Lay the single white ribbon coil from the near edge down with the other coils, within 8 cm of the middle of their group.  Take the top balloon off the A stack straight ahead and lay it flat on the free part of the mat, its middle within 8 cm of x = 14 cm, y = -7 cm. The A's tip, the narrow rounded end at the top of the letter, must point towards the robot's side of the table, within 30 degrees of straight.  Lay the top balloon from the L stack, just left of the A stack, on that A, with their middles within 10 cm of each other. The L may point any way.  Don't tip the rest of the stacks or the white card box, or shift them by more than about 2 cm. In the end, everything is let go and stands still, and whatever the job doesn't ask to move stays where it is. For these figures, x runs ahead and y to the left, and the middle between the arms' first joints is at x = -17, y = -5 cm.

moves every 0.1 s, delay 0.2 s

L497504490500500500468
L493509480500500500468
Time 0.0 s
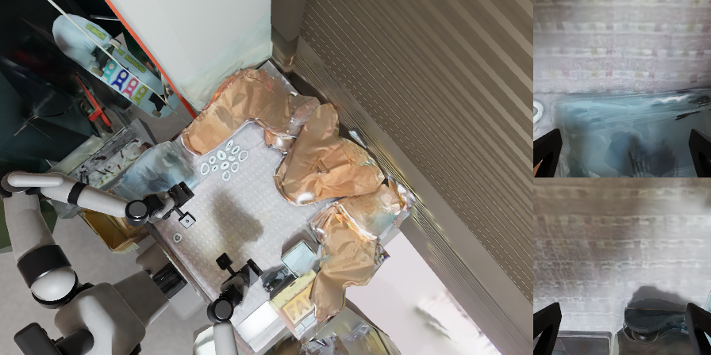C584 R479775187501600501574498567089e475688110 L418774254501600500425500433083e342688260

L489516462500501500480
L487520451e514515503
L487521445e520521504
L488520446
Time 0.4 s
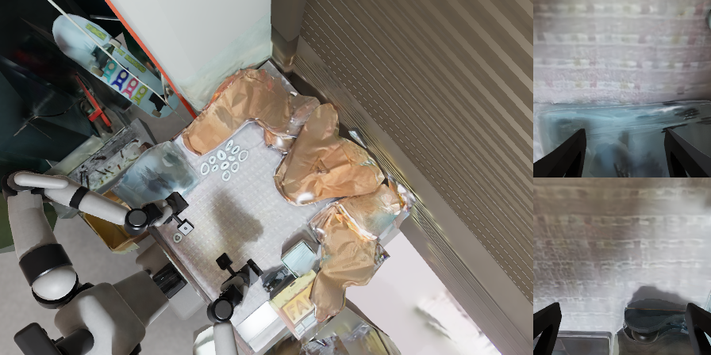C584 R479775187501600501574498567089e475688110 L415780242501600500426501433056e344692260

L491517452
L486520449
L490513464
L494508474
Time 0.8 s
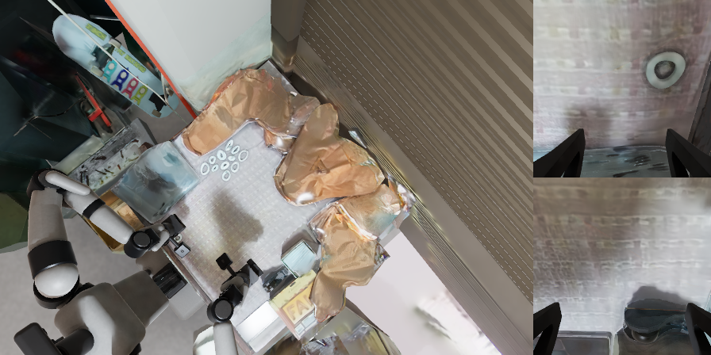C584 R479775187501600501574498567089e475688110 L410789222501600501425502433056e351705261

L496503488
L497501494
L497500497
L497499498
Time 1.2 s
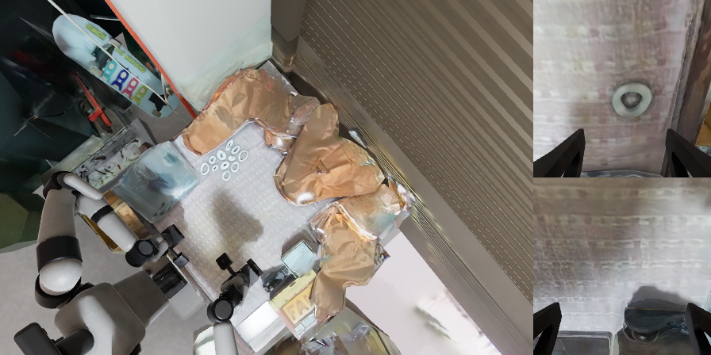C584 R479775187501600501574498567089e475688110 L410790218502600500425502434056e353711261

L497499498
L498499498
L498500499
hold
hold
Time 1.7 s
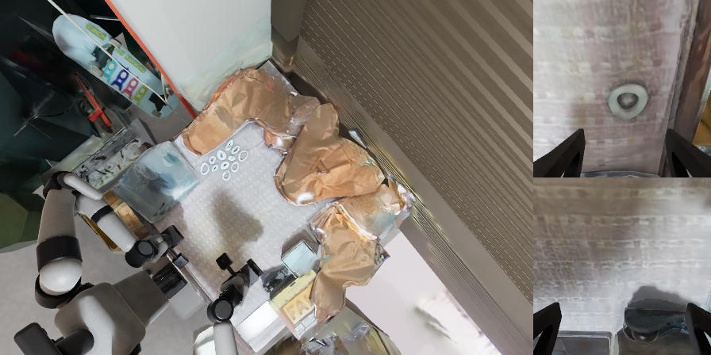C584 R479775187501600501574498567089e475688110 L410790217501600500425501434056e353711261

hold
hold
L500511500
L499523499
L498529499
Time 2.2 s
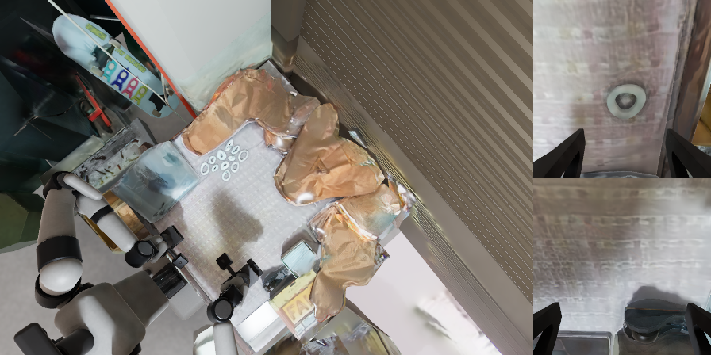C584 R479775187501600501574498567089e475688110 L409790217501600500425501434056e353713261

L499527497
L502520498e509505499
L501516499e510501500
L502507500
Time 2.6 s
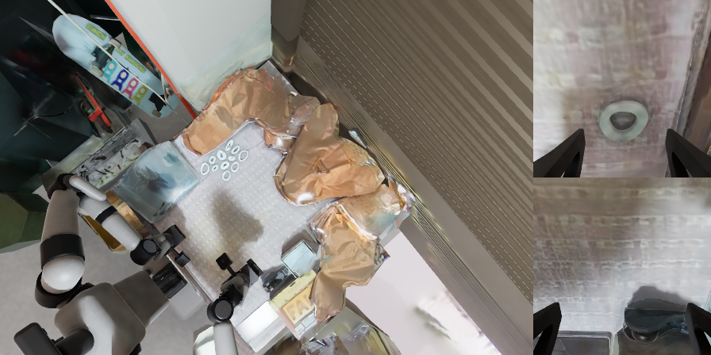C584 R479775187501600501574498567089e475688110 L408801217500600500425500433056e354716260

L505502502
L503501501
L502501501
L502501501
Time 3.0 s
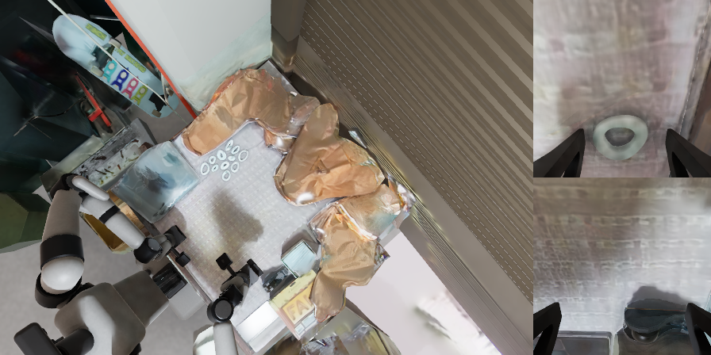C584 R479775187501600501574498567089e475688110 L408803216500600499425500434056e355716260

L502501501
L502501501
hold
hold
hold
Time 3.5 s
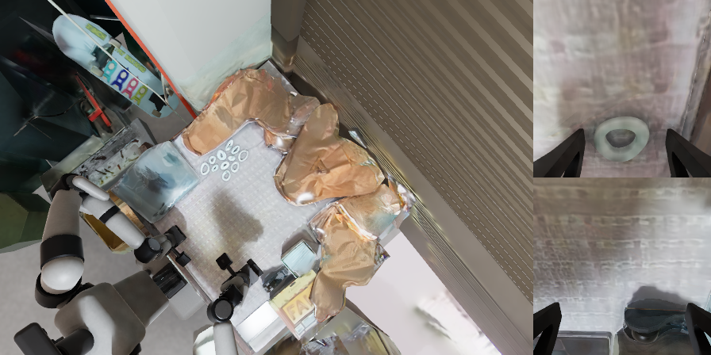C584 R479775187501600501574498567089e475688110 L408803216500600500425500434056e355716260

L501500500500500500469
L500500500500500500469
L499500500500500501480
L499500500500500501491
L500500501500500500491
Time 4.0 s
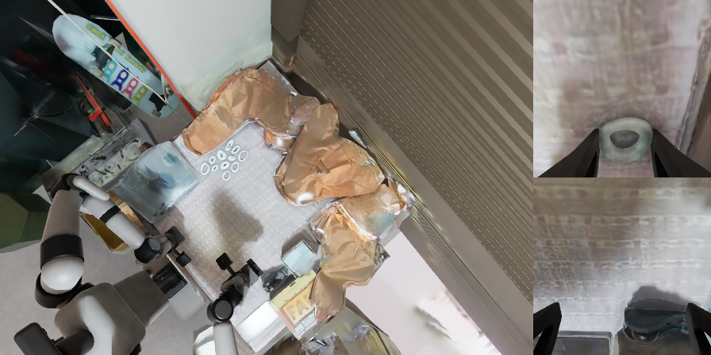C584 R479775187501600501574498567089e475688110 L409803216501600500425500434035e356716260

L499500500500500500491
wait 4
R505502512501502499460 L502488502
R509503524503503499460 L503476503
R515505544505505498466 L509467512
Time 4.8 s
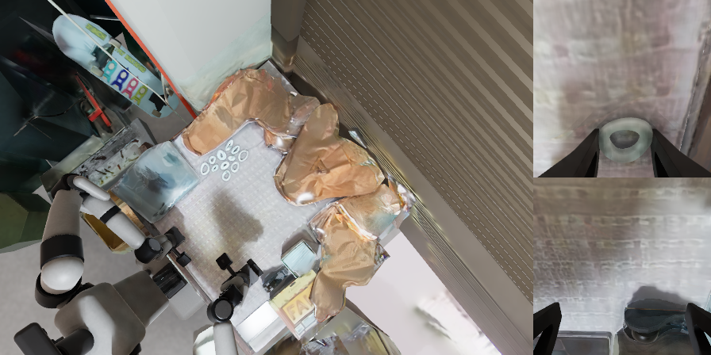C584 R480775190502600502575497566065e477691114 L409800216501600499425500434035e356713261

R516508553506507499487 L515466522
R517510561507507499500 L525476539e510449505
R516510562508507499500e509530547 L531486546e512450502
R517510562507508498500 L535495559503499500490
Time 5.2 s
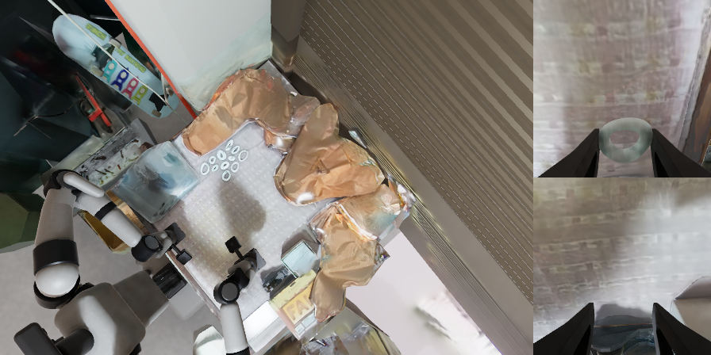C584 R487777207505600508580491559041e480699125 L414790222501600497425499434035e357704262

R517508563507508498500 L537496555
R518507565508507498500 L539497553
R518508563507507498500 L538497553
R518509562507508498500 L538497553
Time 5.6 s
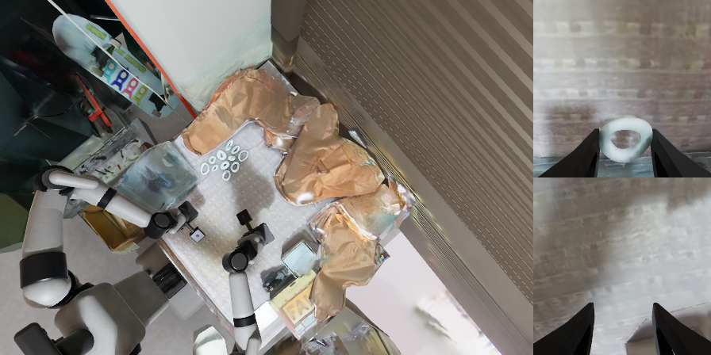C584 R496781231509598517586484548041e481709144 L426790245499600499426499433035e362692263

R516508565508507498500 L537499551
R513507561507506498500 L534499547
R511507555506506498500 L532499542
R507504542505504499500 L524500528
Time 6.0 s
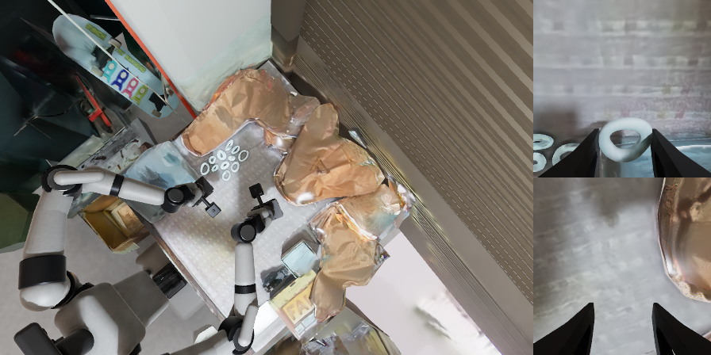C584 R504784254515596523591477536041e476716163 L440789267500600500426500433035e368691263

R503502530504502499500 L517500518
R500501515 L508502505
R501502505 L503502500
R501502500
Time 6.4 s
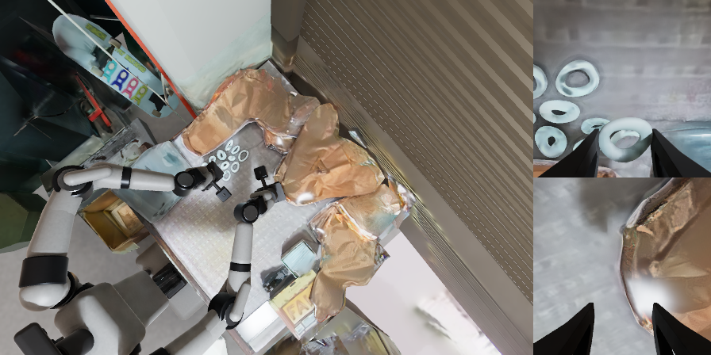C584 R506785267517595528592475531041e470718175 L447789277500600500426500433035e372693263

R502501499 L501500499
hold
hold
hold
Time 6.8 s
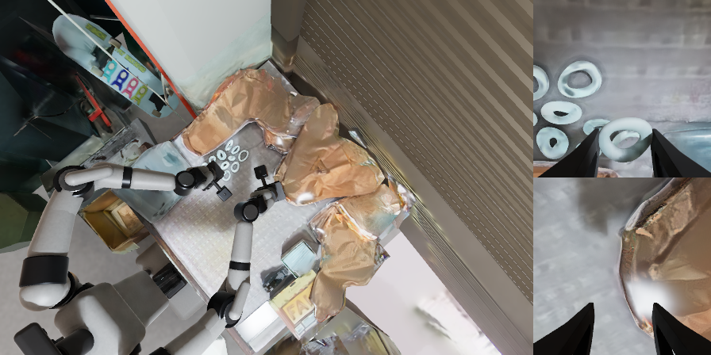C584 R506786266517595528592475531041e470718176 L447789277500600500425500433035e373693263

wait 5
L502512502
L503524505500498500490
L501530505500497500490
L501528503500497500490
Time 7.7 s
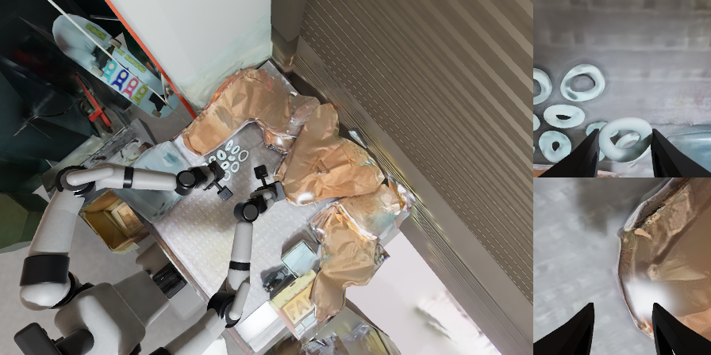C584 R506785266517594528592474531041e470718176 L448792278500600500426500433035e374695263

L502519503
L502514502
L501508501
L501503502
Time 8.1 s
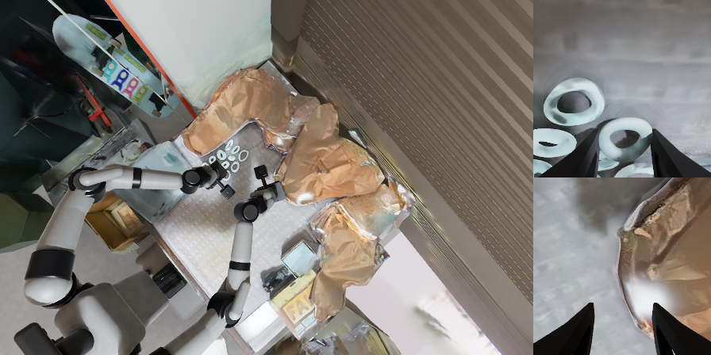C584 R506785266517594528592474531041e470718176 L448801278500600499427499431035e376701262

L501500502
L501499503
L501499502
hold
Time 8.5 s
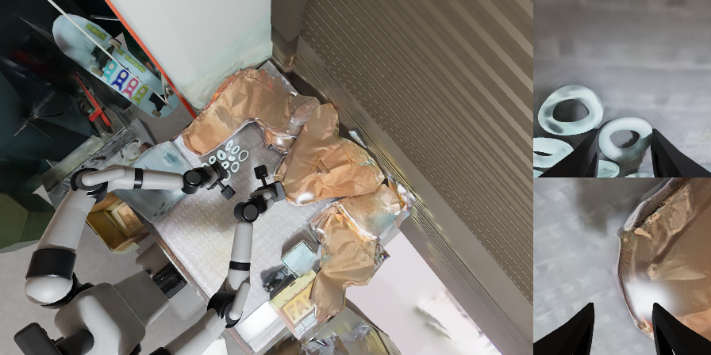C584 R506785266517594528592474531041e470718176 L448802278500600500428500431035e377702262

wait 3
L500500500500500500514
L500500500500500500508
L500500501500500500506
hold
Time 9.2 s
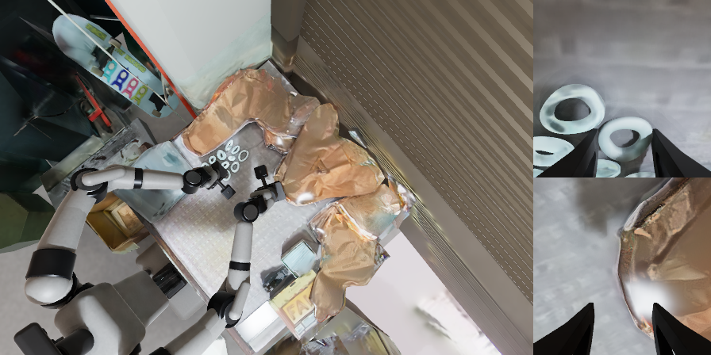C584 R506785266517594528592474531041e470718176 L448802278500600500428500431044e377702262

hold
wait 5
R507511501 L499488500
R514522502 L499476500
R513528500 L492469511500502500500
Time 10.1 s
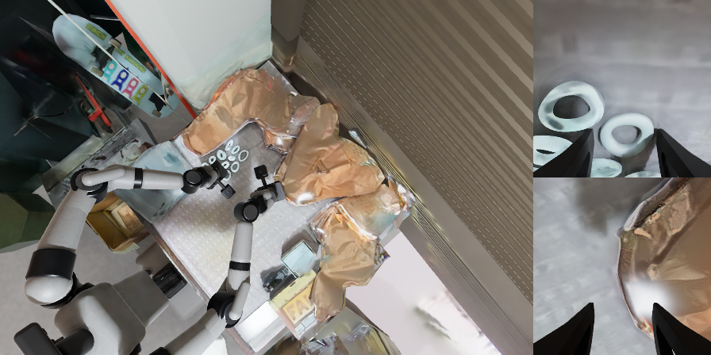C584 R508786267518594529591474531041e469718177 L448801278500600500427500431044e376701262

R505525502 L482470525501502501500
R500517507 L467483542500504502500
R499514508 L460492550500506502500
R497508506 L456497557501506501500
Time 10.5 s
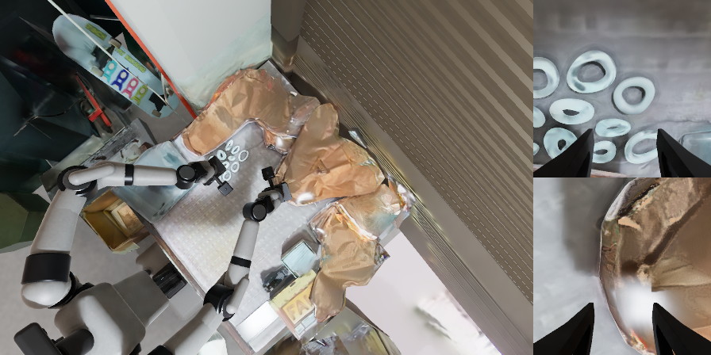C584 R513795267518594528592474530041e466719181 L445790285502600499423501436044e371695263

R495504503 L455498557501505501500
R497500502 L460499550500505502500
R498500502 L463500544500505502500
R498500502 L473501530499504501500
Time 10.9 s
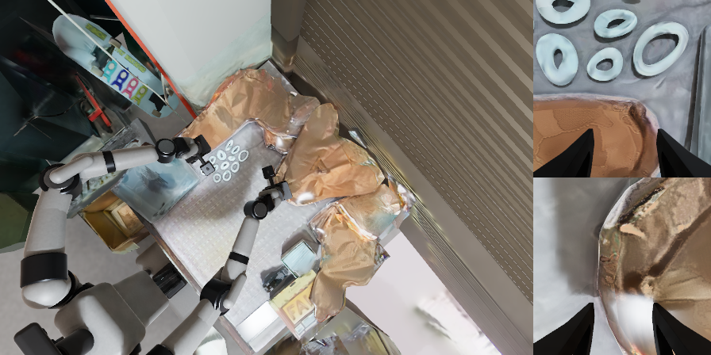C584 R513798268518594528592474530041e464719184 L429788308502600501416502445044e364692264

R498500502 L479501521499502501500
L488502509
L493502503
L496501500
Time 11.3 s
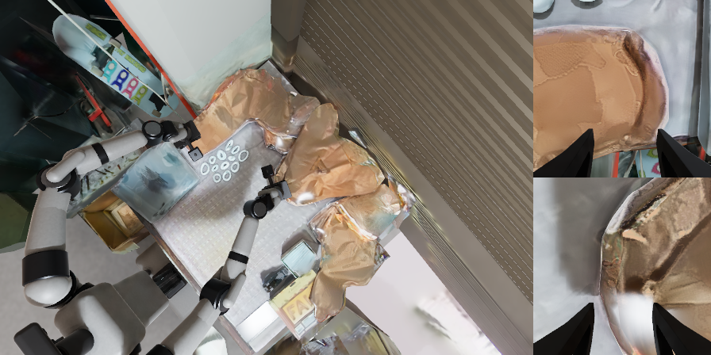C584 R513798268517594528592474530041e464719184 L423788315501600500414501448044e362693264

L496501500
L496501500
L496501500
L497501500
hold
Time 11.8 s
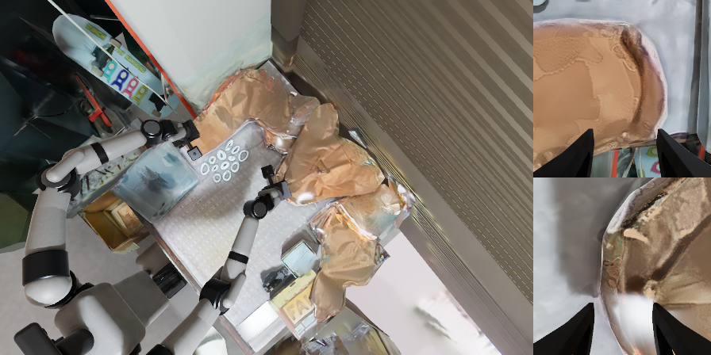C584 R513798268517594528592474530041e464719184 L422788316501600500415501448044e362693264

hold
hold
R500500500500500500460
R500500500500500500460
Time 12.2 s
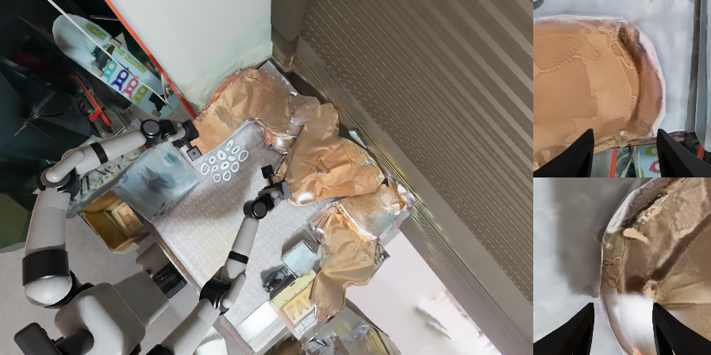C584 R513798268517594528592474530034e464719184 L422788316501600500415501448044e362693264

R500500500500500500472
R500500500500500500492
R500500500500500500492
R500500500500500500492
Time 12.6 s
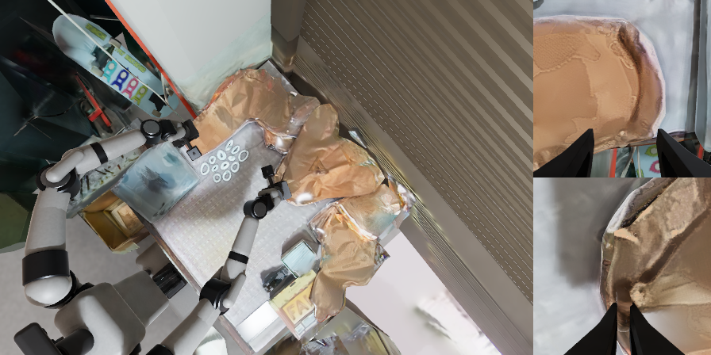C584 R513798268517594528592474530008e464719184 L422788316501600500415501448044e362693264

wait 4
R500486500
R500471500
R501453498500499499492
R503443496500498499492
R503436493500496498492
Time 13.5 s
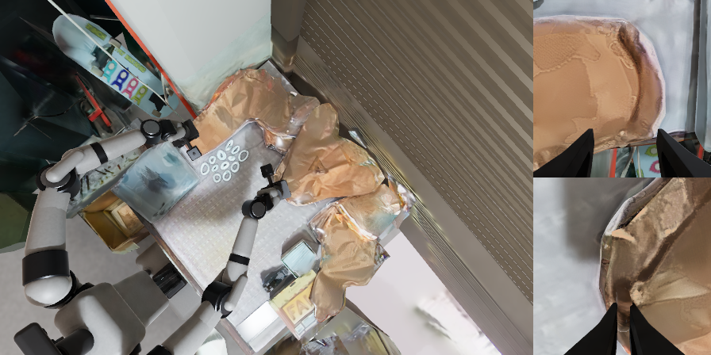C584 R512785269518594529591473531008e468715179 L422788316501600500415501448044e362693264

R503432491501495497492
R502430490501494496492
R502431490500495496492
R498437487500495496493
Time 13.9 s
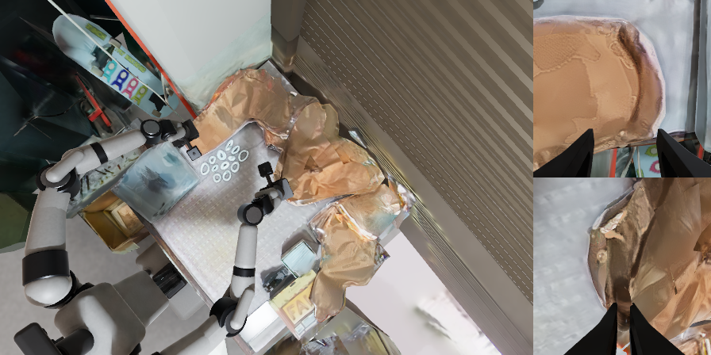C584 R512758267520592533587468537003e475704171 L422788316501600500415501448044e362693264

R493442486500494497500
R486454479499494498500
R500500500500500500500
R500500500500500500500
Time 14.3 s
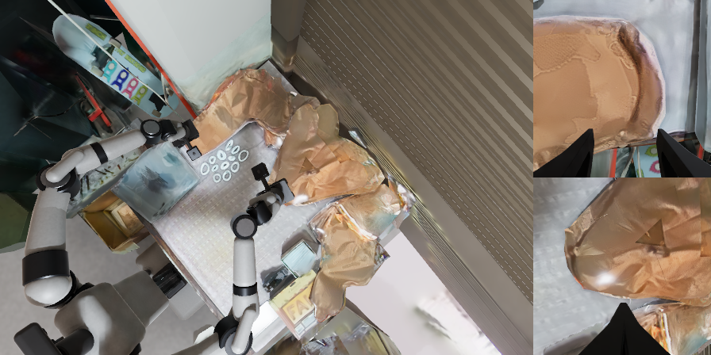C584 R510738263522591536582463543000e478695165 L422788316501600500415501448044e362693264

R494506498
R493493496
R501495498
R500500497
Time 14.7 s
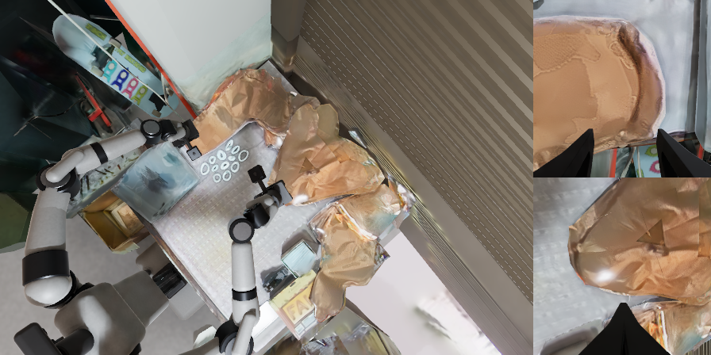C584 R509738264522590536581462544000e478694163 L422788316501600500415501448044e362693264

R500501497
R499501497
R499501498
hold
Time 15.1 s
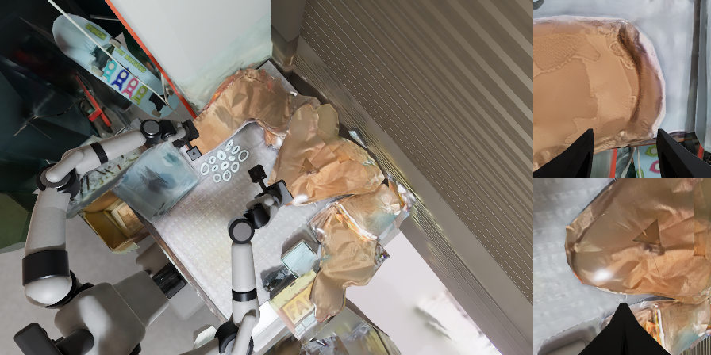C584 R510738263523591536582462544000e478693163 L422788316501600500415501448044e362693264

hold
hold
R497513498499500501540
R496526497499500502540
R494546495499499503534
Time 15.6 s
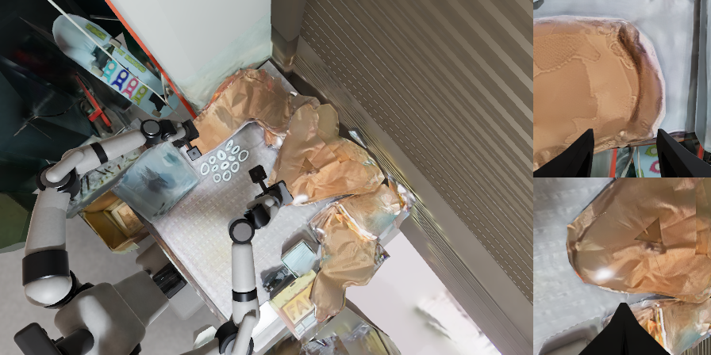C584 R509739263522591536582463544018e479696163 L422788316501600500415501448044e362693264

R493563492498499504514
R491571490497499504500
R492570491498499504500
R494565493498499504500
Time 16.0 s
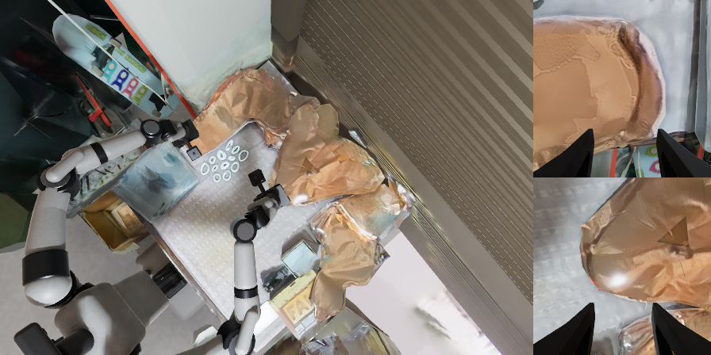C584 R506758260516593533584469545041e479703162 L422788316501600500415501448044e362693264

R493561494498499503500
R494544497
R495530499
R498514500
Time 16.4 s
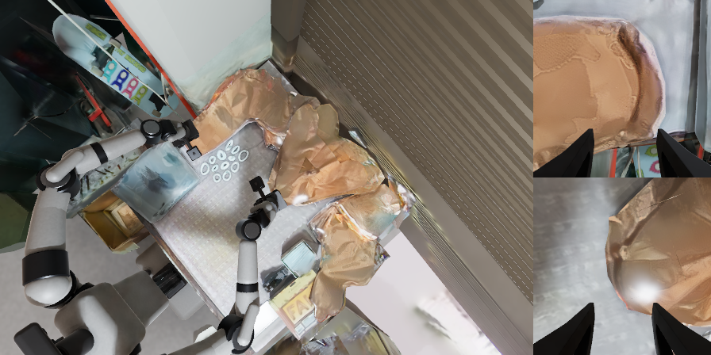C584 R504781257511595530585475546041e478713161 L422788316501600500415501448044e362693264

R500505501
R501501502
R502501502
R501501502
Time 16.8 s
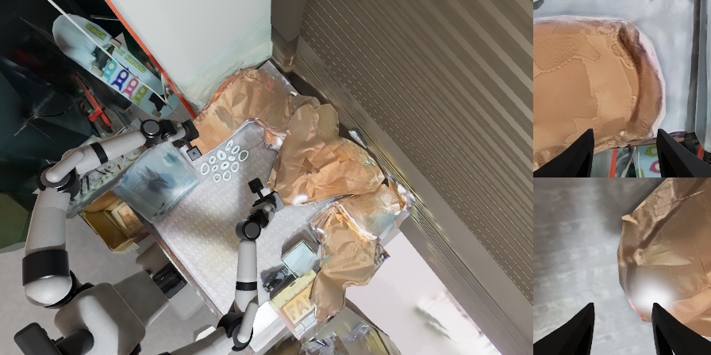C584 R504784257511595530585475546041e477716161 L422788316501600500415501448044e362693264

hold
hold
hold
hold
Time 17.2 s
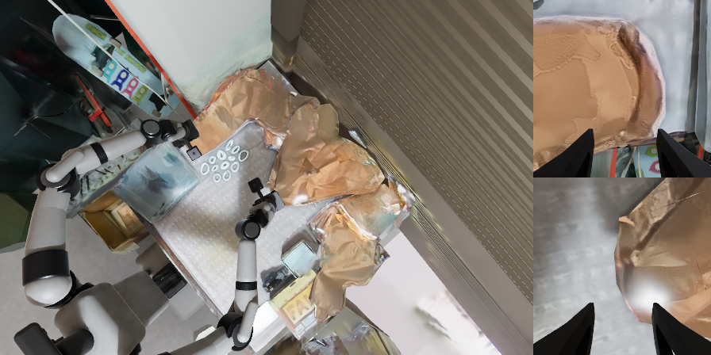C584 R504783257512594531584474547041e477716162 L422788316501600500415501448044e362693264

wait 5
R502512502496500499482
R503523504493499497482
R500531507490499496490
R498531512490498495500
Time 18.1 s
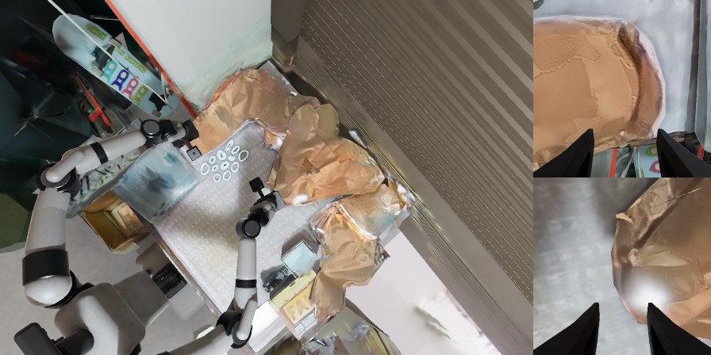C584 R507790258517595525583473548021e474717167 L422788316501600500415501448044e362693264

R496525511493498498500
R494518508497499500500
R497513504
R502512502
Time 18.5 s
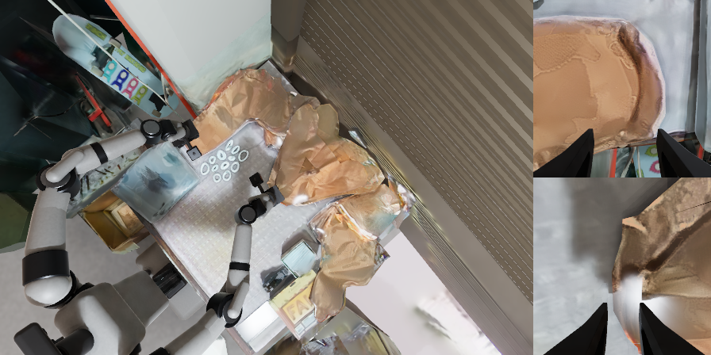C584 R505800261521596517581473553022e468719176 L422788316501600500415501448044e362693264

R501507501
R500505499
R499504498
R499504498
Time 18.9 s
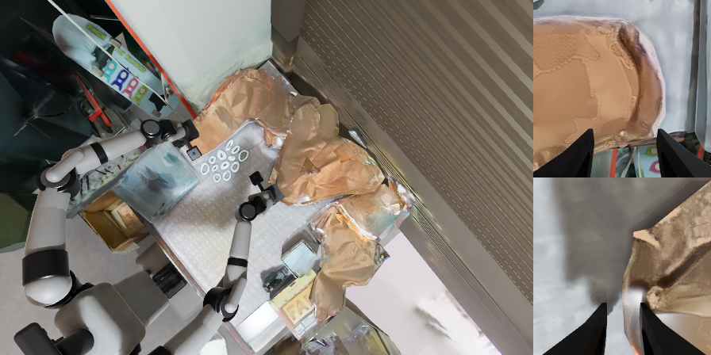C584 R506801262521596517581473552023e466720179 L422788316501600500415501448044e362693264

R499504498
R499504498
R499504498
R499504498
R499504498
R499504497
R499504497
R499504498
R498503499
R498504498
R499504498500500502477
R498505499500500502477
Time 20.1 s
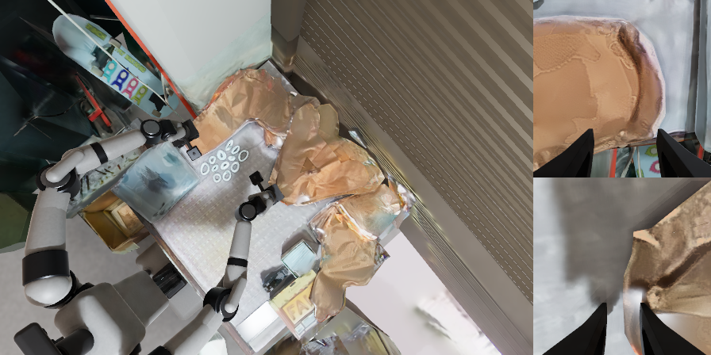C584 R506801262521596517581473552023e466720179 L422788316501600500415501448044e362693264

R498505497499501502488
R499504496499501501492
R499504497499501501492
R499503497500501501492
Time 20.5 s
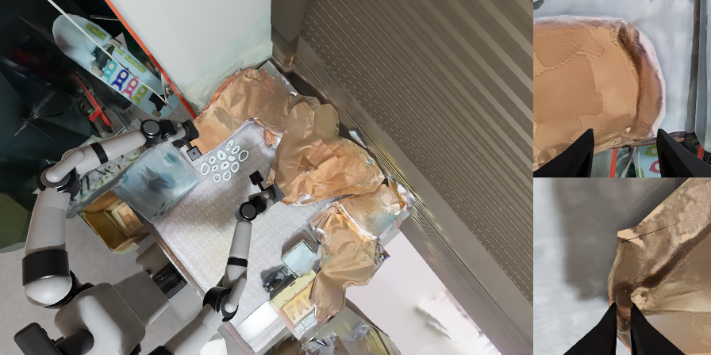C584 R507802262521596518581473552008e466720179 L422788316501600500415501448044e362693264

R499504497
R499503498
R499503498
R499502498
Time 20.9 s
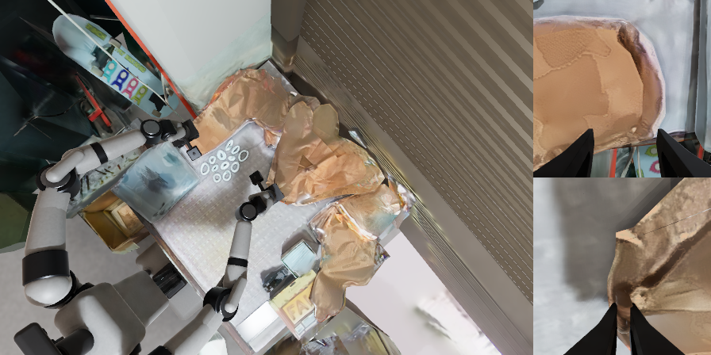C584 R507802262521596518581473552008e466720179 L422788316501600500415501448044e362693264

R499502498
R499503498
R499502498
R499502498
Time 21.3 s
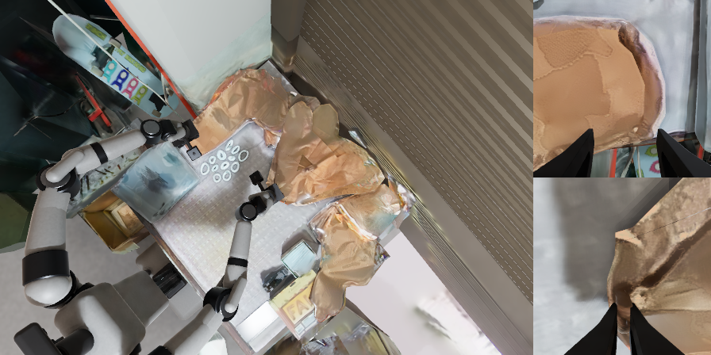C584 R507802262521596518581473552008e466720179 L422788316501600500415501448044e362693264

R499502498
R499502498
R499502498
R499502498
R499502499
R500489499
R500476499
R502460499
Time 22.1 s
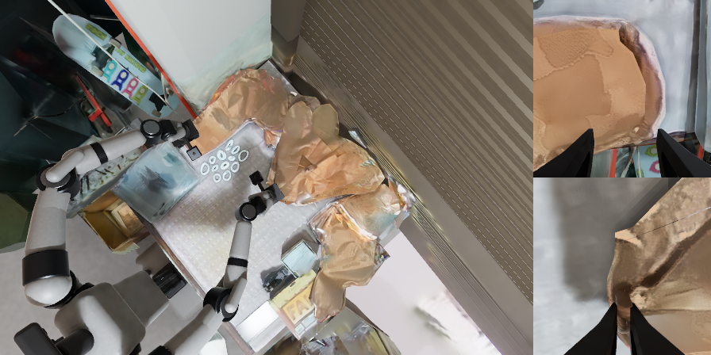C584 R506801262521596518581473551008e467719177 L422788316501600500415501448044e362693264

R506445503
R508432506505499497492
R507431504506499497492
R508433500506500498492
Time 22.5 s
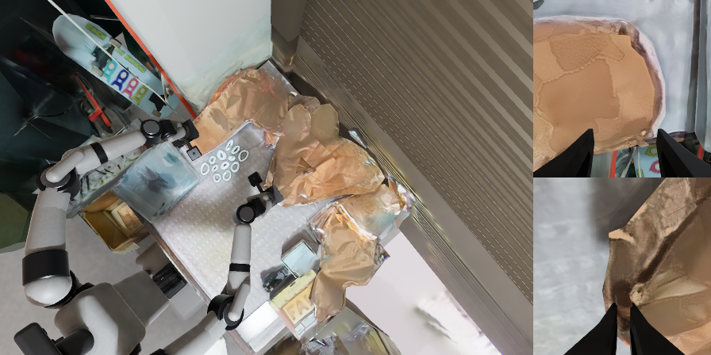C584 R505787260518597518582475551008e472714172 L422788316501600500415501448044e362693264

R507433499506500498492
R505434501506500498492
R505434502506500497492
R505447503505500497492
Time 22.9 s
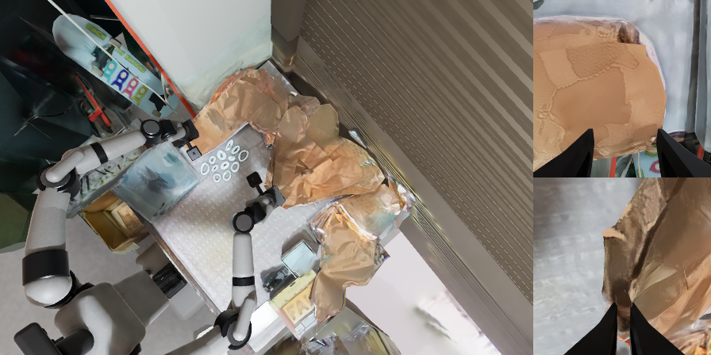C584 R505766259519595524582472549008e477704166 L422788316501600500415501448044e362693264

R503460503504499498492
R502477503
R501485503
R500489504
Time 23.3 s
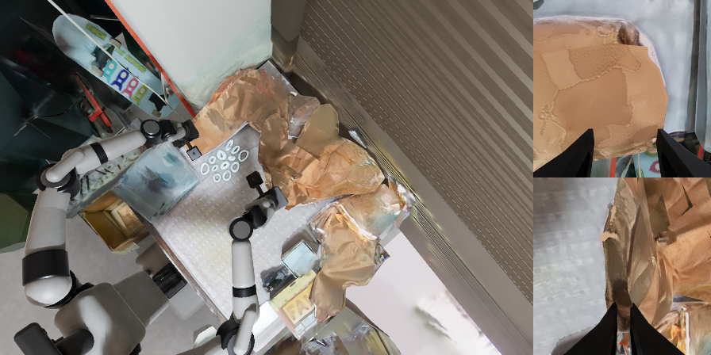C584 R506754258520594528582468548008e479698162 L422788316501600500415501448044e362693264

R500489505
R500489504
R500488505
R500490504
R500493503
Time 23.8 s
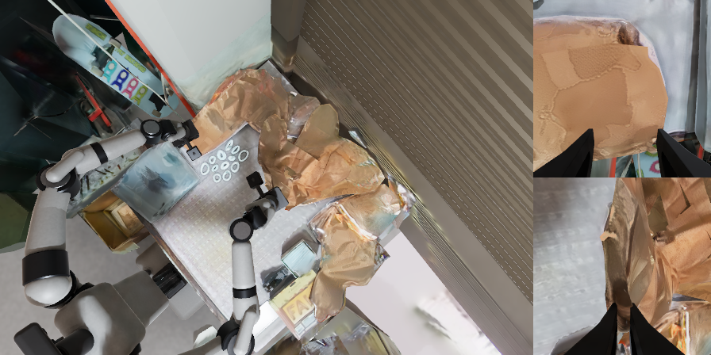C584 R507752259520594528582468548008e479698162 L422788316501600500415501448044e362693264

R499498502
hold
hold
hold
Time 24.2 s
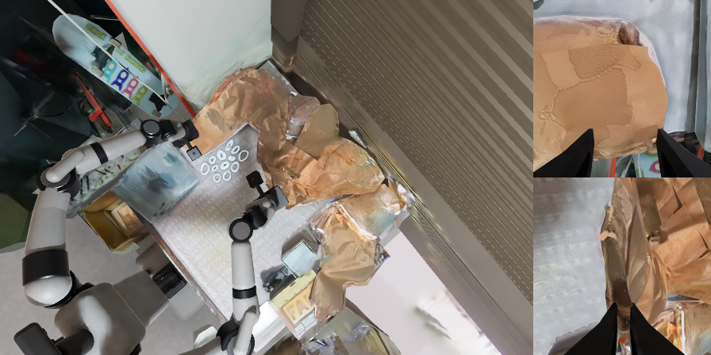C584 R507751259520594529581467548008e479697162 L422788316501600500415501448044e362693264

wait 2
R500485499501500500492
R501471497502500500492
R501455493504501499492
R502450489505501499492
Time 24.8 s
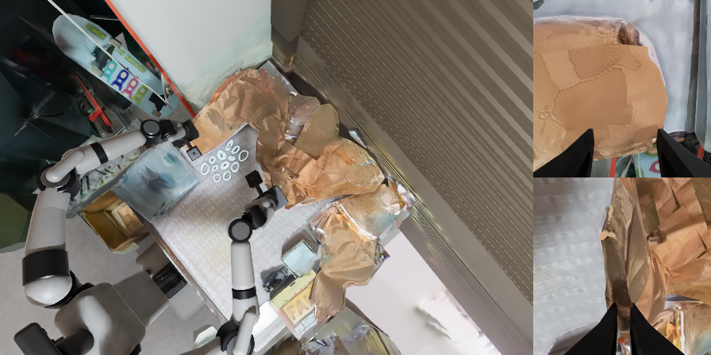C584 R506747259520593530581467549008e479695161 L422788316501600500415501448044e362693264

R495458483505501500492
R491466479504501500492
R481482471500499502492
R476489467497498503492
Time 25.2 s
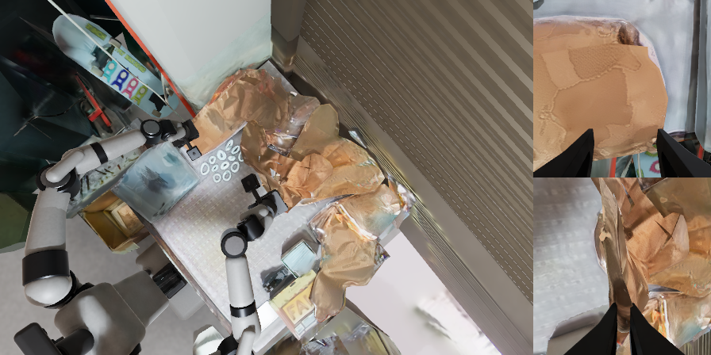C584 R502728253519591537581464546008e481687152 L422788316501600500415501448044e362693264

R467501460496498504492
R462509457496498504492
R458517455495497505492
R461523454495498505492
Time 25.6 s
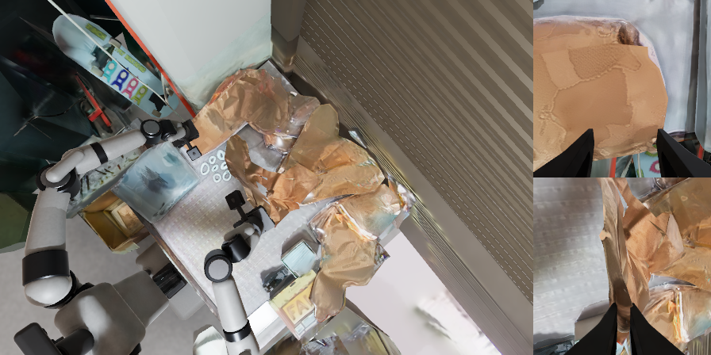C584 R489726240513593534580470551008e482685142 L422788316501600500415501448044e362693264

R461527455495498504492
R461530457496498504492
R462535458495498505492e497508474
R462539458495498506492e493494476
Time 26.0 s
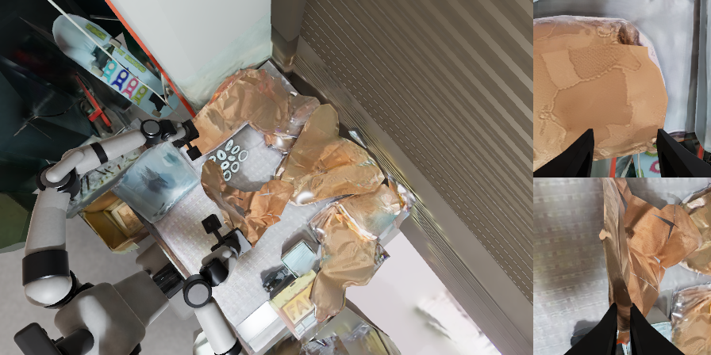C584 R472734224507595529579477557008e482686131 L422788316501600500415501448044e362693264

R465542460495499505492
R467541464496499504492
R468541467496498504492
R468542467496498504492
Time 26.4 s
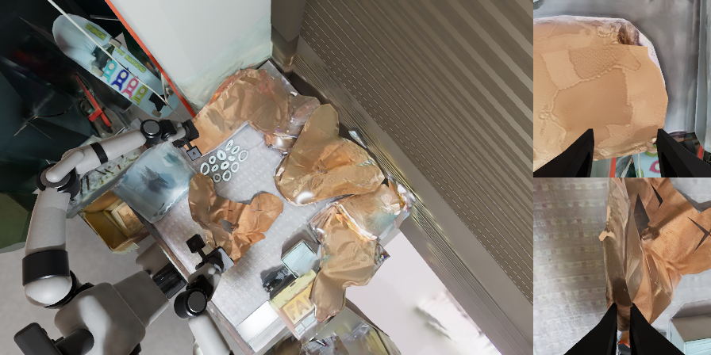C584 R455754205496598521579490561008e479686123 L422788316501600500415501448044e362693264

R467544467496498504492
R467545468496498504492
R470545472497499504492e500515501
R472545474498499504492e500516504
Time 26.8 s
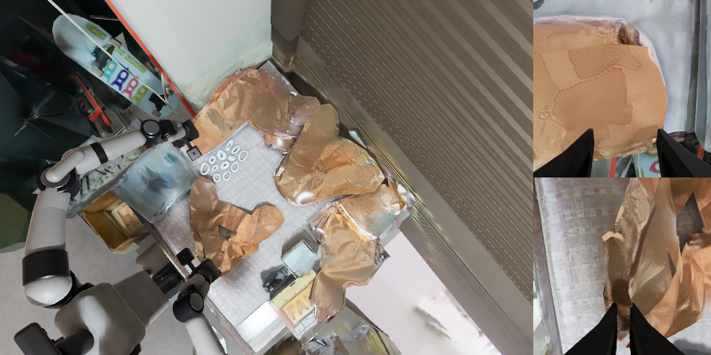C584 R442771192490599514577499564008e478688121 L422788316501600500415501448044e362693264

R478546478
R481546482500500501492
R481542484
R484534487e501521509
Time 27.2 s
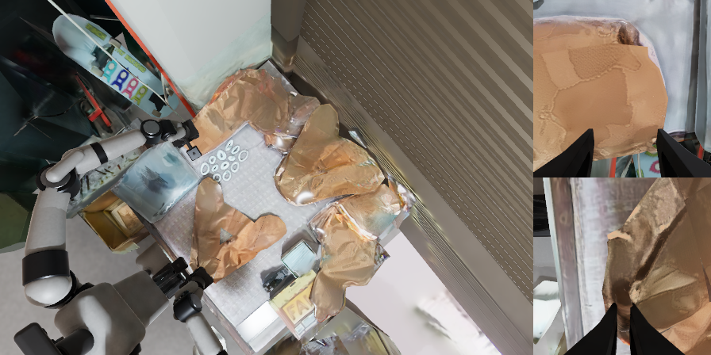C584 R435787184487598512577502564008e478694122 L422788316501600500415501448044e362693264

R491525494e501514510
R494521495
R497511499
R497505499
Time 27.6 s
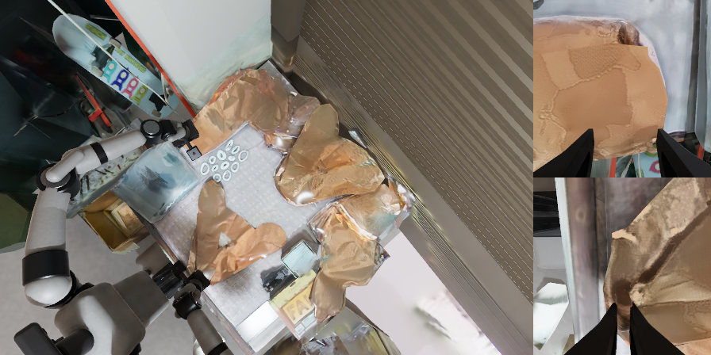C584 R431798180486598511577504564008e478701124 L422788316501600500415501448044e362693264

hold
hold
hold
hold
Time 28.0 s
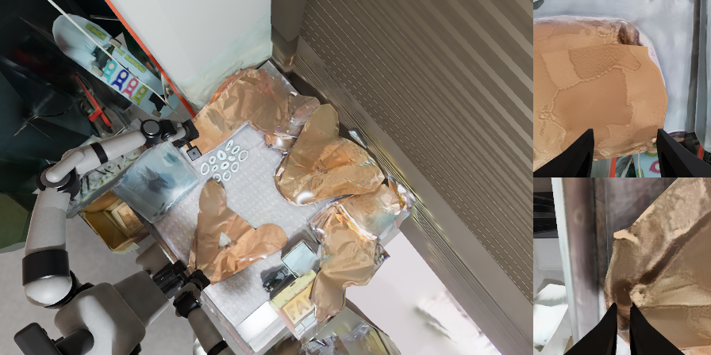C584 R430799180486598511577503564008e478703124 L422788316501600500415501448044e362693264

hold
hold
R502502493499498500492 L488505498500500500484
R504503487499496500492 L477511496500500500484
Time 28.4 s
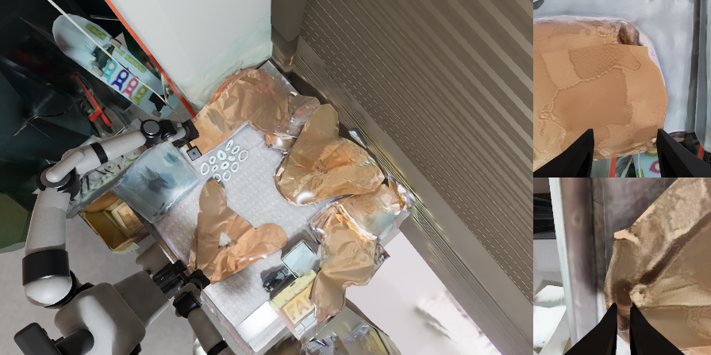C584 R430799181486598512577503564008e478703124 L422788316501600500415501448044e361693264

R504502489499497500492 L472517498500499501491
R506500496 L476518499
R502500499 L489518499
L495519499
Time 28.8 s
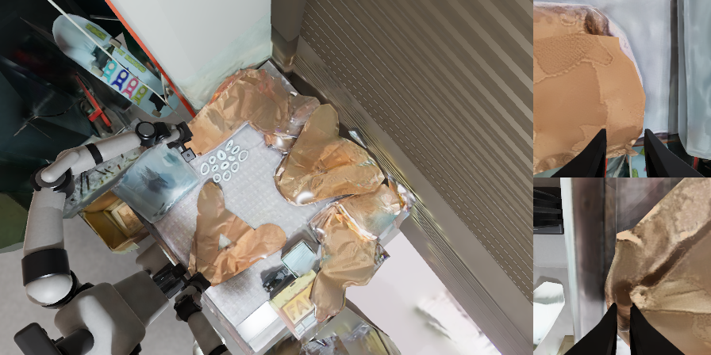C584 R431800178486598512575502567008e478701123 L414794314500600500415500447026e359694264

L497519501
L500518500
L504509500
L503502501
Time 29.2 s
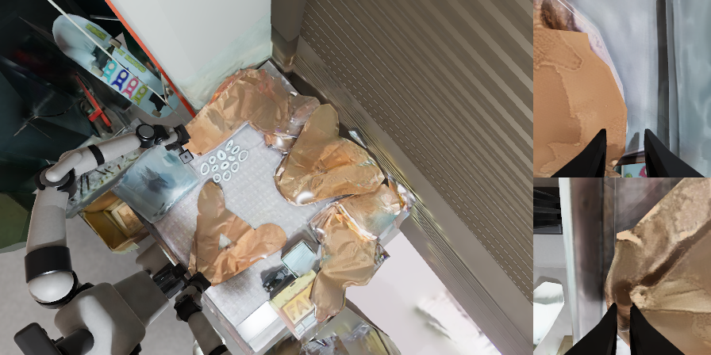C584 R431800178486598512575503567008e478701123 L412801314499600499415499447026e359696264

L502501500
L502501500
L502501500
hold
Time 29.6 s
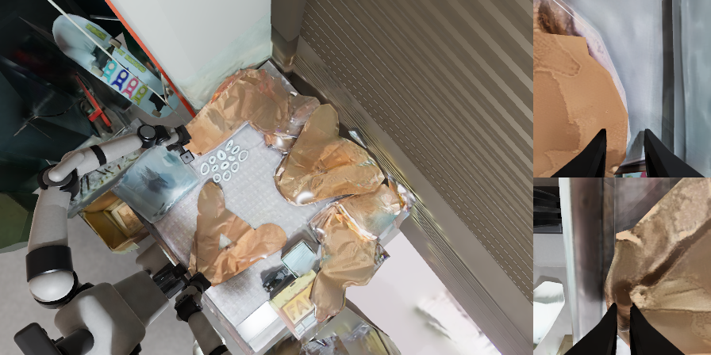C584 R431800178486598511575503567008e478700123 L412801314500600500415500447026e359697264

hold
hold
R500500500500500500522 L501502500
R500500500500500500522 L502505500
R500500500500500500518 L502505500
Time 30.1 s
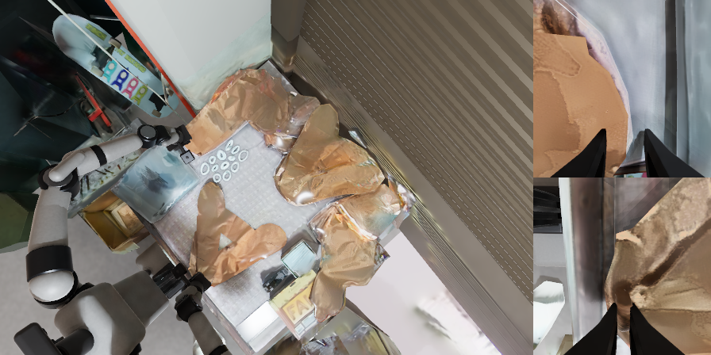C584 R431800178486598511575503567018e478700123 L413801314500600500415500447026e360698264

L500506498
L499505498
L498505498
L498505497
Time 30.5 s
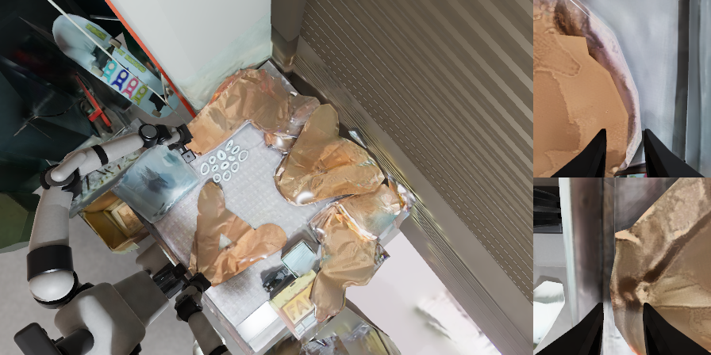C584 R431800178486598511575503567028e478700123 L414801315501600501415501447026e360698264

L498505497
L497505497
L497505497
L497505497
L497505497
L497505497
L497505497
L497505497
L497505497
L498505497
R502485499499500499500 L498504497
R504471497497500498500 L498503497
R516459490496500497500 L498502497
R528458483496500496500 L498501497
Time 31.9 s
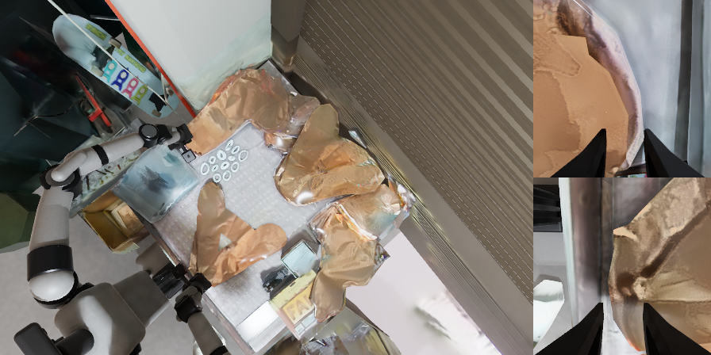C584 R432793177487599509574504567028e475692119 L414801315501600501415501447026e360698264

R548463474497501494500 L498501498
R558468472498501494500e449433454 L497501498
R565470468498501493500e440448451 L497501498
R568469470499501492500 L497501498
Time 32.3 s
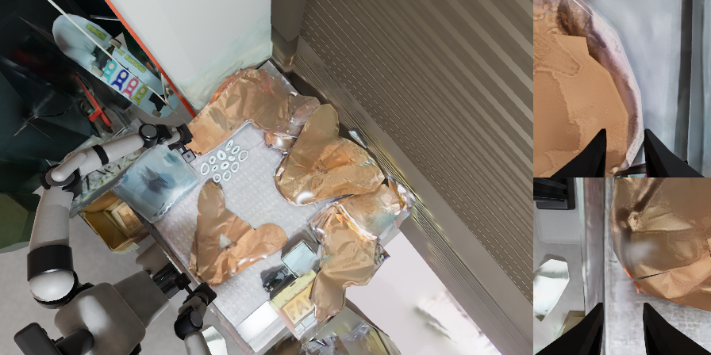C584 R448780166491600503574505567028e463673106 L414801315501600501415501447026e360698264

R561471471499501493500 L497501498
R555474471499502494500 L497501498
R539481479499501496500 L498501498
R527487486499501497500 L498502498
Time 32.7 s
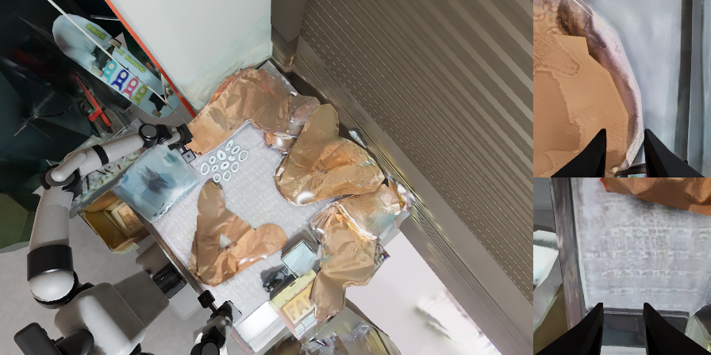C584 R469771156498600501574501567028e447664093 L414801315501600501415501448026e360698264

R511494495 L498501499
R504497500 L498501499
L499501499
hold
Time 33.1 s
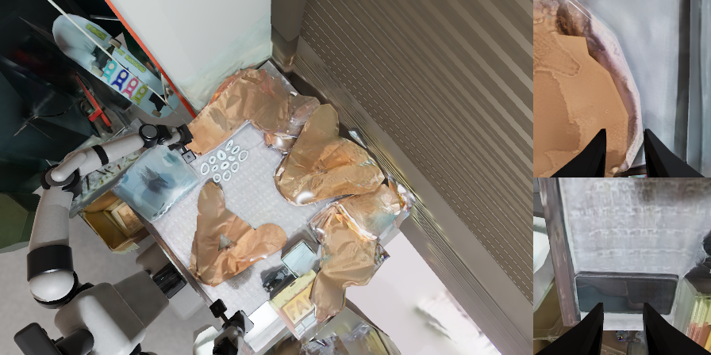C584 R475768152500600500575500566028e441664089 L414801315501600500415501448026e360698264

L499501499
L499501499
hold
L499501499500500500473
L499501499500500500473
L498502500500500500485
L499501501500500500492
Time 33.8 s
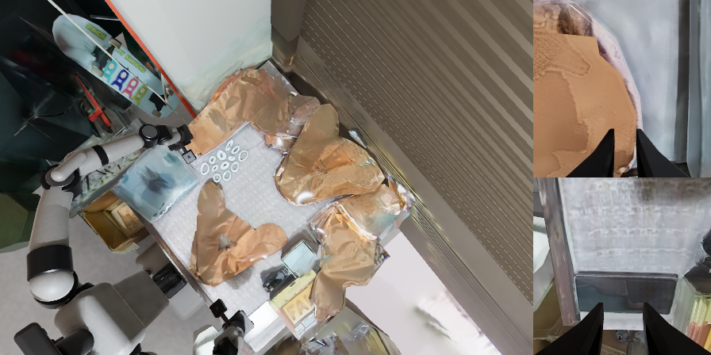C584 R475768152500600500575500567028e441664089 L414801314501600500414501448008e360698264

L499501501500500500492
L499501501500500500492
L499501502
hold
L498500502
L498500502
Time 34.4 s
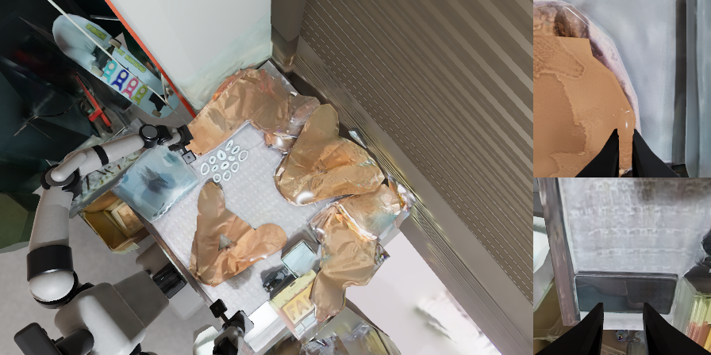C584 R475768152500600500575500567028e441664089 L414801314501600500414501448008e360698264

L498500502
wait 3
L500486502
L501472503
L508451505502498499492
L518435512505497496492
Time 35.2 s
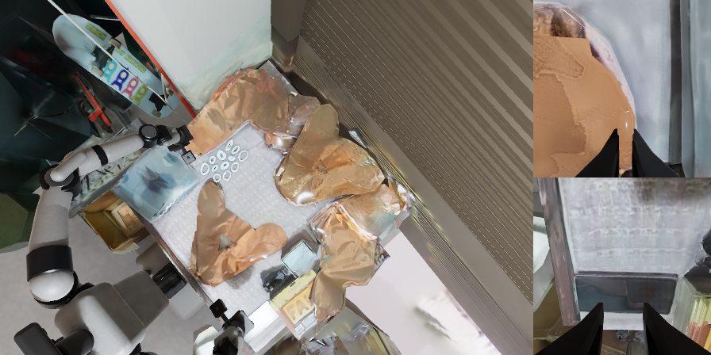C584 R475768152500600500575500567028e441664089 L412800312499600497414497449008e359695264

L531423515507495493492
L534422514507493492492
L536423511507493492492
L535423511507493492492
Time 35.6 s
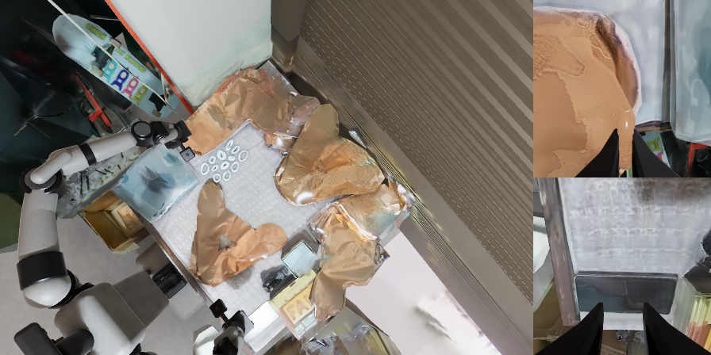C584 R475768152500600500575500567028e441664089 L420778314503600502418503443008e356686262

L536424508507493491492
L537428503507493491492
L539439492506494493492
L541447485505495493492
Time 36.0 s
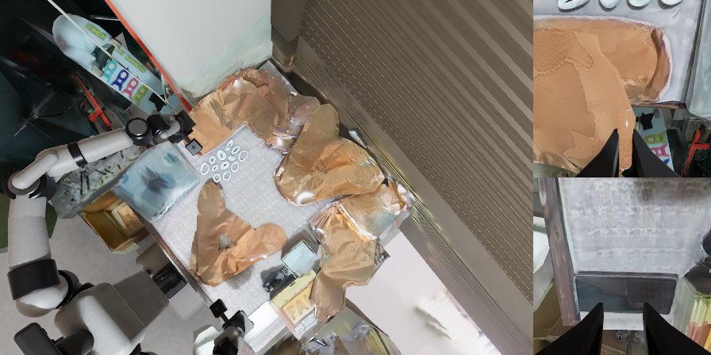C584 R475768152500600500575500567028e441664089 L432752316511599510427515433008e356676260

L547459470502497494492
L548467463501498495492
L549477455501498496492
L550483449500498496492
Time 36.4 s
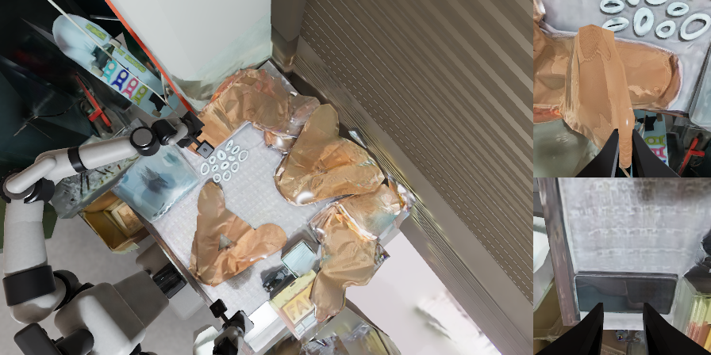C584 R475768152500600500575500567028e441664089 L444742307514598512432519429008e361673259

L551486446500498496492
L550487446501498496492
L550487446501498496492e537507497
L551486444501498495492e540509495
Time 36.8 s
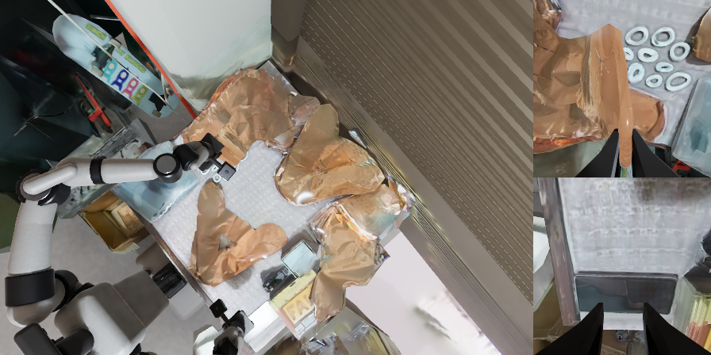C584 R475768152500600500575500567028e441664089 L463741285515598511438518424008e374674258

L546487445500498495492
L539493444500498496492
L526492444499500497492
L516491443499502497492
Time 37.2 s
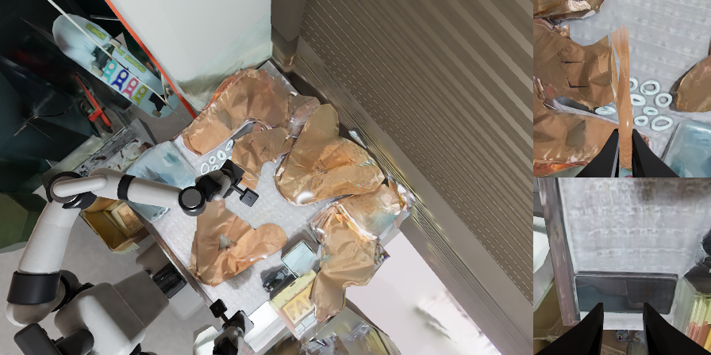C584 R475768152500600500575500567028e441664089 L476740267516598511442519421008e385676257

L498492446497504499492
L487494448496506500492
L475496450496507501492
L467498454497506501492
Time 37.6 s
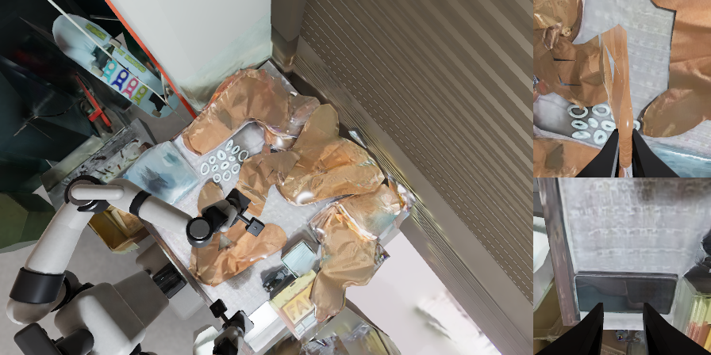C584 R475768152500600500575500567028e441664089 L476741243515599505437513423008e391680256

L463504457497506501492
L464509459496506501492e492516508
L464516463496504501492e492514506
L464519466496503501492
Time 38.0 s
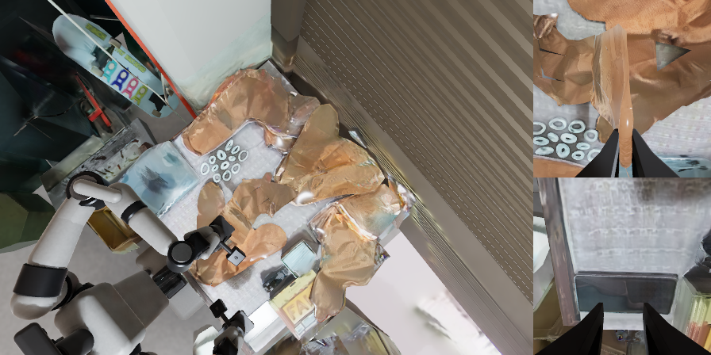C584 R475768152500600500575500567028e441664089 L461745223511599496430505429008e388686259

L464525468496503501492
L463533469495503502492
L464537471495503502492e489518502
L466539472495504501492e488506501
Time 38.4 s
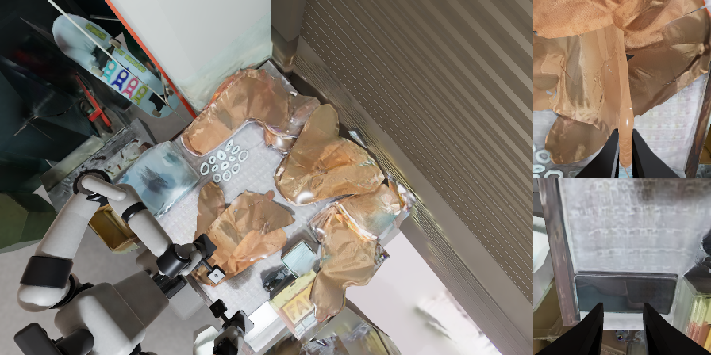C584 R475768152500600500575500567028e441664089 L443759207506599487426495432008e385696260

L473536478497502500492
L481535482498501499492
L483541483498500500492e502511496
L487545486499500500492e505509495
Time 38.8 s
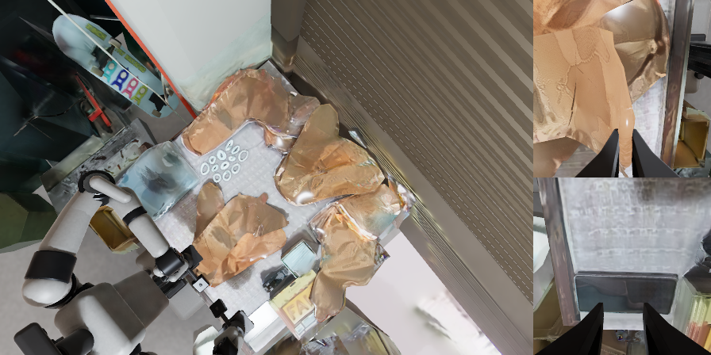C584 R475768152500600500575500567028e441664089 L430774197501598481424489436008e382703260

L496537493
L501529494500500497492
L500523494
L503518498
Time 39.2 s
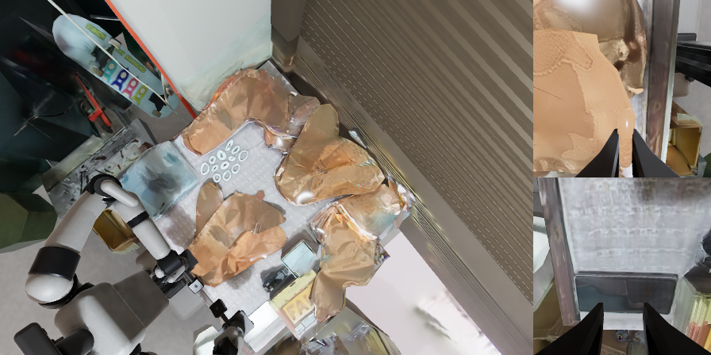C584 R475768152500600500575500567028e441664089 L423791191499598479424485436008e383710259

L507508500
L507501502
L510497503501500497492
L510497504501500497492
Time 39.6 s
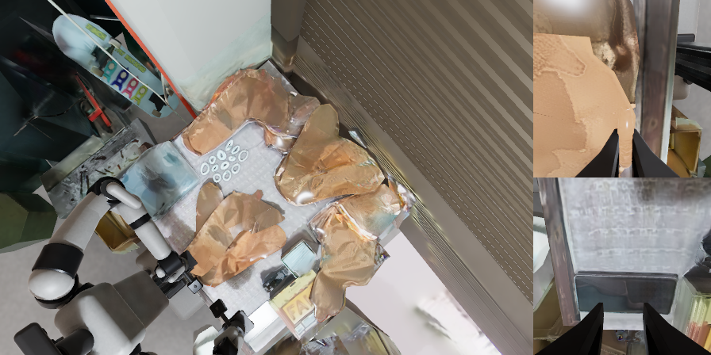C584 R475768152500600500575500567028e441664089 L422796190498598478425484436008e383714258

L510497504501500497492
L509497504
L507498503
L504499502
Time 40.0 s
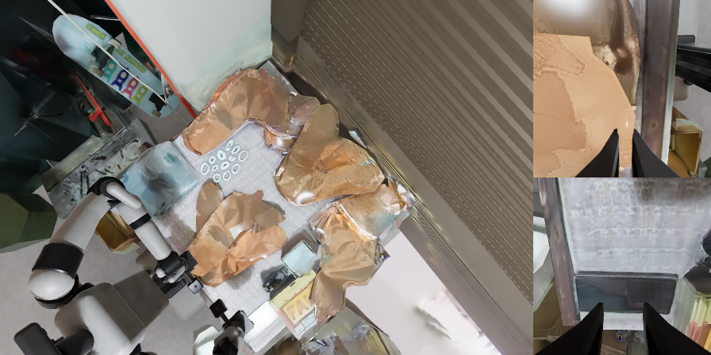C584 R475768152500600500575500567028e441664089 L422796190499598478424485436008e383714258

L503499501
L502499501
L502499501
hold
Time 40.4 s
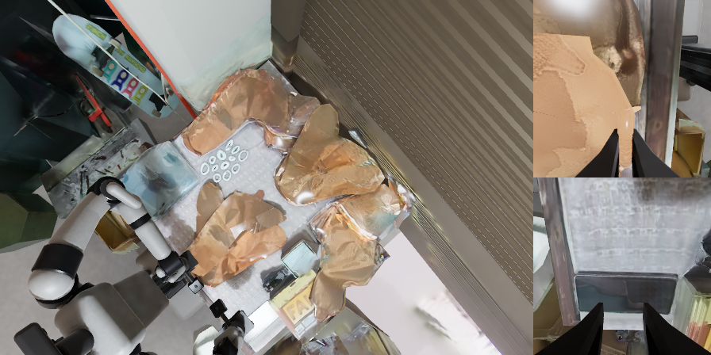C584 R475768152500600500575500567028e441664089 L423796190500598479424486436008e383713258

hold
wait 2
L500500500500500500522
L500500500500500500522
L500500500500500500519
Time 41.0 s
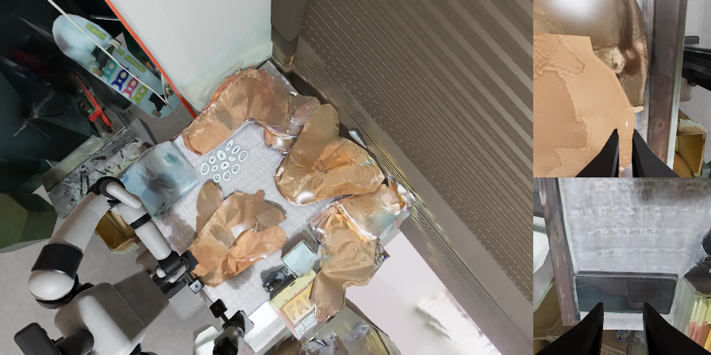C584 R475768152500600500575500567028e441664089 L423795190500598479424486436010e383713258

hold
hold
hold
hold
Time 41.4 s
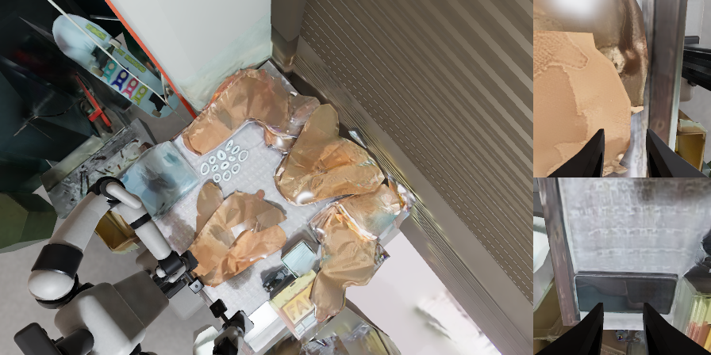C584 R475768152500600500575500567028e441664089 L423795190500598479424486436029e382712258

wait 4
L500487503
L499475505499500499500
L495463516
L487463527501499500500
L481469545506498500500
L475477556509499500500
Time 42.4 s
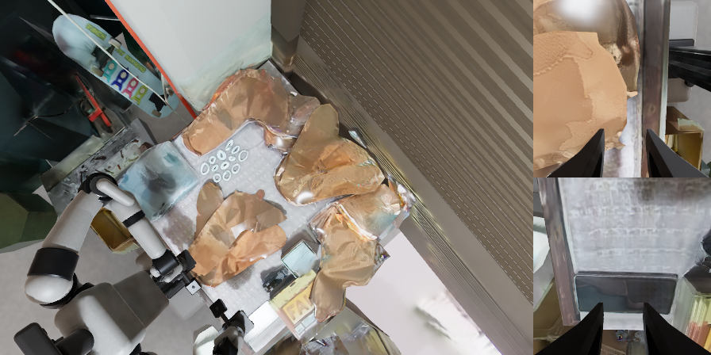C584 R475768152500600500575500567028e441664089 L422783194502597477424486437029e376701260

L470483564511498501500e446432492
L469482562511498501500e445433481
L474482559511498500500
L477482553510498500500
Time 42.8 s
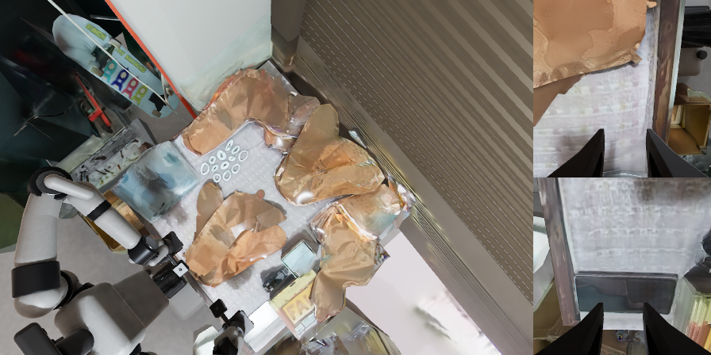C584 R475768152500600500575500567028e441664089 L411776217501599489424494435029e358680258

L482488537506498501500
L487491524504499500500
L494496511e491487489
L494500504e498492494
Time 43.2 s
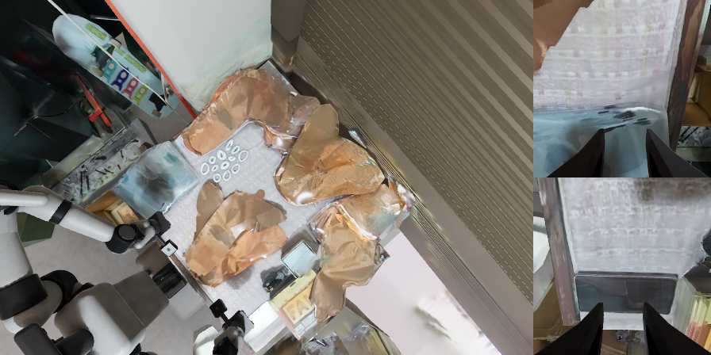C584 R475768152500600500575500567028e441664089 L404770232501600500424500435029e344666250

hold
hold
hold
hold
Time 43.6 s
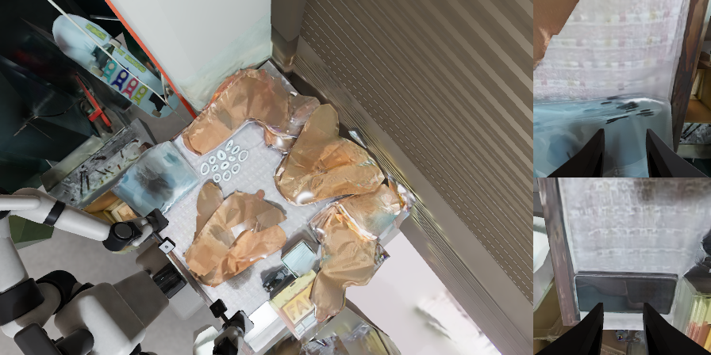C584 R475768152500600500575500567028e441664089 L404770233501600500425501434029e344664249

L510503510500499500471
L520507520500498501471
L536511534500498500483
L541516537498498501500
L546518542499497501500
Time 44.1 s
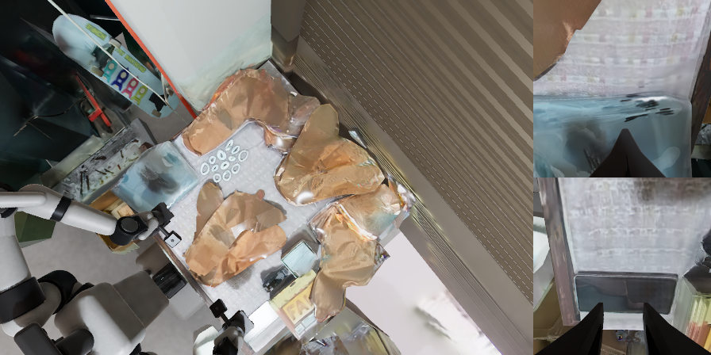C584 R475768152500600500575500567028e441664089 L412772242501600502426502432000e349666252

L547518542499497501500
L548519540498498501500
L548519542499498501500
L545521539499498501500
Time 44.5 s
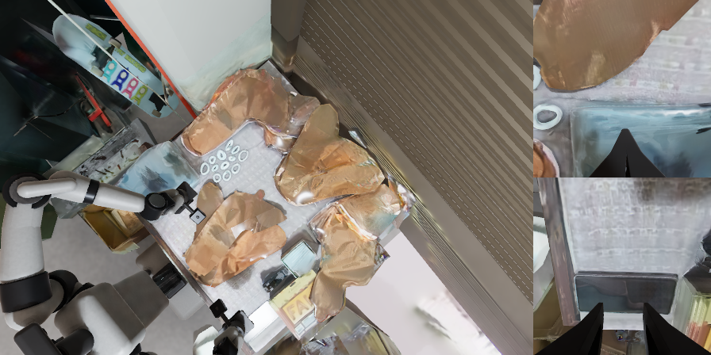C584 R475768152500600500575500567028e441664089 L431778261501600501430502429000e364674257

L542524534499498501500
L528533520
L516540509
L505541499
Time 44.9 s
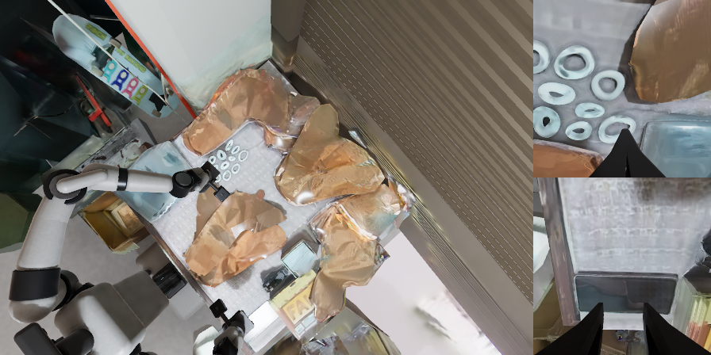C584 R475768152500600500575500567028e441664089 L447785278502600502433503426000e377684259

L501536498
L501525499
L502517499e501517501
L501508500
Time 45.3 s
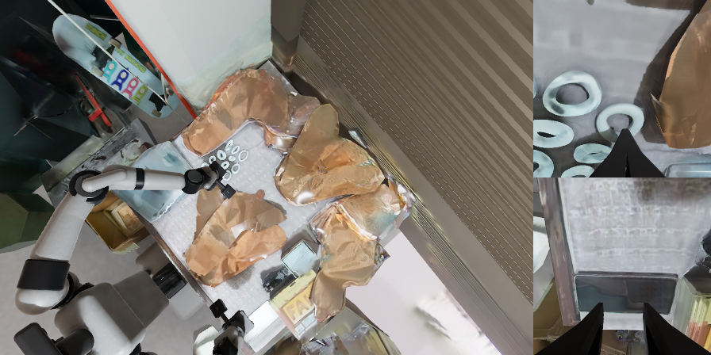C584 R475768152500600500575500567028e441664089 L447800277500600500432499426000e382694260

L499504500
L496502499
L496502500
L496501500
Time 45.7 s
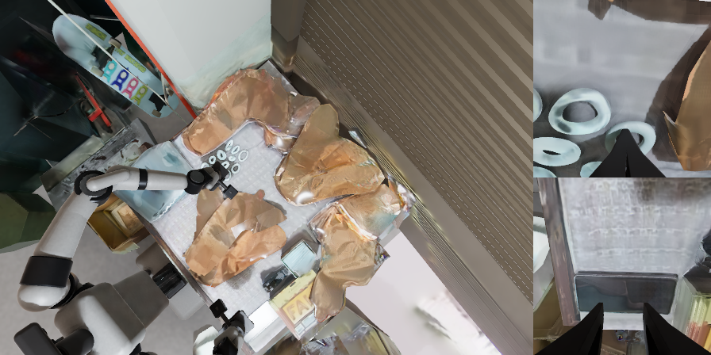C584 R475768152500600500575500567028e441664089 L450801278502600500432501427000e383696260

L496501500
L497501499
L498501501
hold
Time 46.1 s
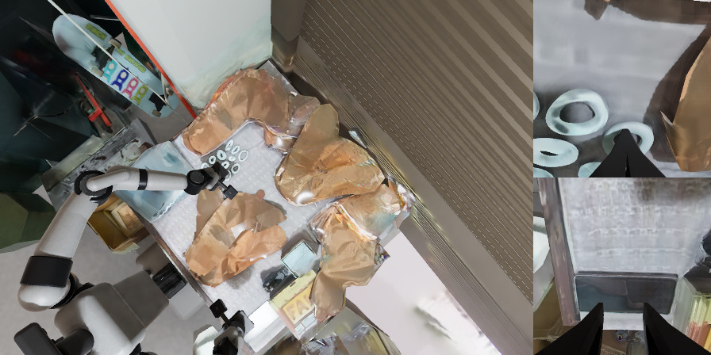C584 R475768152500600500575500567028e441664089 L449801277501600500432501427000e383696260

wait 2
L498501502
L496502503
L497502502
L498503502
L501502504
L502502506
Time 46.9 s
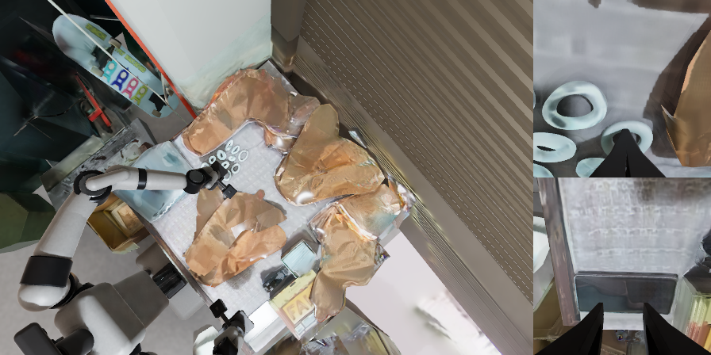C584 R475768152500600500575500567028e441664089 L448801278501600501432501427000e382696260

L503503509
L503503507
L503501503
L502500499
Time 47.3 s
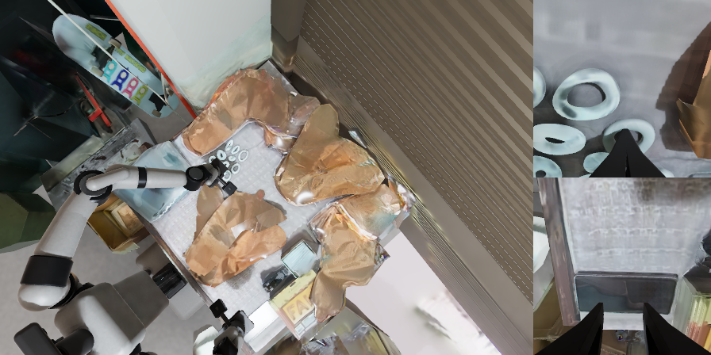C584 R475768152500600500575500567028e441664089 L449801282501600501433501426000e382697260

L502488498
L501476498
L499462496
L497452499
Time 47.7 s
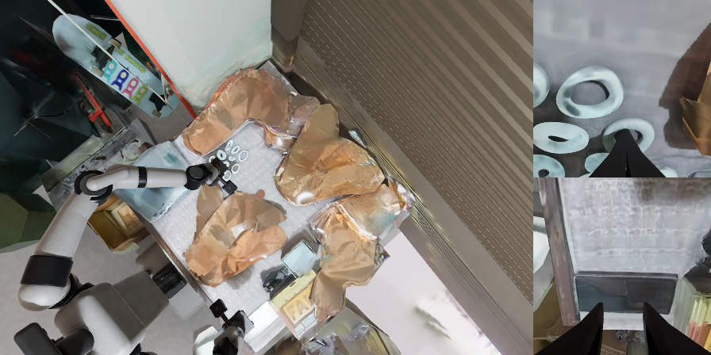C584 R475768152500600500575500567028e441664089 L448797280500600499432500427000e381692260

L487455492501501500500
L479460485500502500500
L467468475500504500500
L459471471501504499500
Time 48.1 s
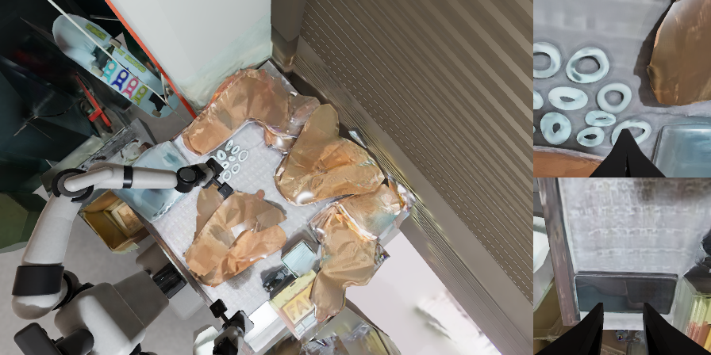C584 R475768152500600500575500567028e441664089 L444782276500600500430500429000e373682259

L459476471501504499500
L465476476501503499500
L477481484501502498500e471486492
L485487489e479492495
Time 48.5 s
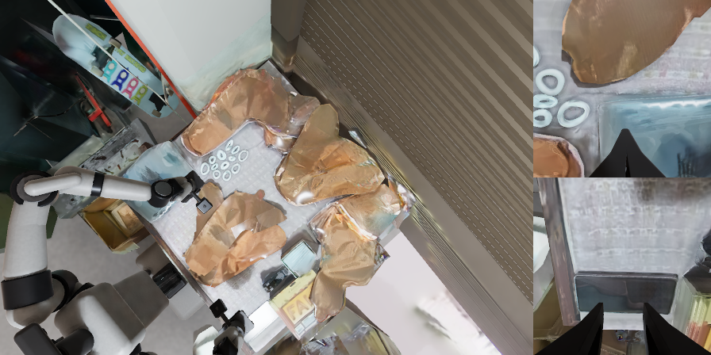C584 R475768152500600500575500567028e441664089 L428774264499600499426499433000e361672257

L494494497
L499497499
hold
hold
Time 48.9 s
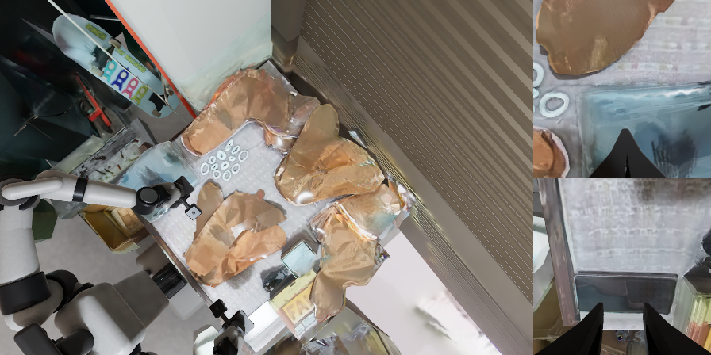C584 R475768152500600500575500567028e441664089 L424771260500600499425499433000e354669255

hold
hold
hold
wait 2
L500500500500501500540
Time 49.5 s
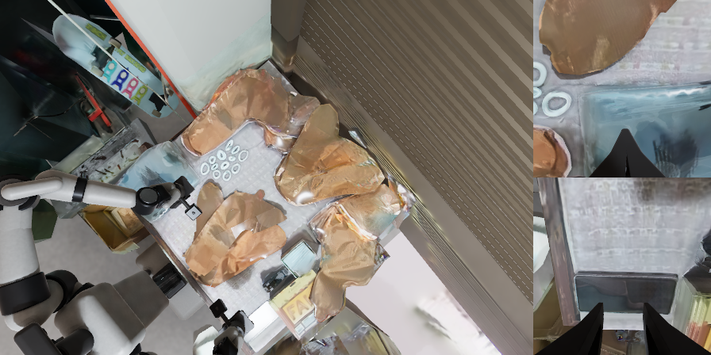C584 R475768152500600500575500567028e441664089 L424770261501600500425500434004e354669255

L500500500500501500540
L500500500500501500537
L500500500500500500517
L500500500500500500505
hold
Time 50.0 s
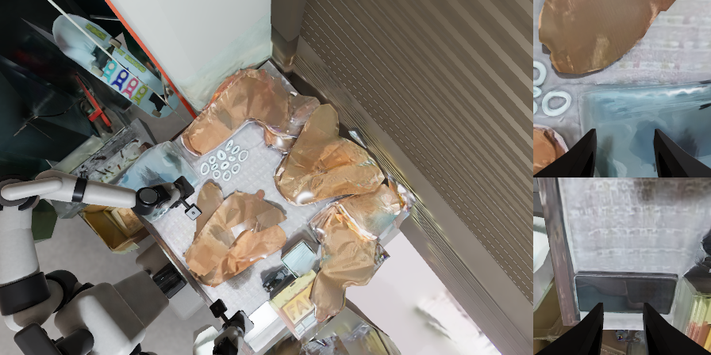C584 R475768152500600500575500567028e441664089 L424770261501600500425500434043e354669255

hold
hold
hold
hold
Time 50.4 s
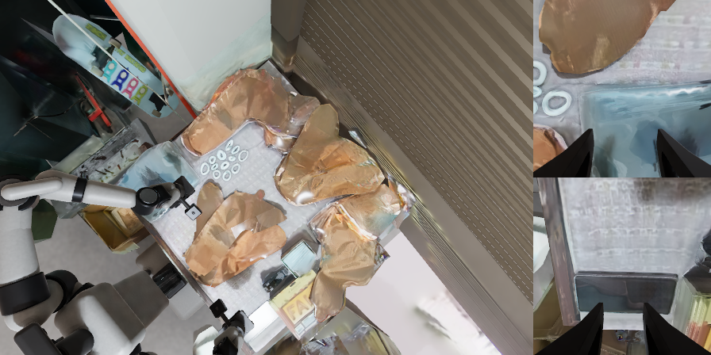C584 R475768152500600500575500567028e441664089 L424770261501600500425500434044e354669255

hold
hold
hold
hold
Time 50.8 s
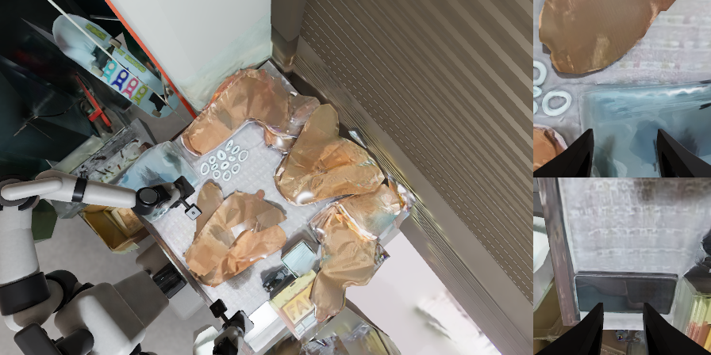C584 R475768152500600500575500567028e441664089 L424770261501600500425500434044e354669255

hold
hold
hold
hold
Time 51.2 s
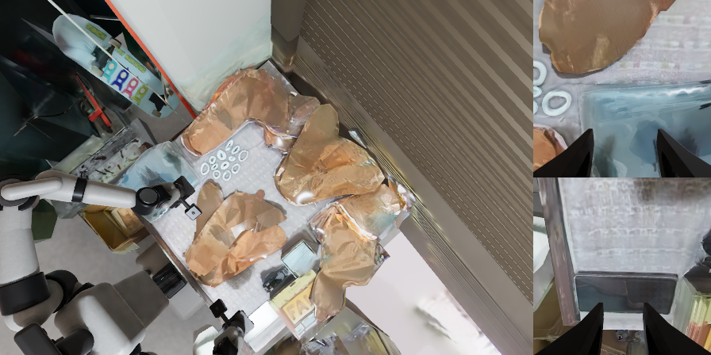C584 R475768152500600500575500567028e441664089 L424770261501600500425500434044e354669255

done
